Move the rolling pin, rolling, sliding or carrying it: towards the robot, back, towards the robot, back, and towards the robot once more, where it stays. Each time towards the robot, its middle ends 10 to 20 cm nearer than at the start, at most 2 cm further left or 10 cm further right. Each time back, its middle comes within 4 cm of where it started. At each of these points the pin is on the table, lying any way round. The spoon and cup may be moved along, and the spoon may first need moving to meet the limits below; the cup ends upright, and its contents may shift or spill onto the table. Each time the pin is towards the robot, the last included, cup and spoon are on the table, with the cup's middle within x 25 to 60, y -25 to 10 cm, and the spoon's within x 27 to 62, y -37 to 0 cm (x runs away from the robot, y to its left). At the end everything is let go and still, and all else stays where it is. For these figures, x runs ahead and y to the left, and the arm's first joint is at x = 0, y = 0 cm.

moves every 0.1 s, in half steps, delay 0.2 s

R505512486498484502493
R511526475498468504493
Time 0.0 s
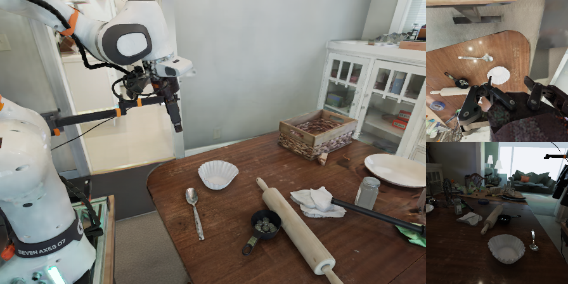C527 R470576426515598511472494596088e376475341

R519546456495444506485
R526560442495428506490
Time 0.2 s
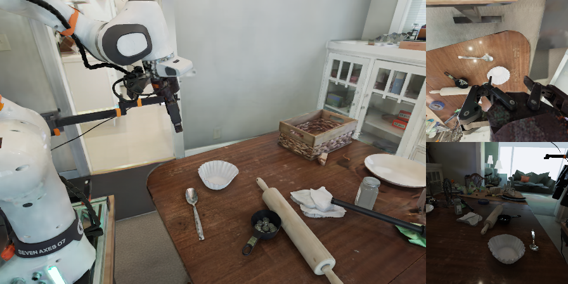C527 R470577425514598511468494595081e377475341

R529570437493416505482
R531574437493412505490
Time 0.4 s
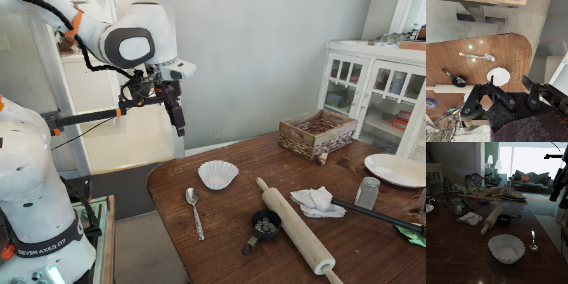C527 R471580421510599511454495588071e379474340

R529576439492410503482
R530576441492408501490
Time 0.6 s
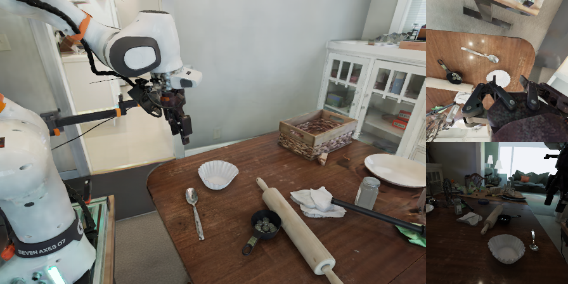C527 R474587414505599511432495573060e385472340

R530576441492408501482
R530576443492408499490
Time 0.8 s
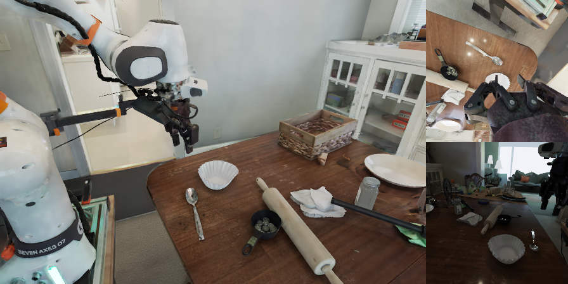C527 R476591410503600510421496561050e389471340

R530578445490408499492
R530580445490408497500
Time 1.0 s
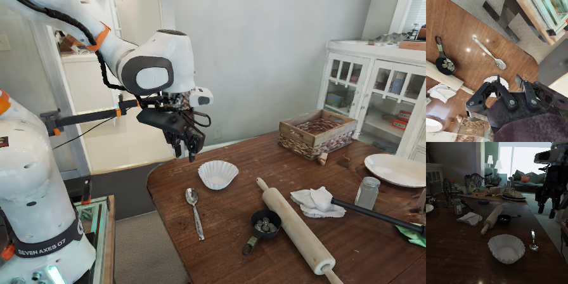C527 R477596406500600508409497542040e394470342

R527584451490408497500
R527588455492408495500
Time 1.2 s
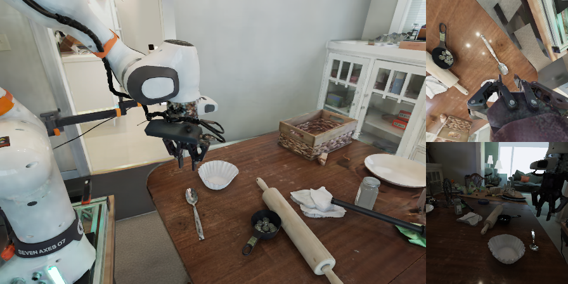C527 R479601401499600505402498520040e399470343

R519584470494426495500
R514578483496444496500
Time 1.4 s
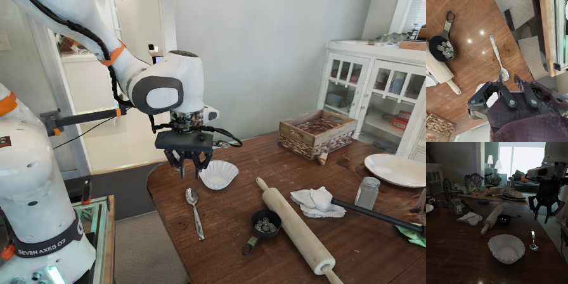C527 R481607397499600502400499498040e404469346

R509554495496466498500
R506532499498480498500
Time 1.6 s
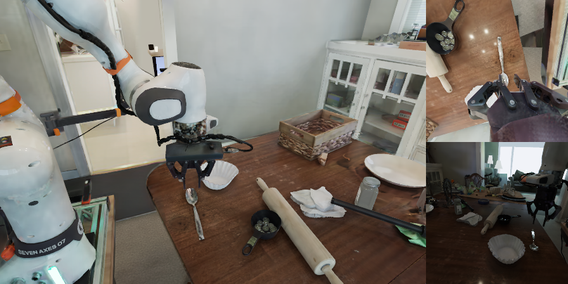C527 R482613395499600501402499483040e409469349

R508512501500488498500
R510500501500492496500
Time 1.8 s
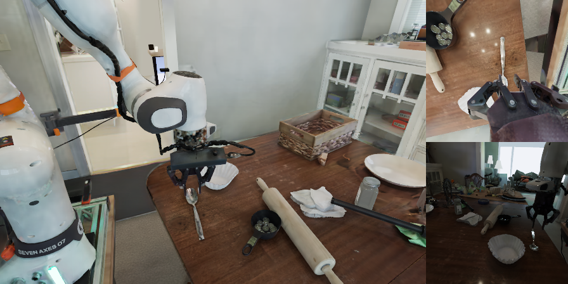C527 R481617395498600499403498477040e412469352

R512496501502496496500
R510496503
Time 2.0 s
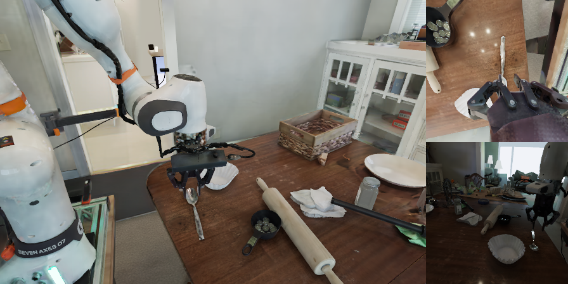C527 R482618395499600499403499475040e413469352

R508496503
R504498500
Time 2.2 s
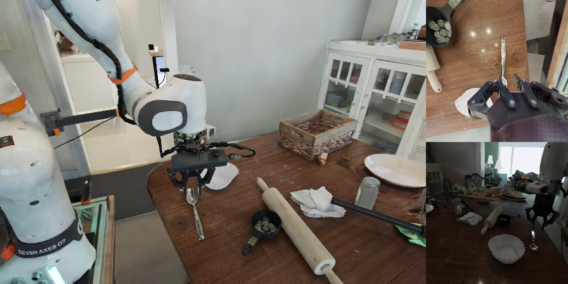C527 R482617395499600500403499475040e413469352

hold
hold
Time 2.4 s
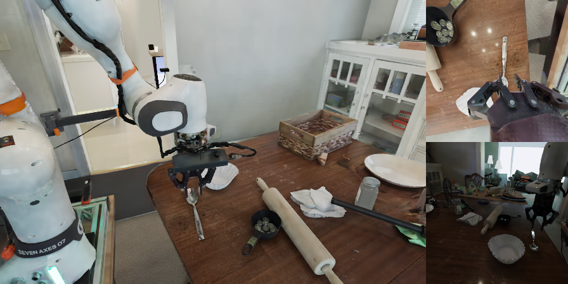C527 R483617395500600500403500474040e413469352

hold
hold
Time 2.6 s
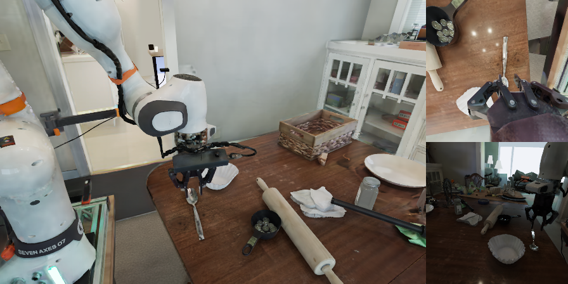C527 R483617395500600500403500474040e413469352

R500514500500498500495
R502528498500498500495
R502548498500498500492
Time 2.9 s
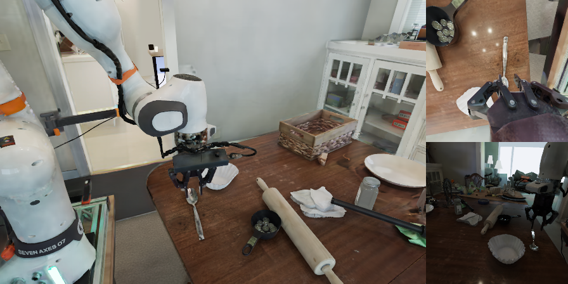C527 R483617395500600500403500474039e413469352

R498562496498498502495
R496568498
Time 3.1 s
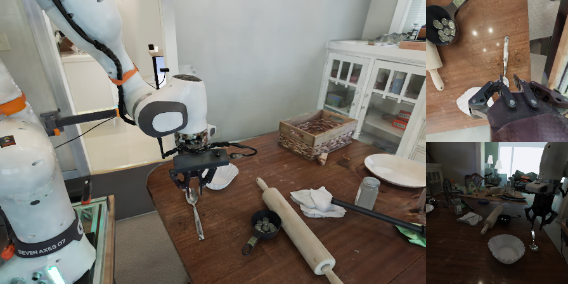C527 R484619395501600501404501473035e415470353

R494554499
R496548500
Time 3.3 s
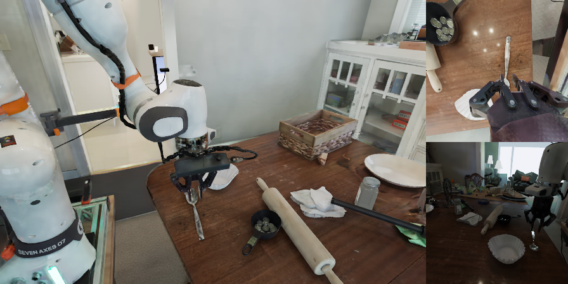C527 R484623395501600500404501472031e418470356

R500538502
R502534502
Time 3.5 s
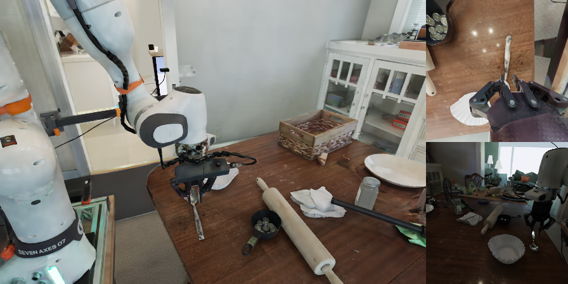C527 R483626394501600499404501472031e421471359

R502532502
R502524504
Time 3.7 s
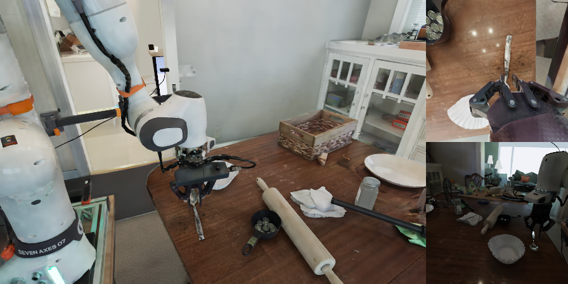C527 R483629394501600499404501472031e424472361

R500524504
R499524506
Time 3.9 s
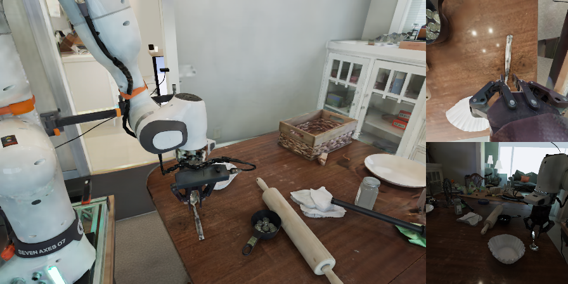C527 R483630394501600499404501472031e425472362

R499526506
R499524506
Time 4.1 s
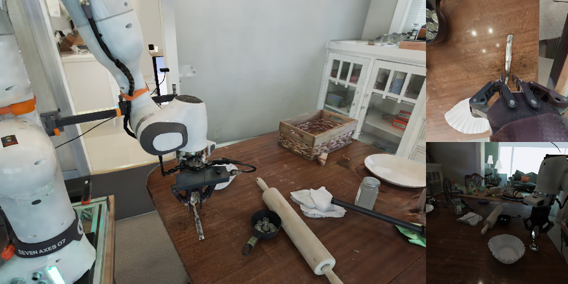C527 R483631394501600499404501472031e426473363

R497518506
R497514508
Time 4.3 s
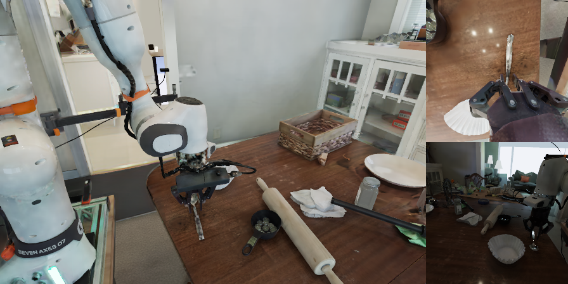C527 R484632394501600499404501472031e427473364

R497510508
R497508508
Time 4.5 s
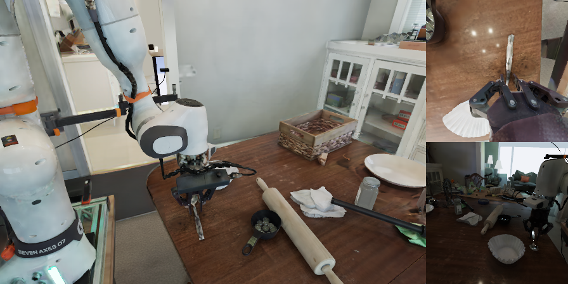C527 R484633394501600499404500472031e427473364

R497508508502502502469
R497506506502502502469
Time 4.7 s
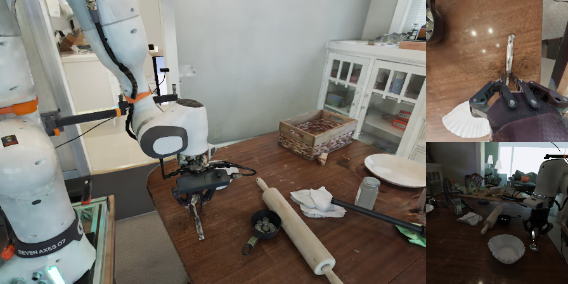C527 R483633394500600499404500472029e428473365

R500506502500502500472
R502504498500500500483
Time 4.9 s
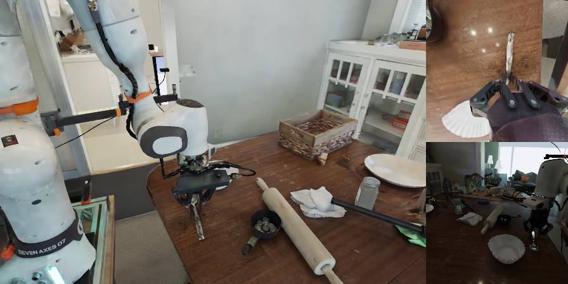C527 R483633395500600500404500472013e428474365

R500502496500500500491
R500502496500500500491
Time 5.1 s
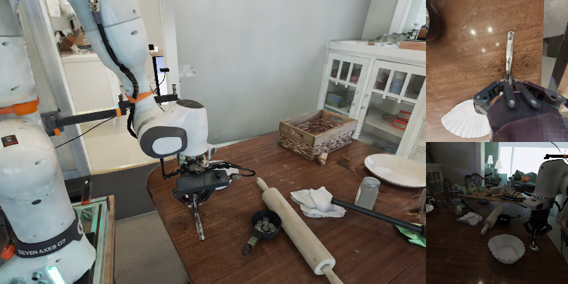C527 R483634395500600500404500472009e428474366

R500502496500500500491
hold
hold
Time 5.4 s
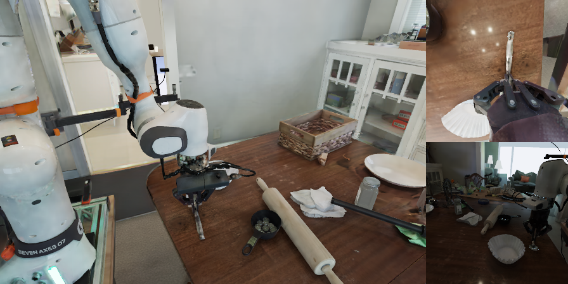C527 R483634395500600500404500472009e428474366

hold
hold
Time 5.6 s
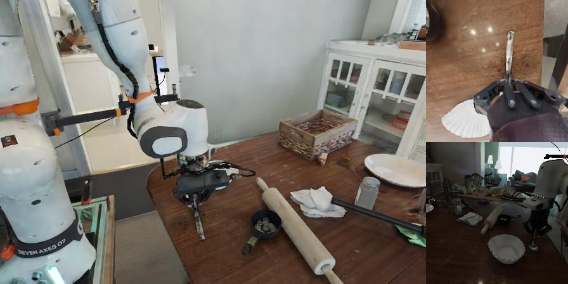C527 R483634395500600500404500472009e428474366

hold
hold
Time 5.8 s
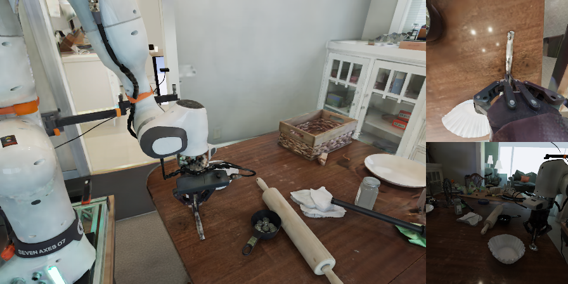C527 R483634395500600500404500472009e428474366

hold
hold
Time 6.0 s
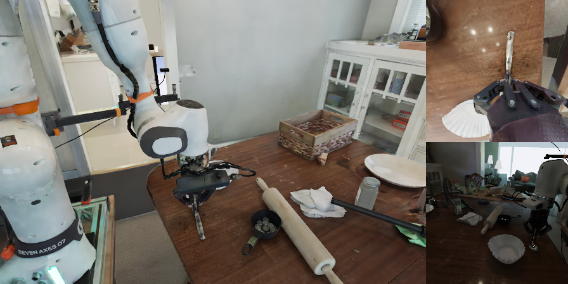C527 R484634395500600500404500472009e428474365

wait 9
R498486498
R498470496
R499458472
R499444450
R502442428500500500491
R499444417
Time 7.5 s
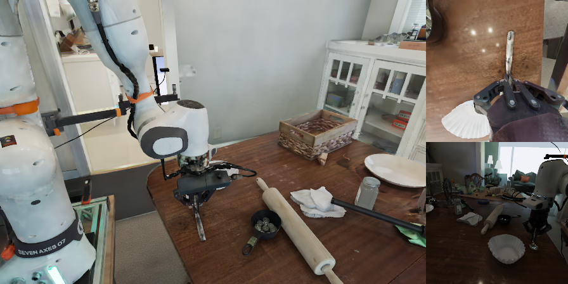C527 R484632390499600499404499472009e427473363

R497454413504496498491
R493464413504494498491
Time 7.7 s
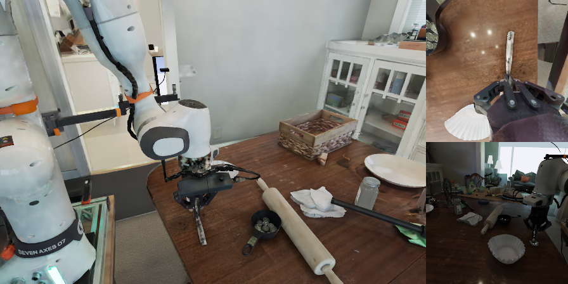C527 R485630383499600499404499472009e425472359

R493476417504494498491
R494486421502494498491
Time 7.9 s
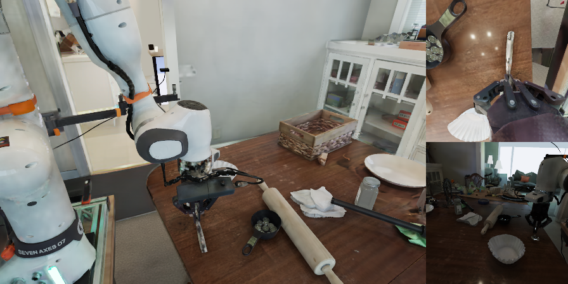C527 R485630378499600499404499472009e424471357

R498498443502494498491
R500506464502494496491
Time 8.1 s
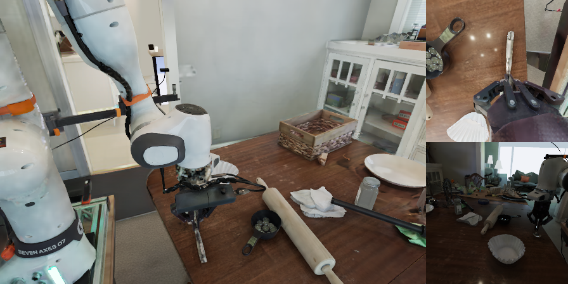C527 R485630371499600499404498471009e424471354

R501512486502496496491
R502516500
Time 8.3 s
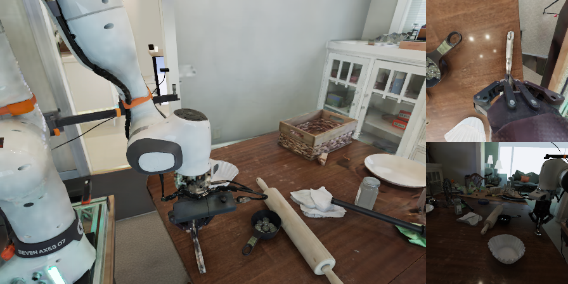C527 R485631366499600499405498470009e424471354

R503510506
R505502513
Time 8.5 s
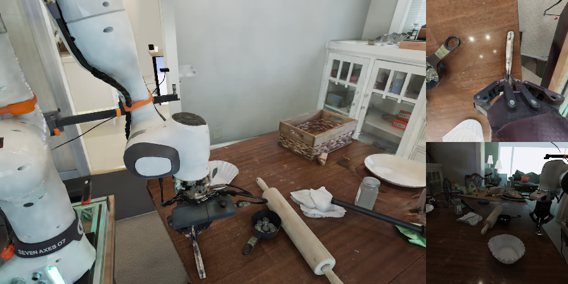C527 R484633365499600499405499470009e426472355

R506496517502498498530
R500500500500500500530
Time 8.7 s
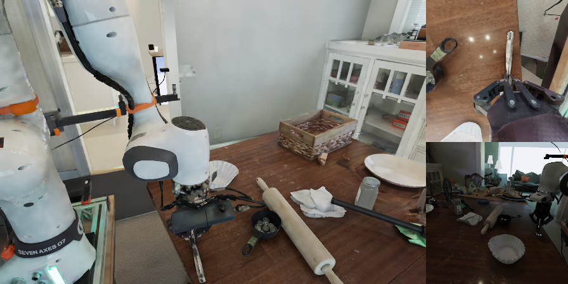C527 R484634364499600499405499470009e427472355

R500500500500500500528
R502498500500500500518
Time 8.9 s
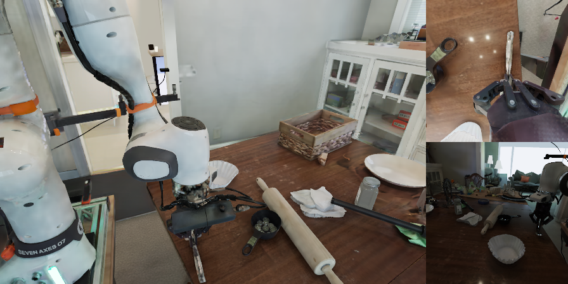C527 R484634364498600499405498470025e427472356

R506490505500500498509
R507490507
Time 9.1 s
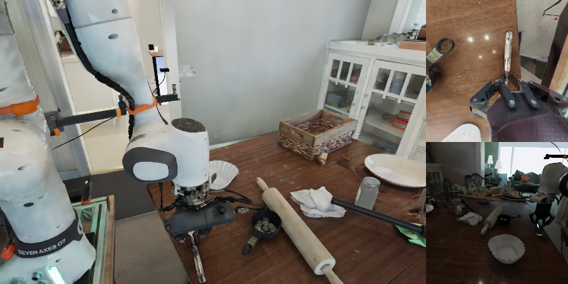C527 R483635363498600499405497470038e428472356

R507490507
R507474507
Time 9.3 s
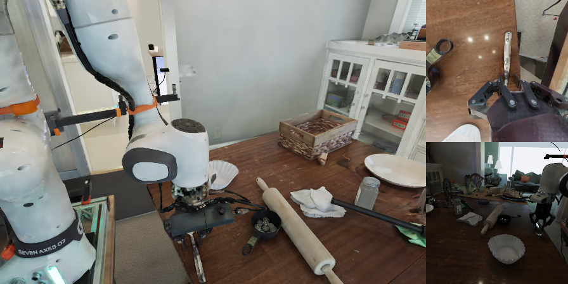C527 R483635363498600499405497470039e428472356

R507456507
R509422509
R508390515
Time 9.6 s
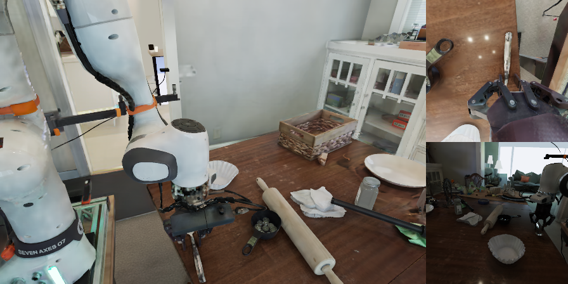C527 R483634363498600498405497468039e427472355

R532362538504504496500
R552348558505506494500
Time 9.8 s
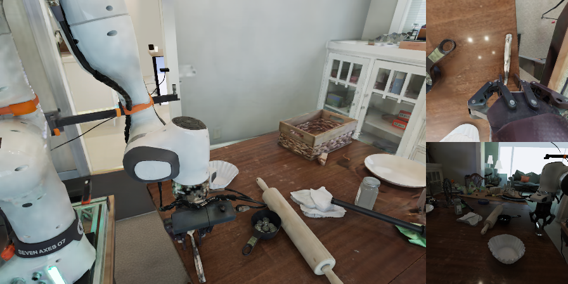C527 R484631363497600497405496468039e423471352

R578370585505506494500
R596400603503504494500
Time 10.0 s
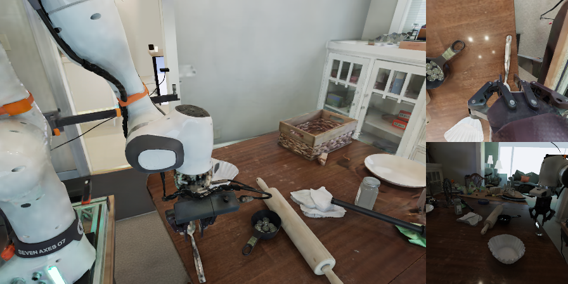C527 R487622366497600499405497468039e416470348

R606438616500504498506
R611468626500506502506
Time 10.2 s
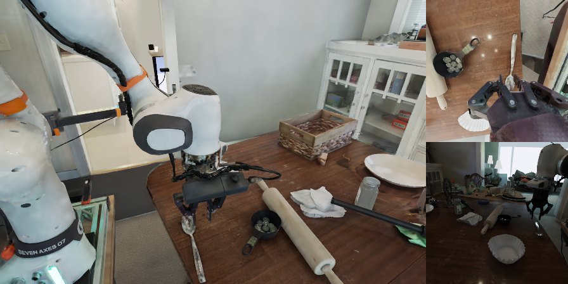C527 R496612373501600501405501468039e412469347

R619486629498506504506
R625496630496506504500
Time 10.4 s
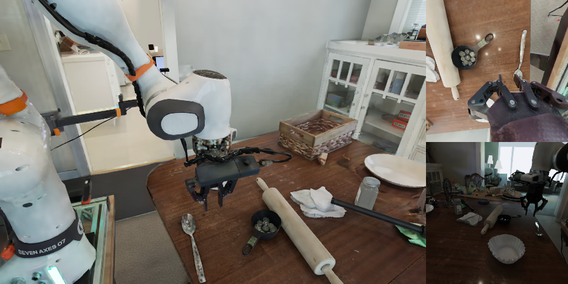C527 R503610381502600502405502468044e417470351

R627498630496506504500
R629496630498506504500
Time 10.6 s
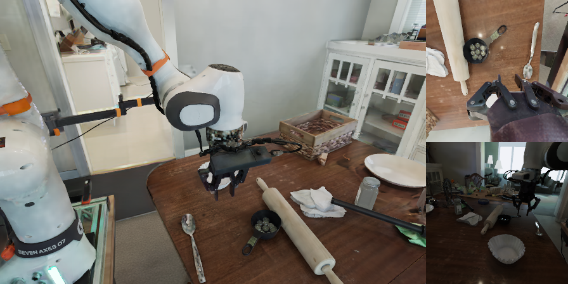C527 R510610388502600502405502468046e423471356

R629492630498506502500
R629490630498506502500
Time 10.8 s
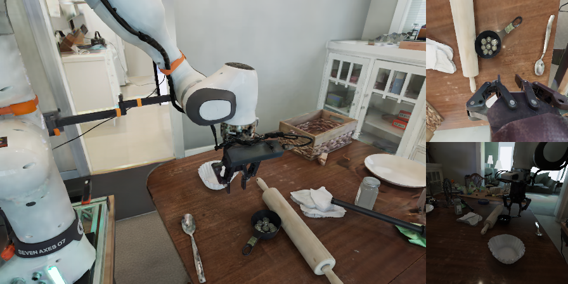C527 R518611396502600501405502468046e430474362

R618492621498508502500
R607496614498508502500
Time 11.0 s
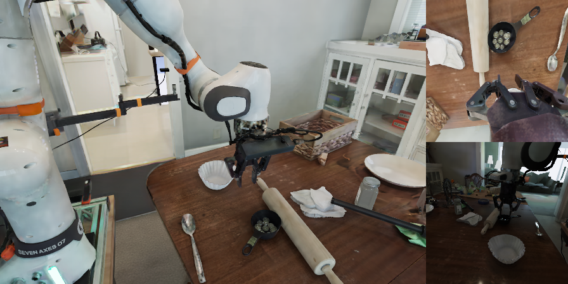C527 R527612404502600501405502468046e437477368

R579506587498506502500
R554512564500506502500
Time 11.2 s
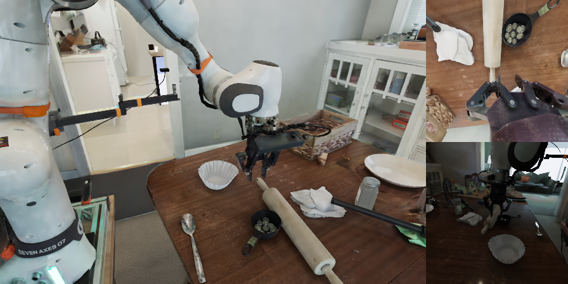C527 R535613411502600501405502468046e443482372

R530504541500506502500
R515490528500506502500
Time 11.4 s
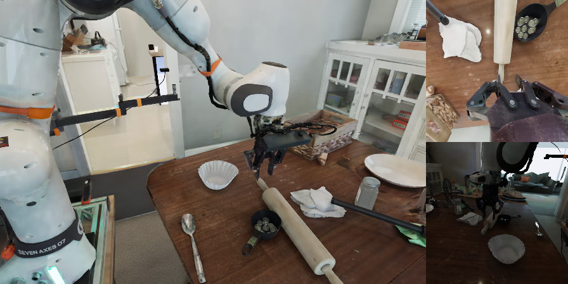C527 R541617416501600501405501468046e448486376

R508474523500506500500
R504466521
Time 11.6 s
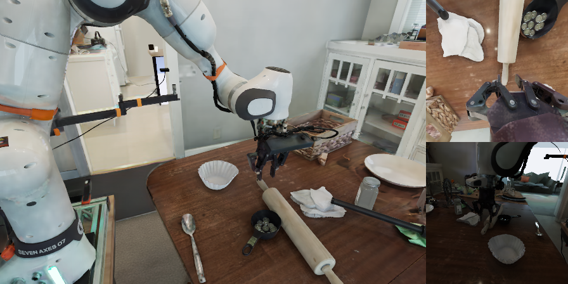C527 R542619417501600501405501468046e450488378

R502462518
R500464518
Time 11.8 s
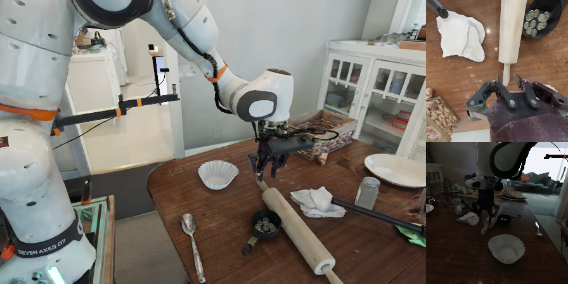C527 R542619417501600501405501468046e450488378

R496468516
R493474509
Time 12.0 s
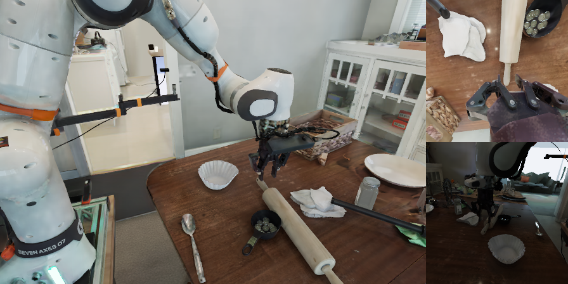C527 R543617419501600501405501470046e450488378

R491482505
R492490499
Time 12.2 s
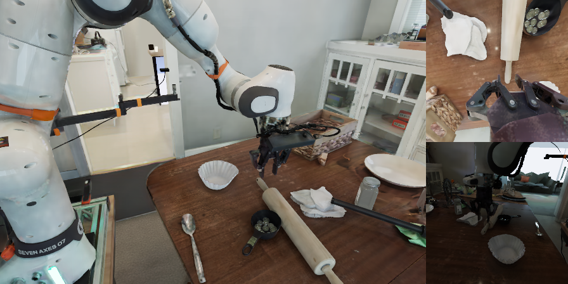C527 R543615420501600501404501471046e450488378

R495498493
R497504492
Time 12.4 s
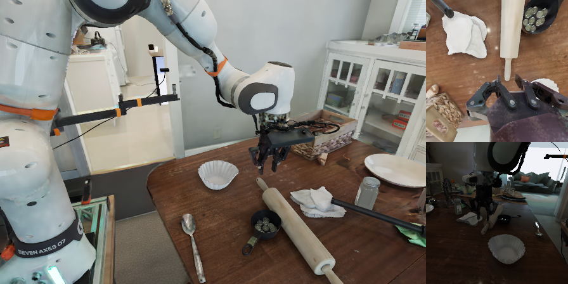C527 R542614421501600502404501471046e449487378

R497506490
R499504492
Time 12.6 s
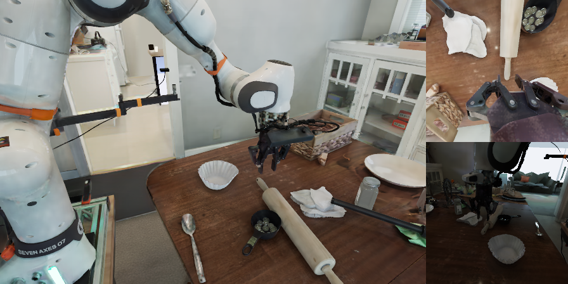C527 R542614421501600501404501471046e449487378

R501502494
R502500496
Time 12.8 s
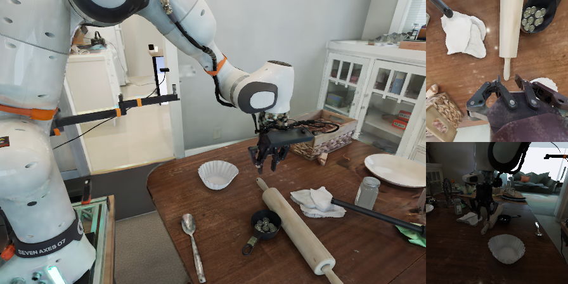C527 R542614420500600501404501471046e449487378

hold
hold
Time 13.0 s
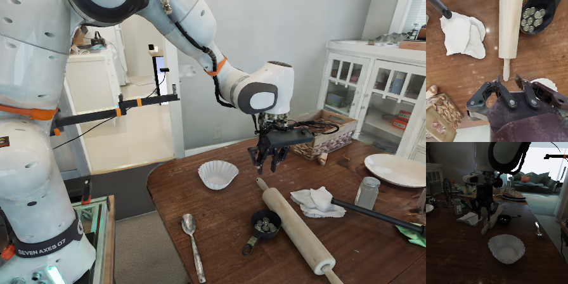C527 R542614420500600501404500471046e449487378

hold
hold
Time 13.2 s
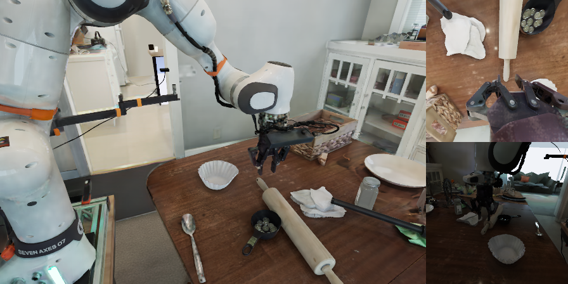C527 R542614419500600501404501471046e449487378

hold
hold
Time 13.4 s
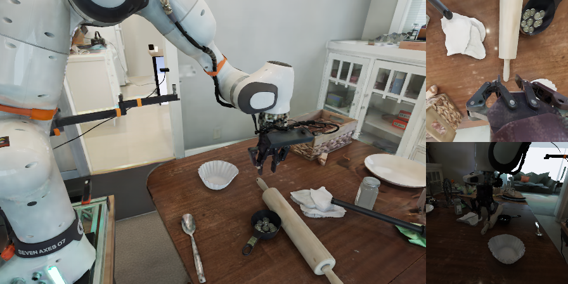C527 R542614419501600501404501471046e449487378

hold
R498514498
R496526496
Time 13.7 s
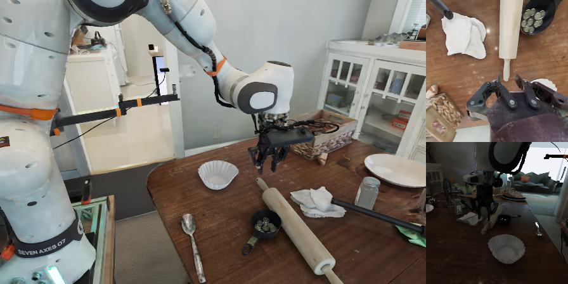C527 R542614419501600501404501471046e449487378

R495544493500502500493
R496556496500502500493
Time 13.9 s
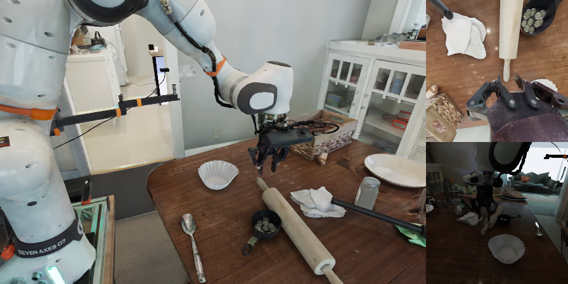C527 R542615419501600501404501471046e449487378

R498560498500502502495
R502548502
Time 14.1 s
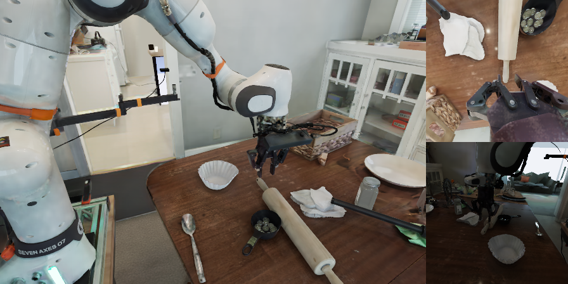C527 R541617418502600500404502471039e449487378

R505544507
R507538509
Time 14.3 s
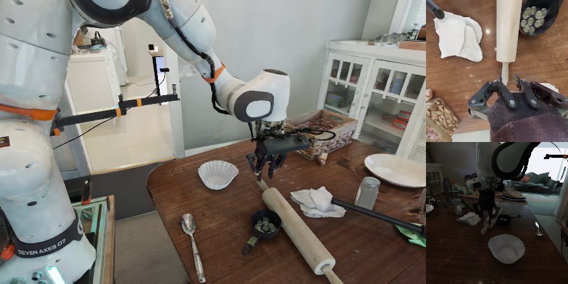C527 R540621417501600500404501471039e450488378

R507536511
R507536511
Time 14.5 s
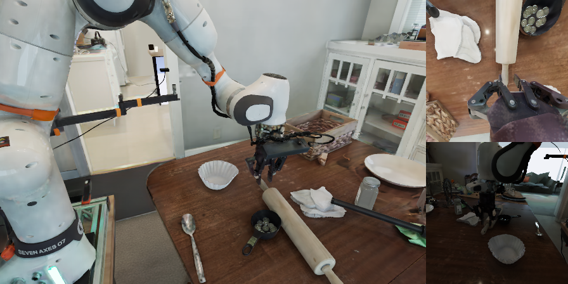C527 R540623417501600499404501471039e451489379

R507532513
R507530513
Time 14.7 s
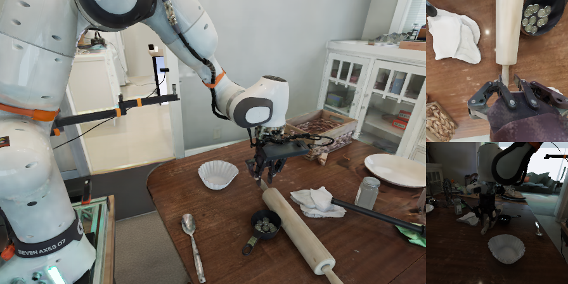C527 R540625417501600499404501471039e452490380

R507530513
R509532513
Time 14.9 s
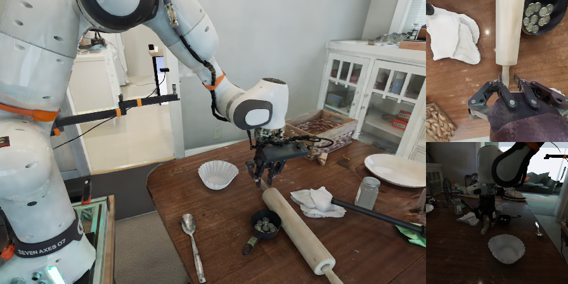C527 R540626417502600499404501471039e452490380

R509528513
R509524513
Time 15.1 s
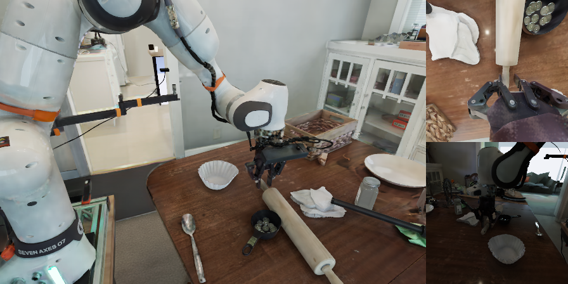C527 R540627417502600499404501471039e452491380

R509518513
R509514513
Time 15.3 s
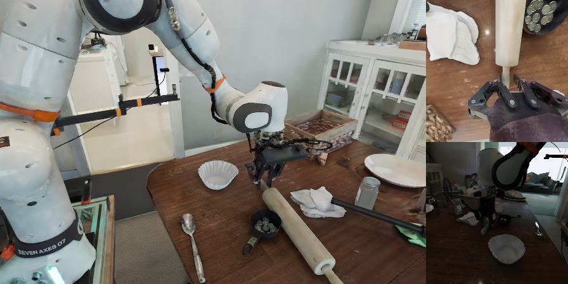C527 R540628417502600499404501471039e453491381

R509512511504502500461
R509510507504502500461
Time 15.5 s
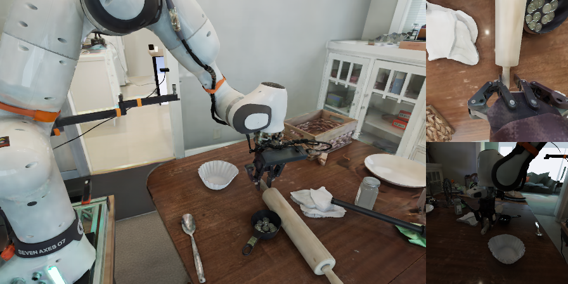C527 R540629418501600499404501472038e453492381

R508506505502500500464
R504502502502500500475
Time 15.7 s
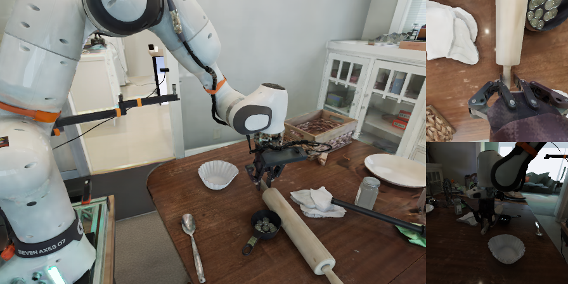C527 R541630418501600500404501472024e454492381

R500502500500498502478
R496502500500498502478
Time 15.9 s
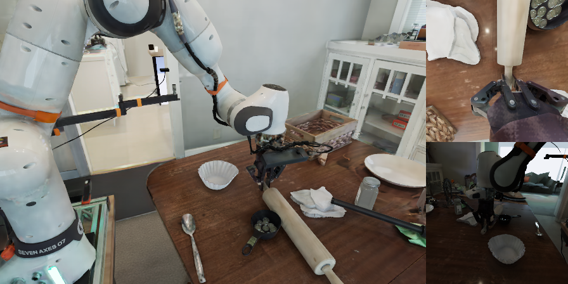C527 R541630418502600500404502473023e454493381

R496502500500498502478
R494502499
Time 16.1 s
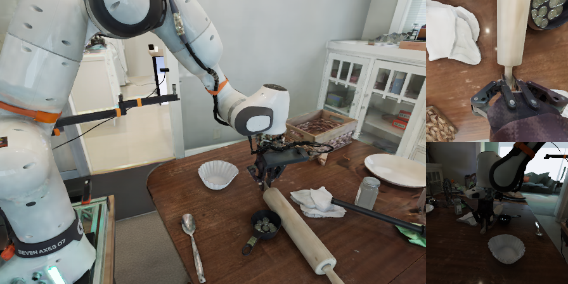C527 R542630418502600501404502473023e455493381

R494502499
R494502499
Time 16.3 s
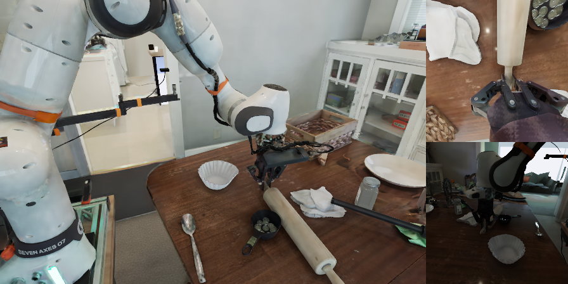C527 R542630418502600501404502473023e455493381

R494502499
R494502499
R494502499
R496502500
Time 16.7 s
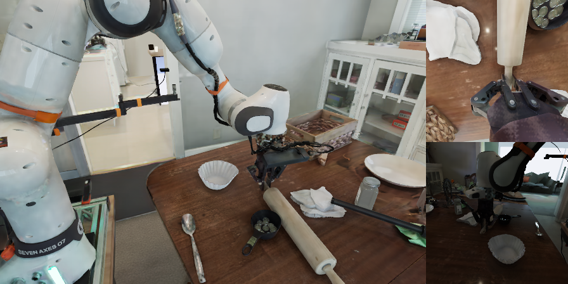C527 R542630418501600501404501472023e455493381

hold
hold
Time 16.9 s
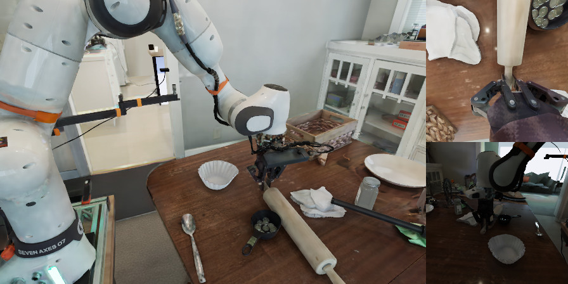C527 R541630418501600501404501472023e455493381

hold
R492488495
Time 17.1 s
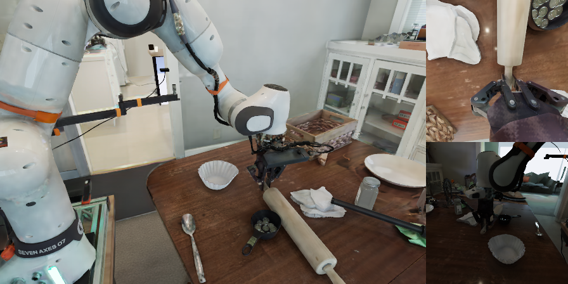C527 R541630418501600501404501472023e455493381

R485474492
R471470485
R458466475
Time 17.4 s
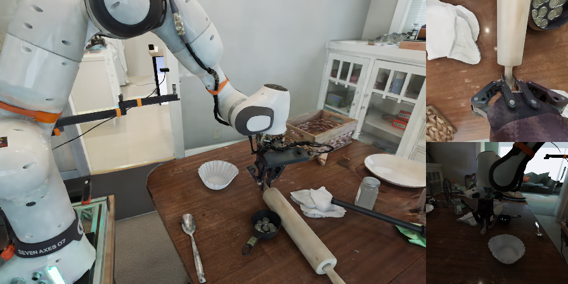C527 R541630418500600500404501472023e455493381

R445466468
R436466461
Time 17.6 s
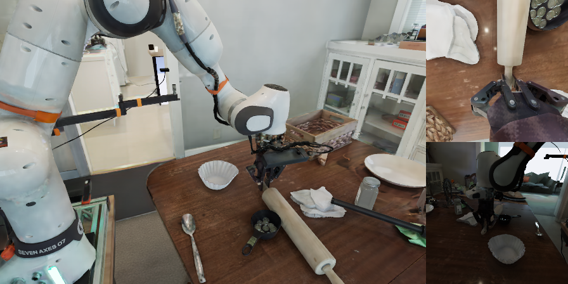C527 R538630417499600500404499471023e454492380

R434466457
R436468455501502492490
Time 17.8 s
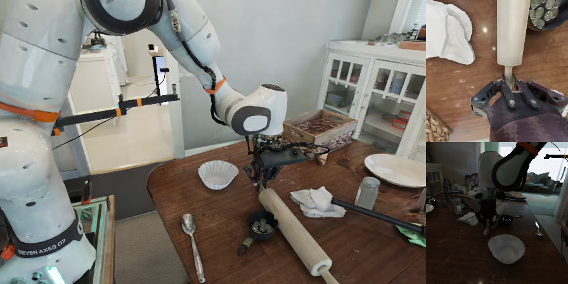C527 R535630416498600500404498471023e452490379

R437468453501502492490
R439468451501502492490
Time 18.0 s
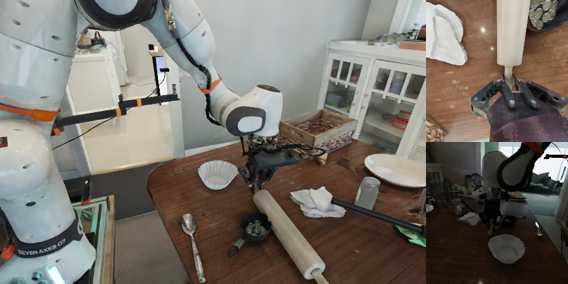C527 R529630413497600500404497471023e450488378

R439468451501502492490
R441468451501500490490
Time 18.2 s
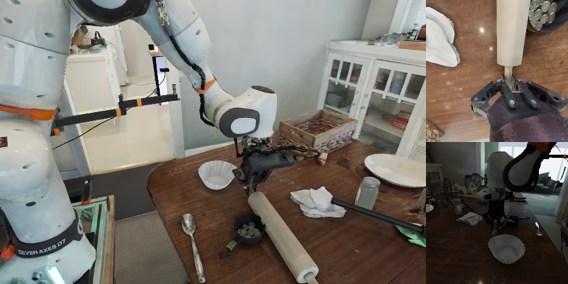C527 R525630411497600500404497472023e447485376

R443468454501500490490
R446468456501500490490
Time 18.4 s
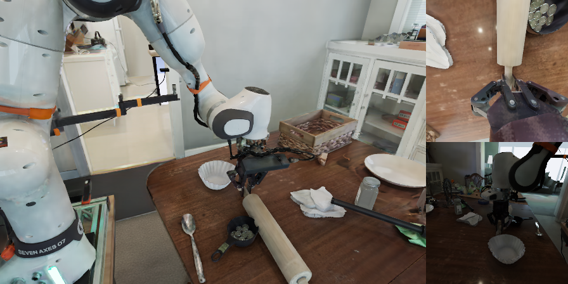C527 R522630409497600500404497472023e446484375

R456470463501500490490
R467472468501500490490
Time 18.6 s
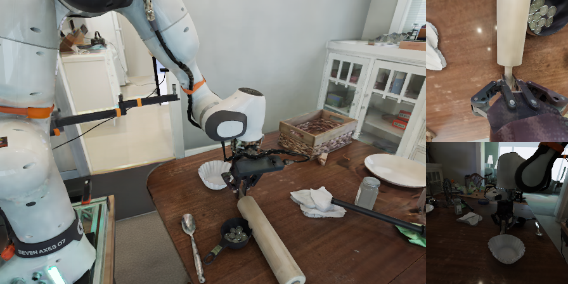C527 R516630406497600500404497472023e443482373

R482476478501500490490
R496480483501500490490
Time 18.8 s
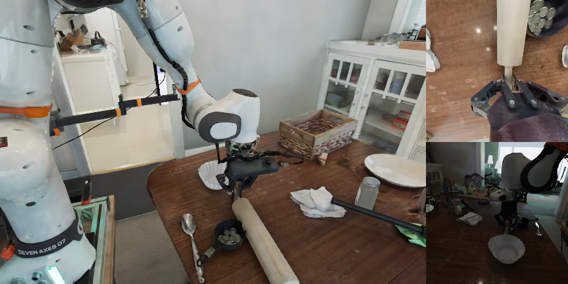C527 R514630405497600500404497472023e442481372

R503486488501500490490
R505492488501500492490
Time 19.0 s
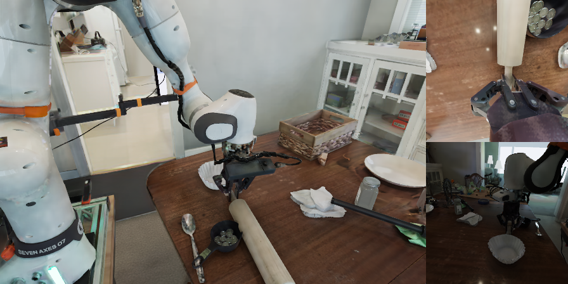C527 R513630404497600500404497472023e441480372

R505490488501500492490
R505490488501500492490
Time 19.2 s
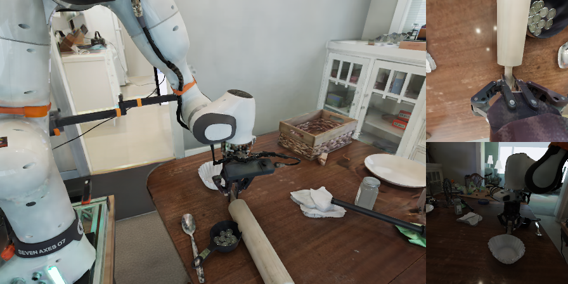C527 R513630404498600501404498472023e441480372

R505490488501500492490
R505490488501500492490
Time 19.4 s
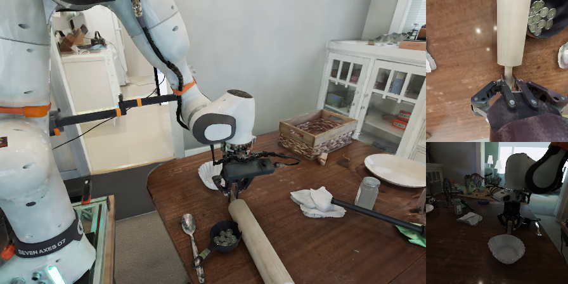C527 R513630404498600501404498472023e441480372

R505490488501500494490
R505490488501500494490
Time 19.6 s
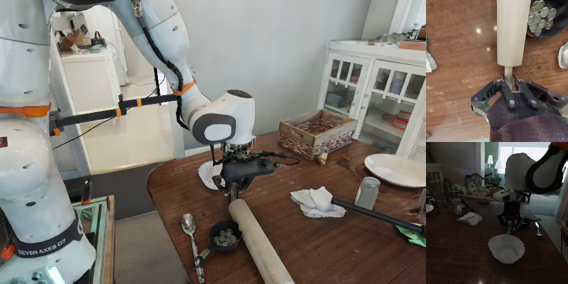C527 R513630404498600501404498472023e441480372

R503490488
R501490488
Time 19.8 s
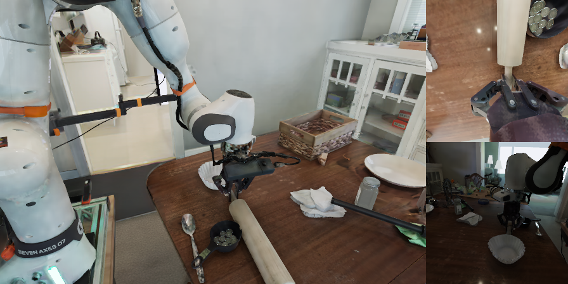C527 R513630404499600501404500472023e441480371

R501490490
R503490494
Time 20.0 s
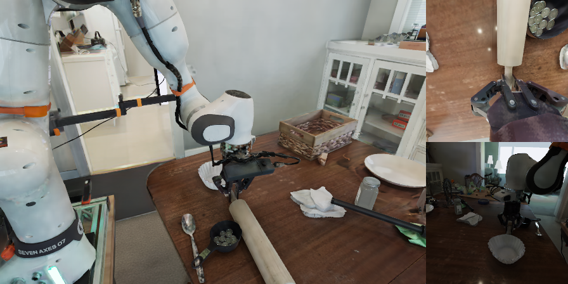C527 R513630403500600501404500472023e440480371

R504492500
R504492504
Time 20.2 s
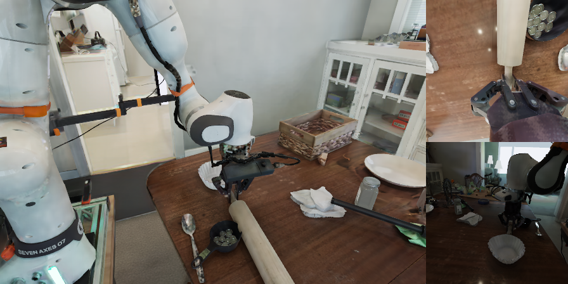C527 R513630402500600501404500471023e440479370

R503494506
R503494506
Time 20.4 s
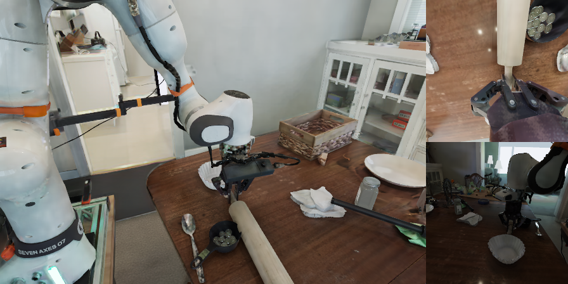C527 R513629402500600501404501471023e440479370

R503496506
R502498504
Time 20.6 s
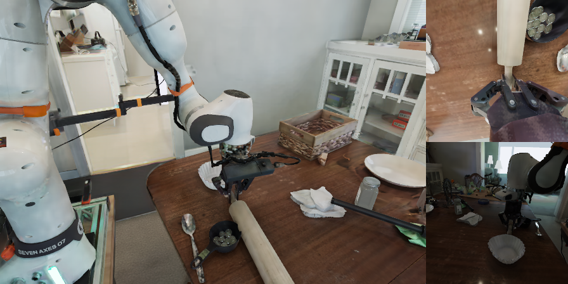C527 R513629402501600501404501471023e440479370

R502500504
hold
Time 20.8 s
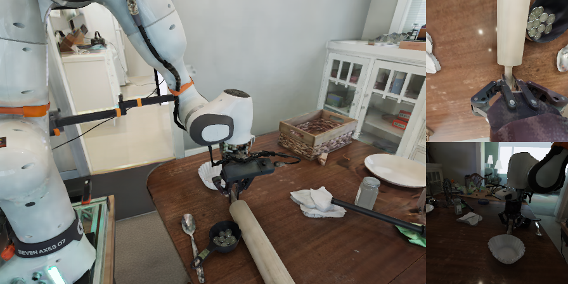C527 R513629402501600501404501471023e440479370

hold
hold
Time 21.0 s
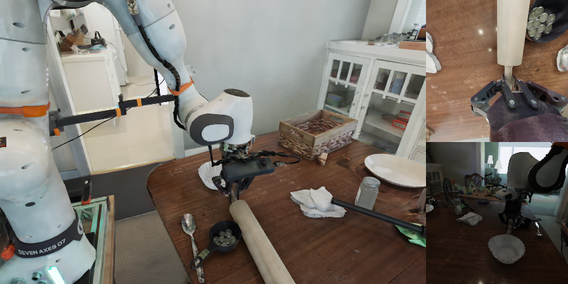C527 R513629402501600501404501471023e440479370

hold
hold
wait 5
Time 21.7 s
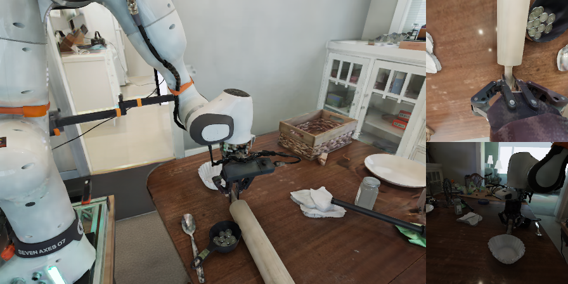C527 R513628403501600501404501472023e440479370

hold
hold
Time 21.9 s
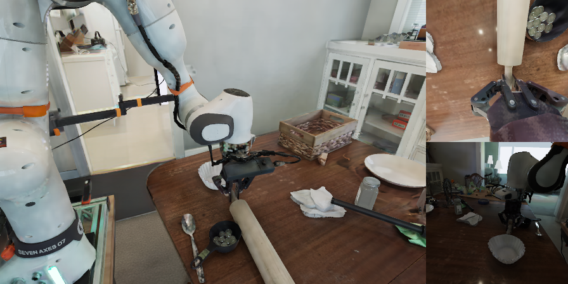C527 R514628403501600501404501472023e440479370

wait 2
R508502505
R517502510
R538502520
R557502530
R574502540
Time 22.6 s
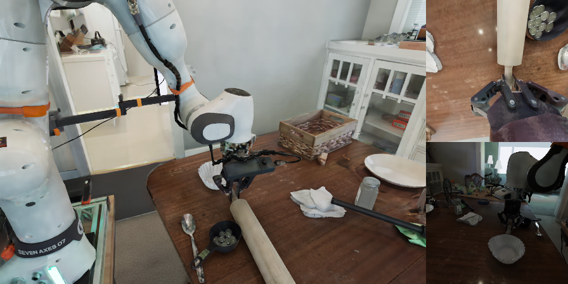C527 R515628404501600501404501472023e440480371

R586504547
R591506550
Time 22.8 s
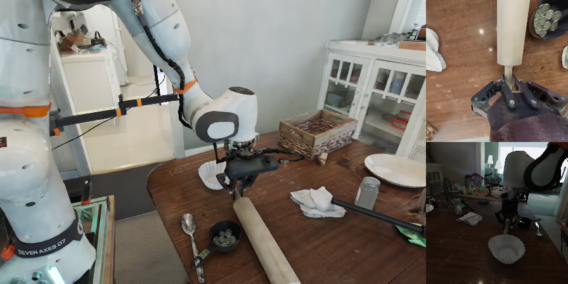C527 R520627407501600501404501472023e443481372

R595508552
R591510550
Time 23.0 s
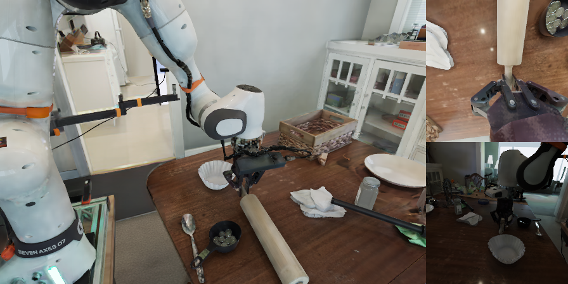C527 R526627410501600501404501472023e446484374

R587512547
R572512538
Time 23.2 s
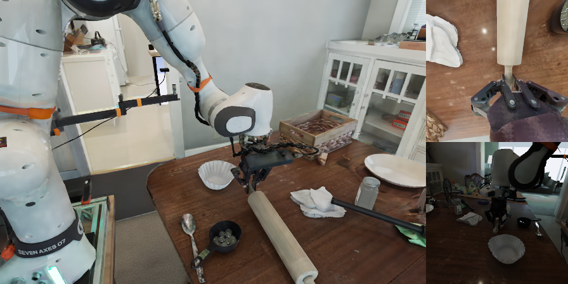C527 R531627413501600501404502472023e448486376

R557512530
R536510518
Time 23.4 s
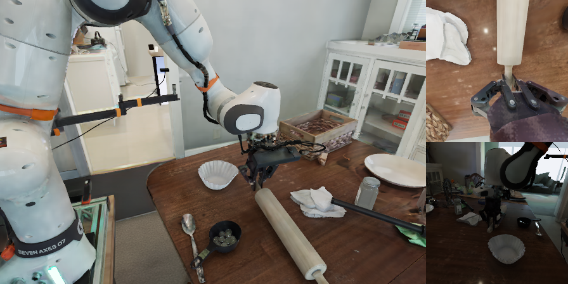C527 R537627417502600501404502472023e452489378

R521508508
R500500498
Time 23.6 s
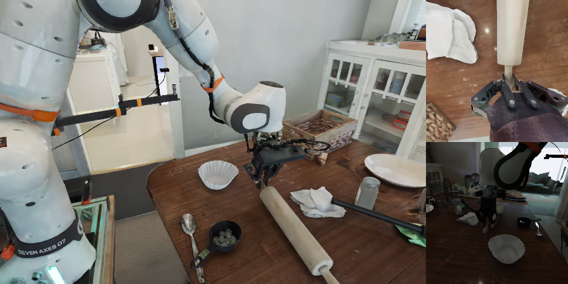C527 R540628418502600500404502471023e453491379

R487492489
R462486476
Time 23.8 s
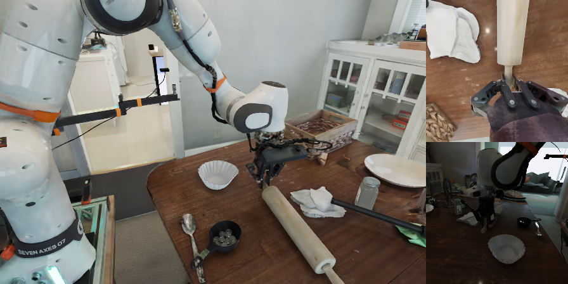C527 R541628418501600500404501471023e454491380

R442482464
R417482449
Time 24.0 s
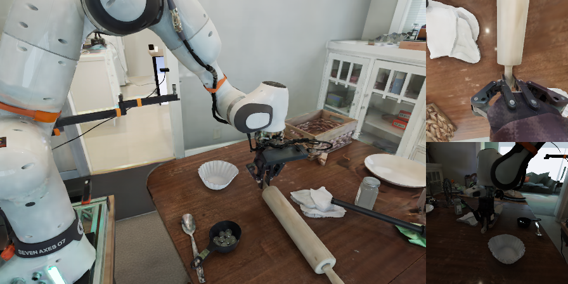C527 R540628418501600500404501471023e453491379

R402482439
R395484433
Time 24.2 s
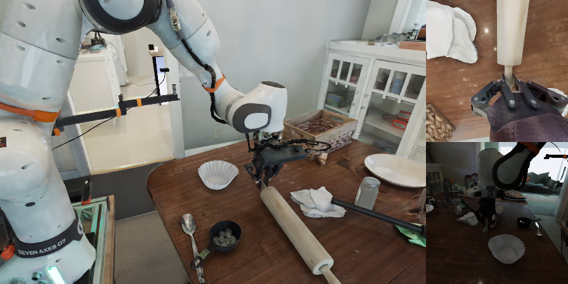C527 R536628417500600500404500471023e452489378

R393486430
R397486433
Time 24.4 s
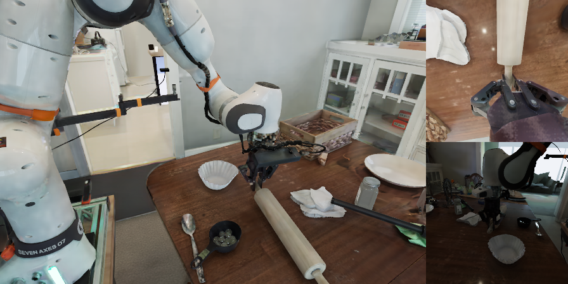C527 R530627413499600500404499472023e449487376

R400486435
R417486447
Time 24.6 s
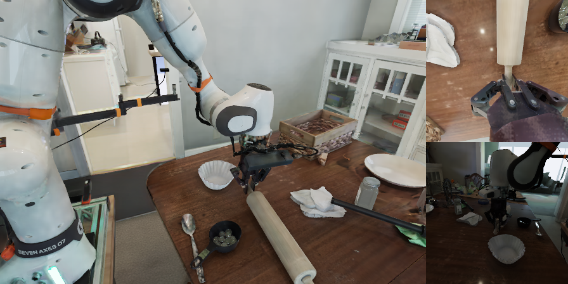C527 R523628409499600500404498472023e445483374

R434488455503500494490
R457492467503500494490
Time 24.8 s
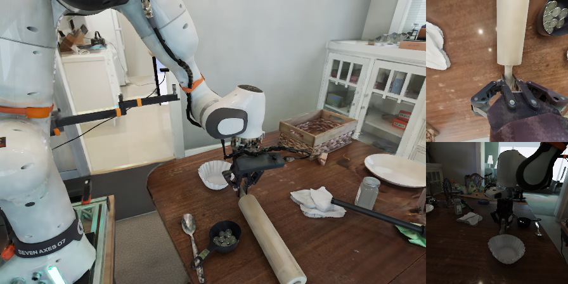C527 R517628406498600500404498472023e442481372

R476498477503500494490
R488504483503500494490
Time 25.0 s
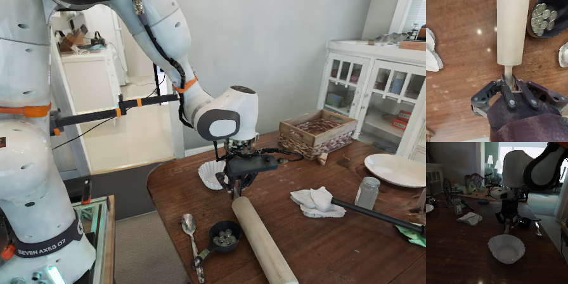C527 R513628404499600500404499472023e440479370

R494508485
R503506490
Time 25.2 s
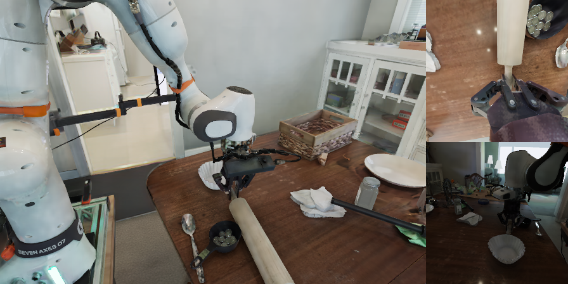C527 R513628404499600500404499472023e440479370

R512504497
R537504510
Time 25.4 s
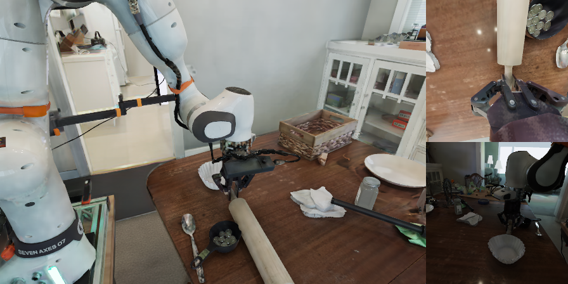C527 R513628404499600500404499472023e440479370

R558504522
R581504535
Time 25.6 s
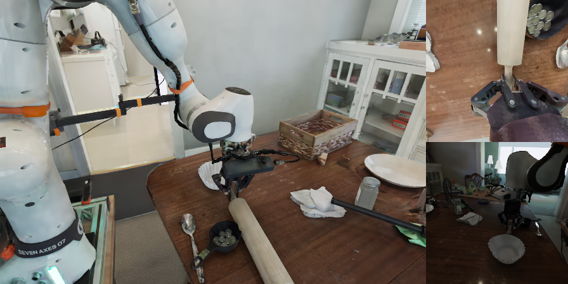C527 R513628404499600500404499472023e440479370

R592504544
R595506548
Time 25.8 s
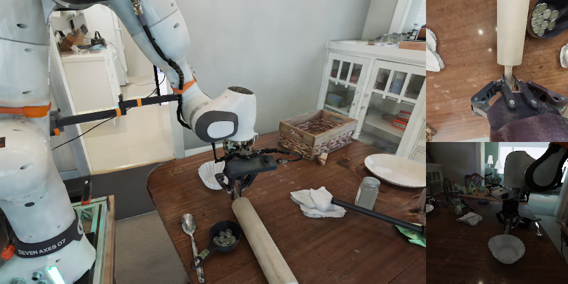C527 R520628407501600501404501472023e443481372

R597508551
R593508550
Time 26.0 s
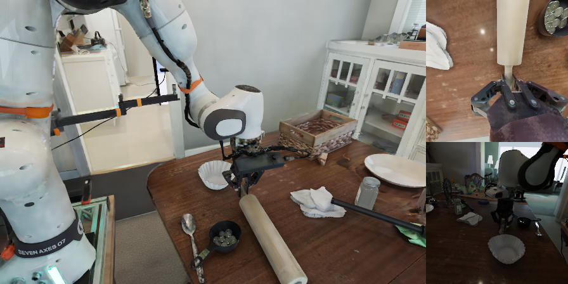C527 R524627409501600501404501472023e445483373

R589510548
R572510538
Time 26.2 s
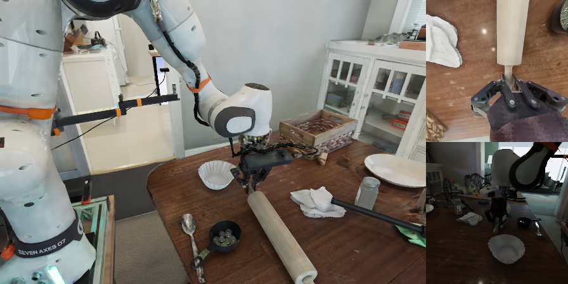C527 R531627413501600501404502472023e449486375

R557510530
R536508518
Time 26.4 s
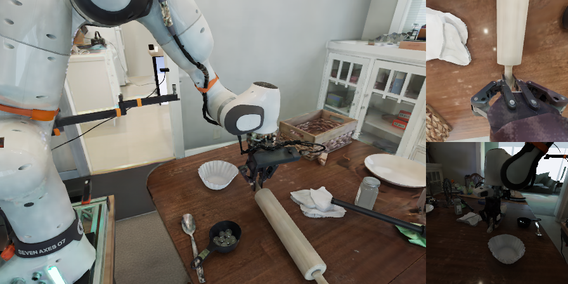C527 R538627417502600500404502472023e452489377

R519506510
R498498498
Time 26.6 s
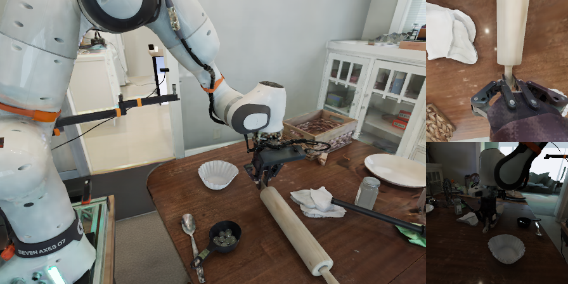C527 R540628418502600500404502472023e454491378

R485490490
R460486478
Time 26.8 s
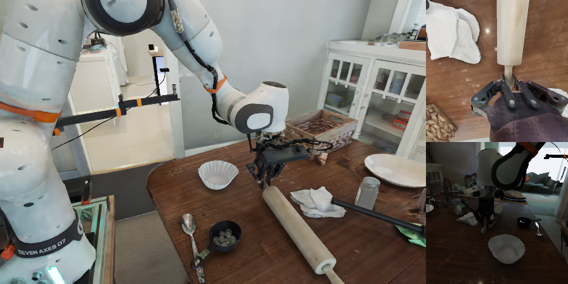C527 R541628418502600500404502472023e454492379

R439480465
R416482453
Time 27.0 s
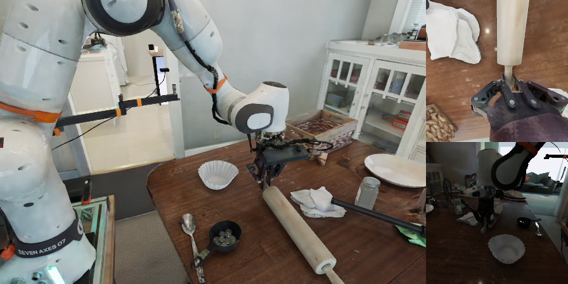C527 R541628418501600500404501472023e454491378

R403482444
R398484437
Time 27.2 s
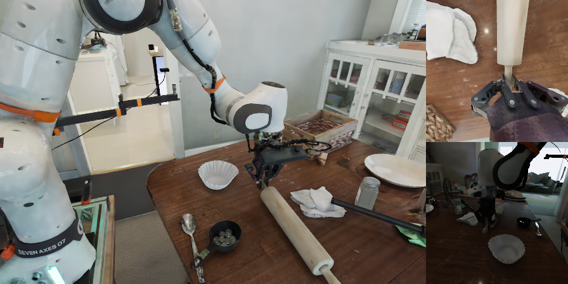C527 R535628416500600500404500472023e452489377

R397484433
R400486435
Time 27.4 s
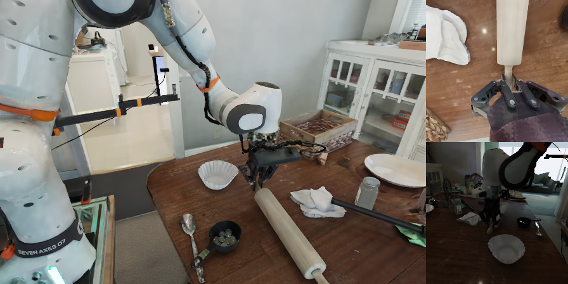C527 R531628414499600500404499472023e449487376

R404484438
R421486447
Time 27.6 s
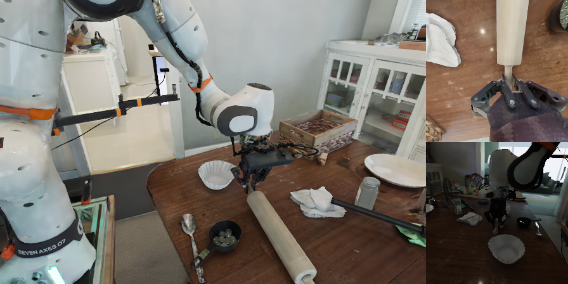C527 R523628409499600499404499472023e445483373

R436488455
R459494468503498494490
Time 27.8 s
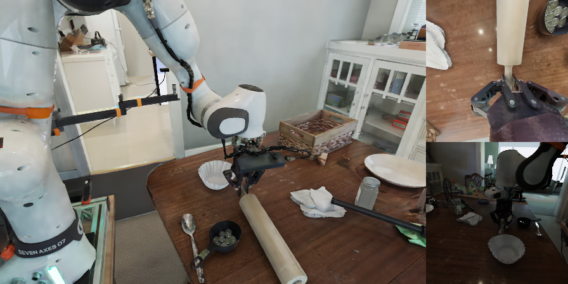C527 R518628407499600499404499472023e443481372

R476498475503498494490
R488504483
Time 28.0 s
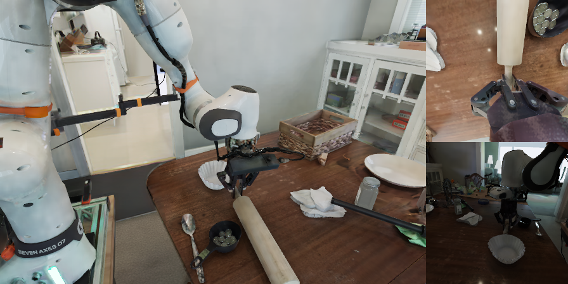C527 R515627405499600500404499473023e441480370

R494508485
R494506485
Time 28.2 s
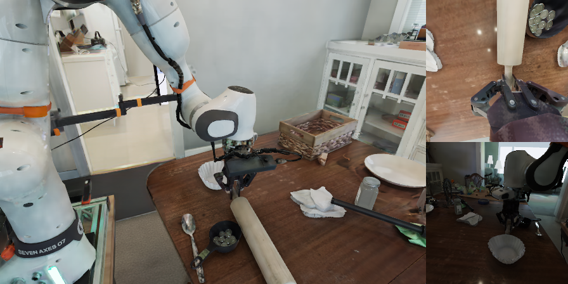C527 R514628405499600500404499472023e441480370

R496506485
R496504485
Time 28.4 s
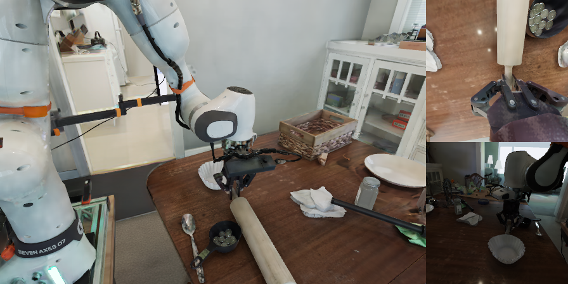C527 R514628405499600500404499472023e441480370

R496504485
R496504485
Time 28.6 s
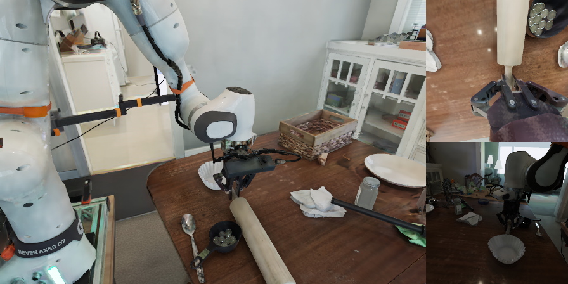C527 R514628404500600500404500472023e441480370

R497504486
R496502485
R497500490
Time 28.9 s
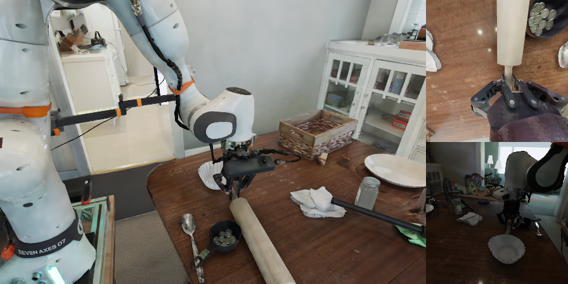C527 R514629404500600500404500473023e441480370

R499496494
R500494500
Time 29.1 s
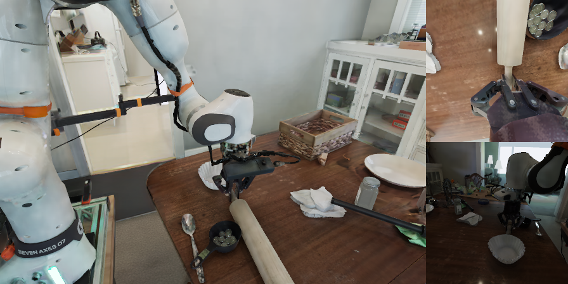C527 R513629403501600500404501473023e441480369

R500492502
R500492502
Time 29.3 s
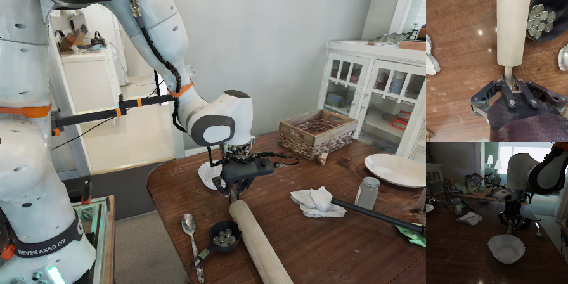C527 R513630402501600500404501472023e441479369

R500494502
R500494502
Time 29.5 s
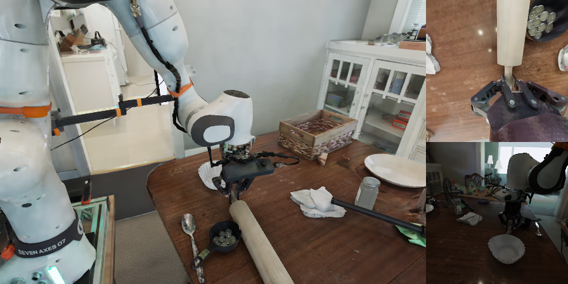C527 R513629402501600500404501472023e441479369

R500496502
hold
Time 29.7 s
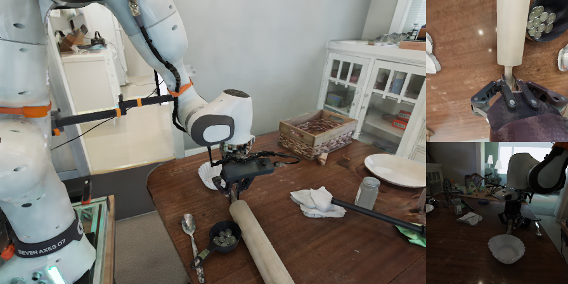C527 R513629402501600501404502472023e440479369

hold
hold
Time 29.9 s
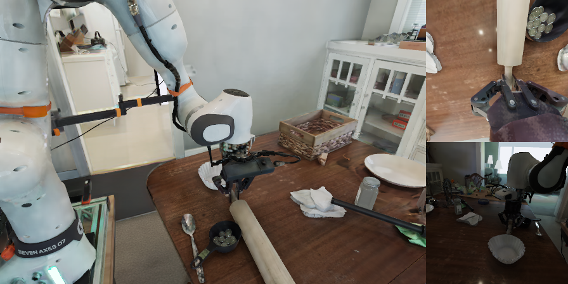C527 R513628402502600501404502472023e440479369

hold
R498506502
R498510502
R498510502500500502521
R498510502500500502521
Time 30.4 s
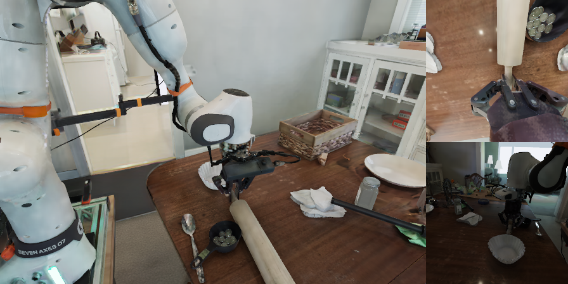C527 R513628402502600501404502472023e440479369

R500510502500500502521
R500510502500500502512
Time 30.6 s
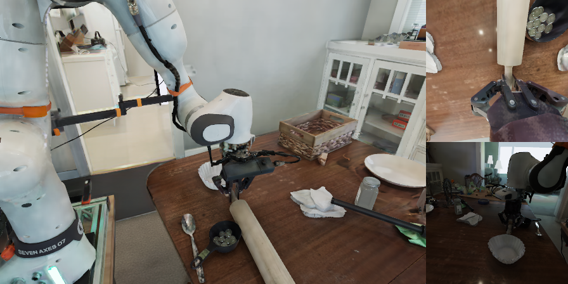C527 R513628402502600501404502472031e440479369

R500510500
R500510500
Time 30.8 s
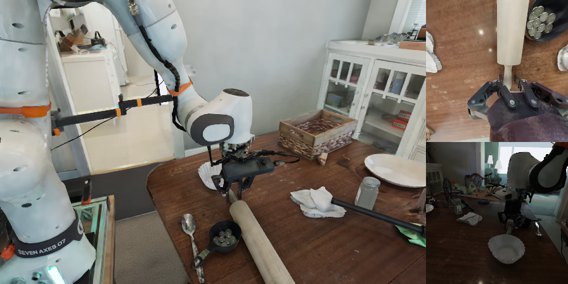C527 R513628403501600501404502471044e440479369

R500510500
R500510500
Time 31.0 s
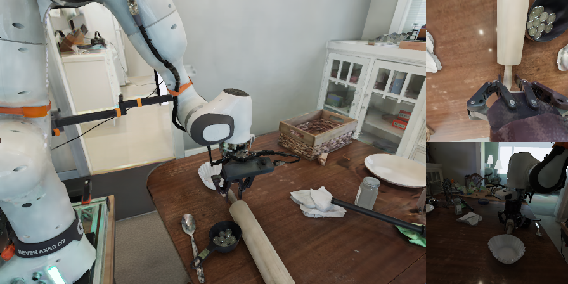C527 R513629403501600501404502471043e440479369

R500508500
R502506502
R502504502
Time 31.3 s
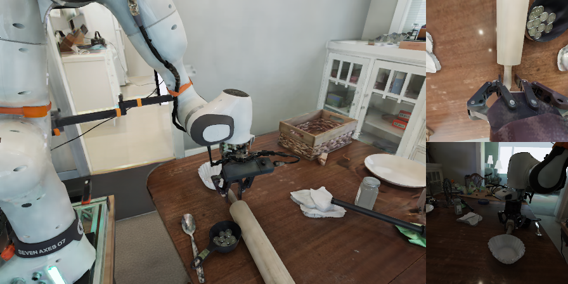C527 R513629402501600501404501471043e441479369

R504502502
R504486502
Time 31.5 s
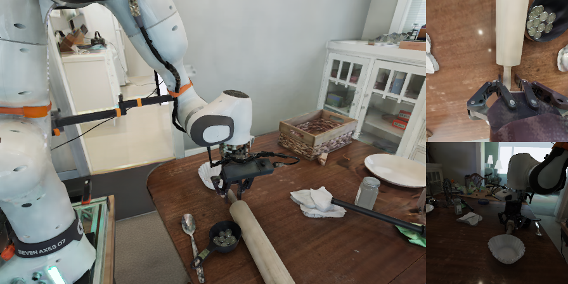C527 R513630402501600500404501471043e441479369

R504470502
R502440502
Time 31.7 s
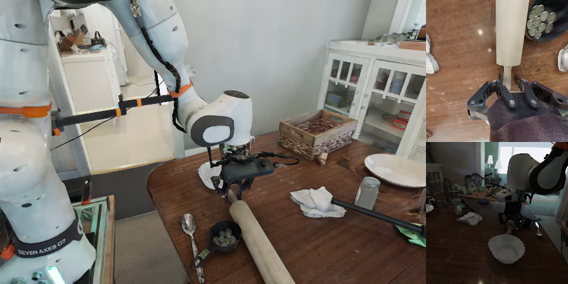C527 R513629403501600501404501471043e441480369

R498412500
R494376497500502500531
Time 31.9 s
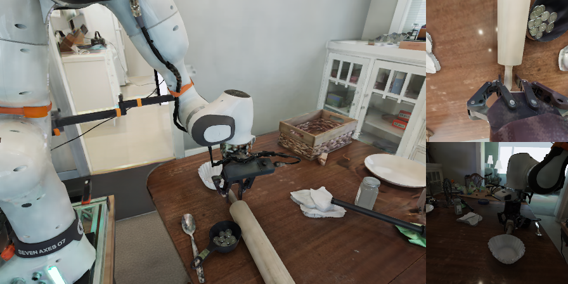C527 R514627403500600501404501471043e440479368

R491352493500502498531
R489350489498502498540
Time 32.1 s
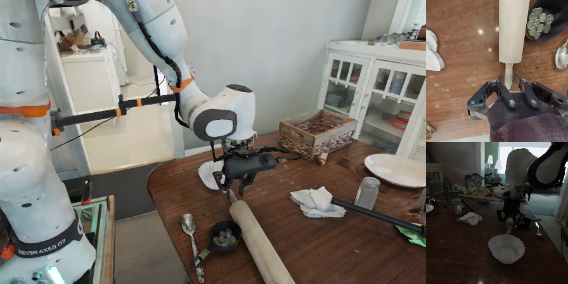C527 R515620404500600501404500471051e436476366

R486360484498502498533
R486388482496502498523
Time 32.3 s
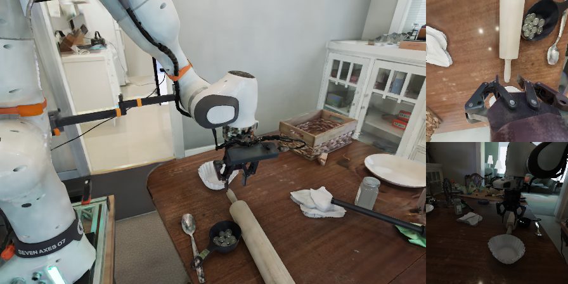C527 R515612405500600502404500471065e431474363

R488414483494502497513
R490448483494504497500
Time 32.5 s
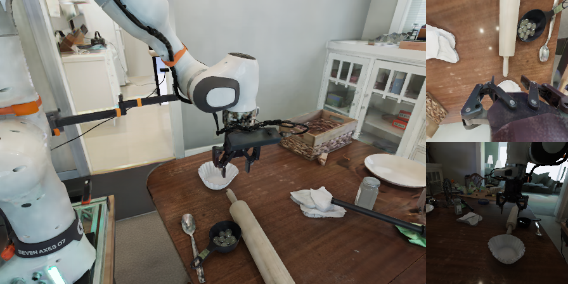C527 R514601405500600503405501470087e424472360

R492474485494504497500
R494488485494506497500
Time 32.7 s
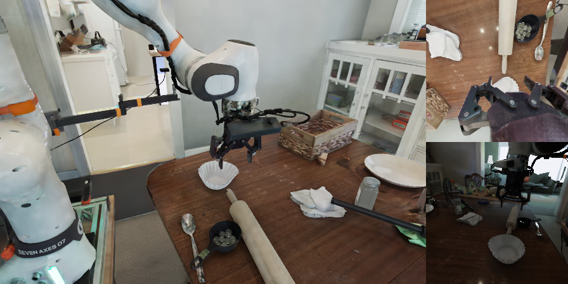C527 R514598404500600503405501470088e422471358

R494494485494506499500
R494496485494506499500
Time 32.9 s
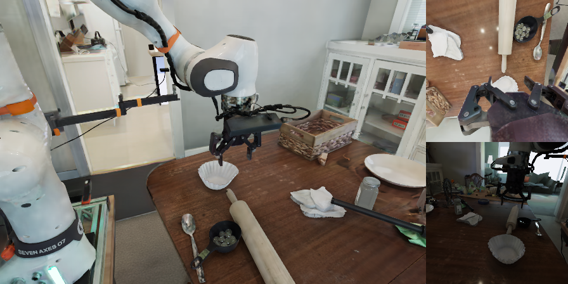C527 R514597404500600503405501470088e421471358

R494494485494504499500
R495494487494504497500
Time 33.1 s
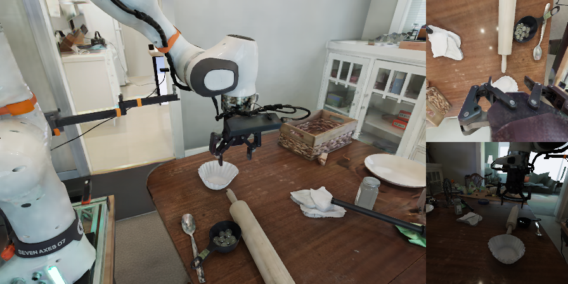C527 R514597404500600503405501470088e421471358

R495494491
R494494495
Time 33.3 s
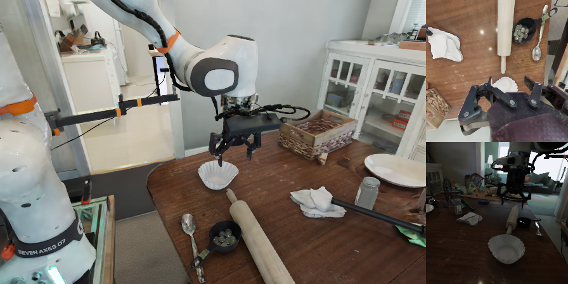C527 R514597403501600501404501471088e421471358

R494498497
R494500499
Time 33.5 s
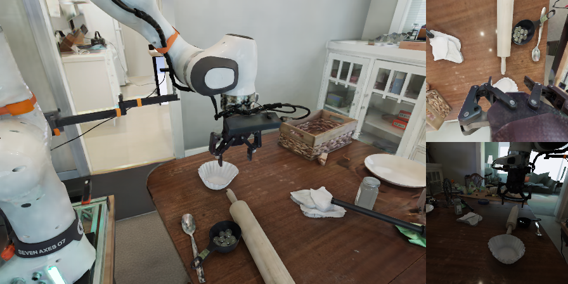C527 R514596403501600500404501472088e420471357

R496502500
hold
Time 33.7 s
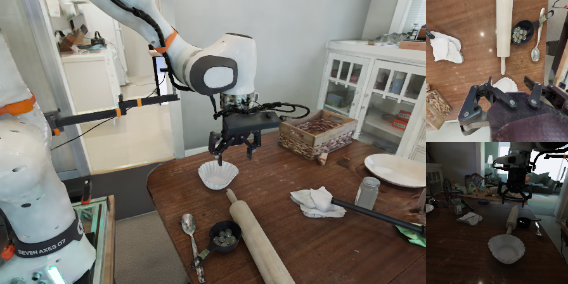C527 R513596402501600500404501472088e420471357

hold
hold
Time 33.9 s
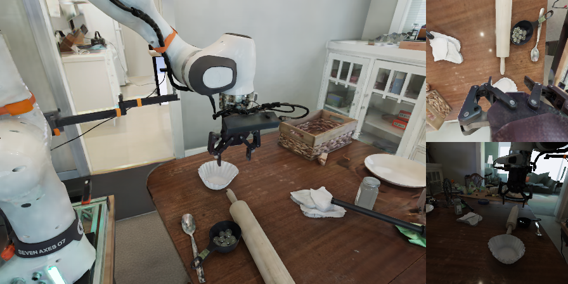C527 R513596402501600500404501472088e420470357

R502500502
R502500502
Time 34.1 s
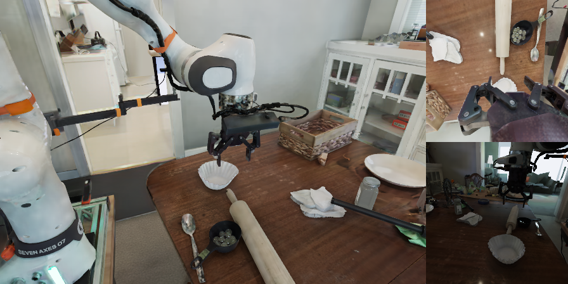C527 R513596402501600500404501472088e420470357

R502500502
R502500502
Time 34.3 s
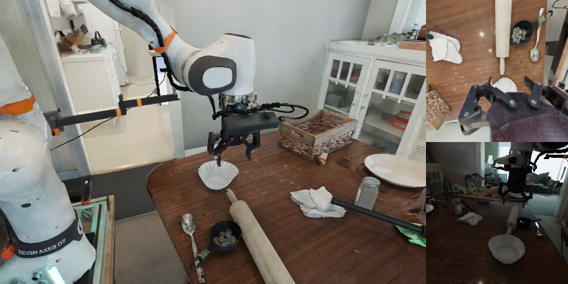C527 R513596402501600500404501472088e420470357

R502500502
R504500502
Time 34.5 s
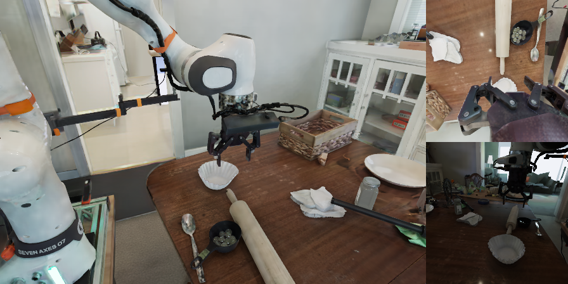C527 R513596402501600500404501472088e420470357

hold
hold
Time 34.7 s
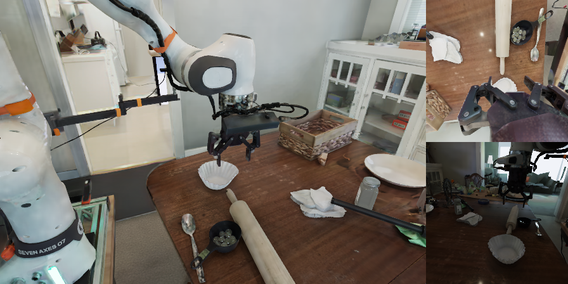C527 R513596402501600500404501472088e420470357

hold
hold
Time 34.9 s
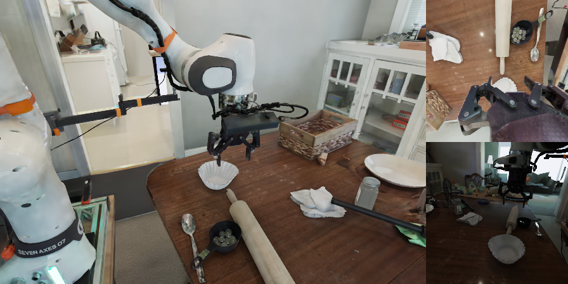C527 R513596402501600500404501472088e420470357

hold
hold
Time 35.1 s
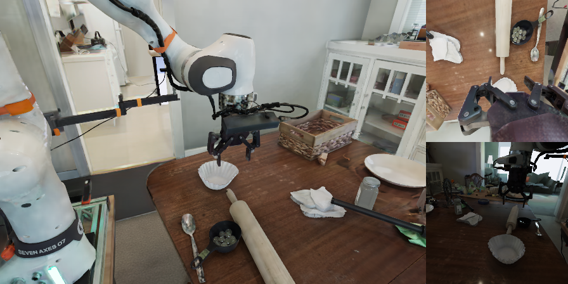C527 R513596402501600500404501472088e420470357

done
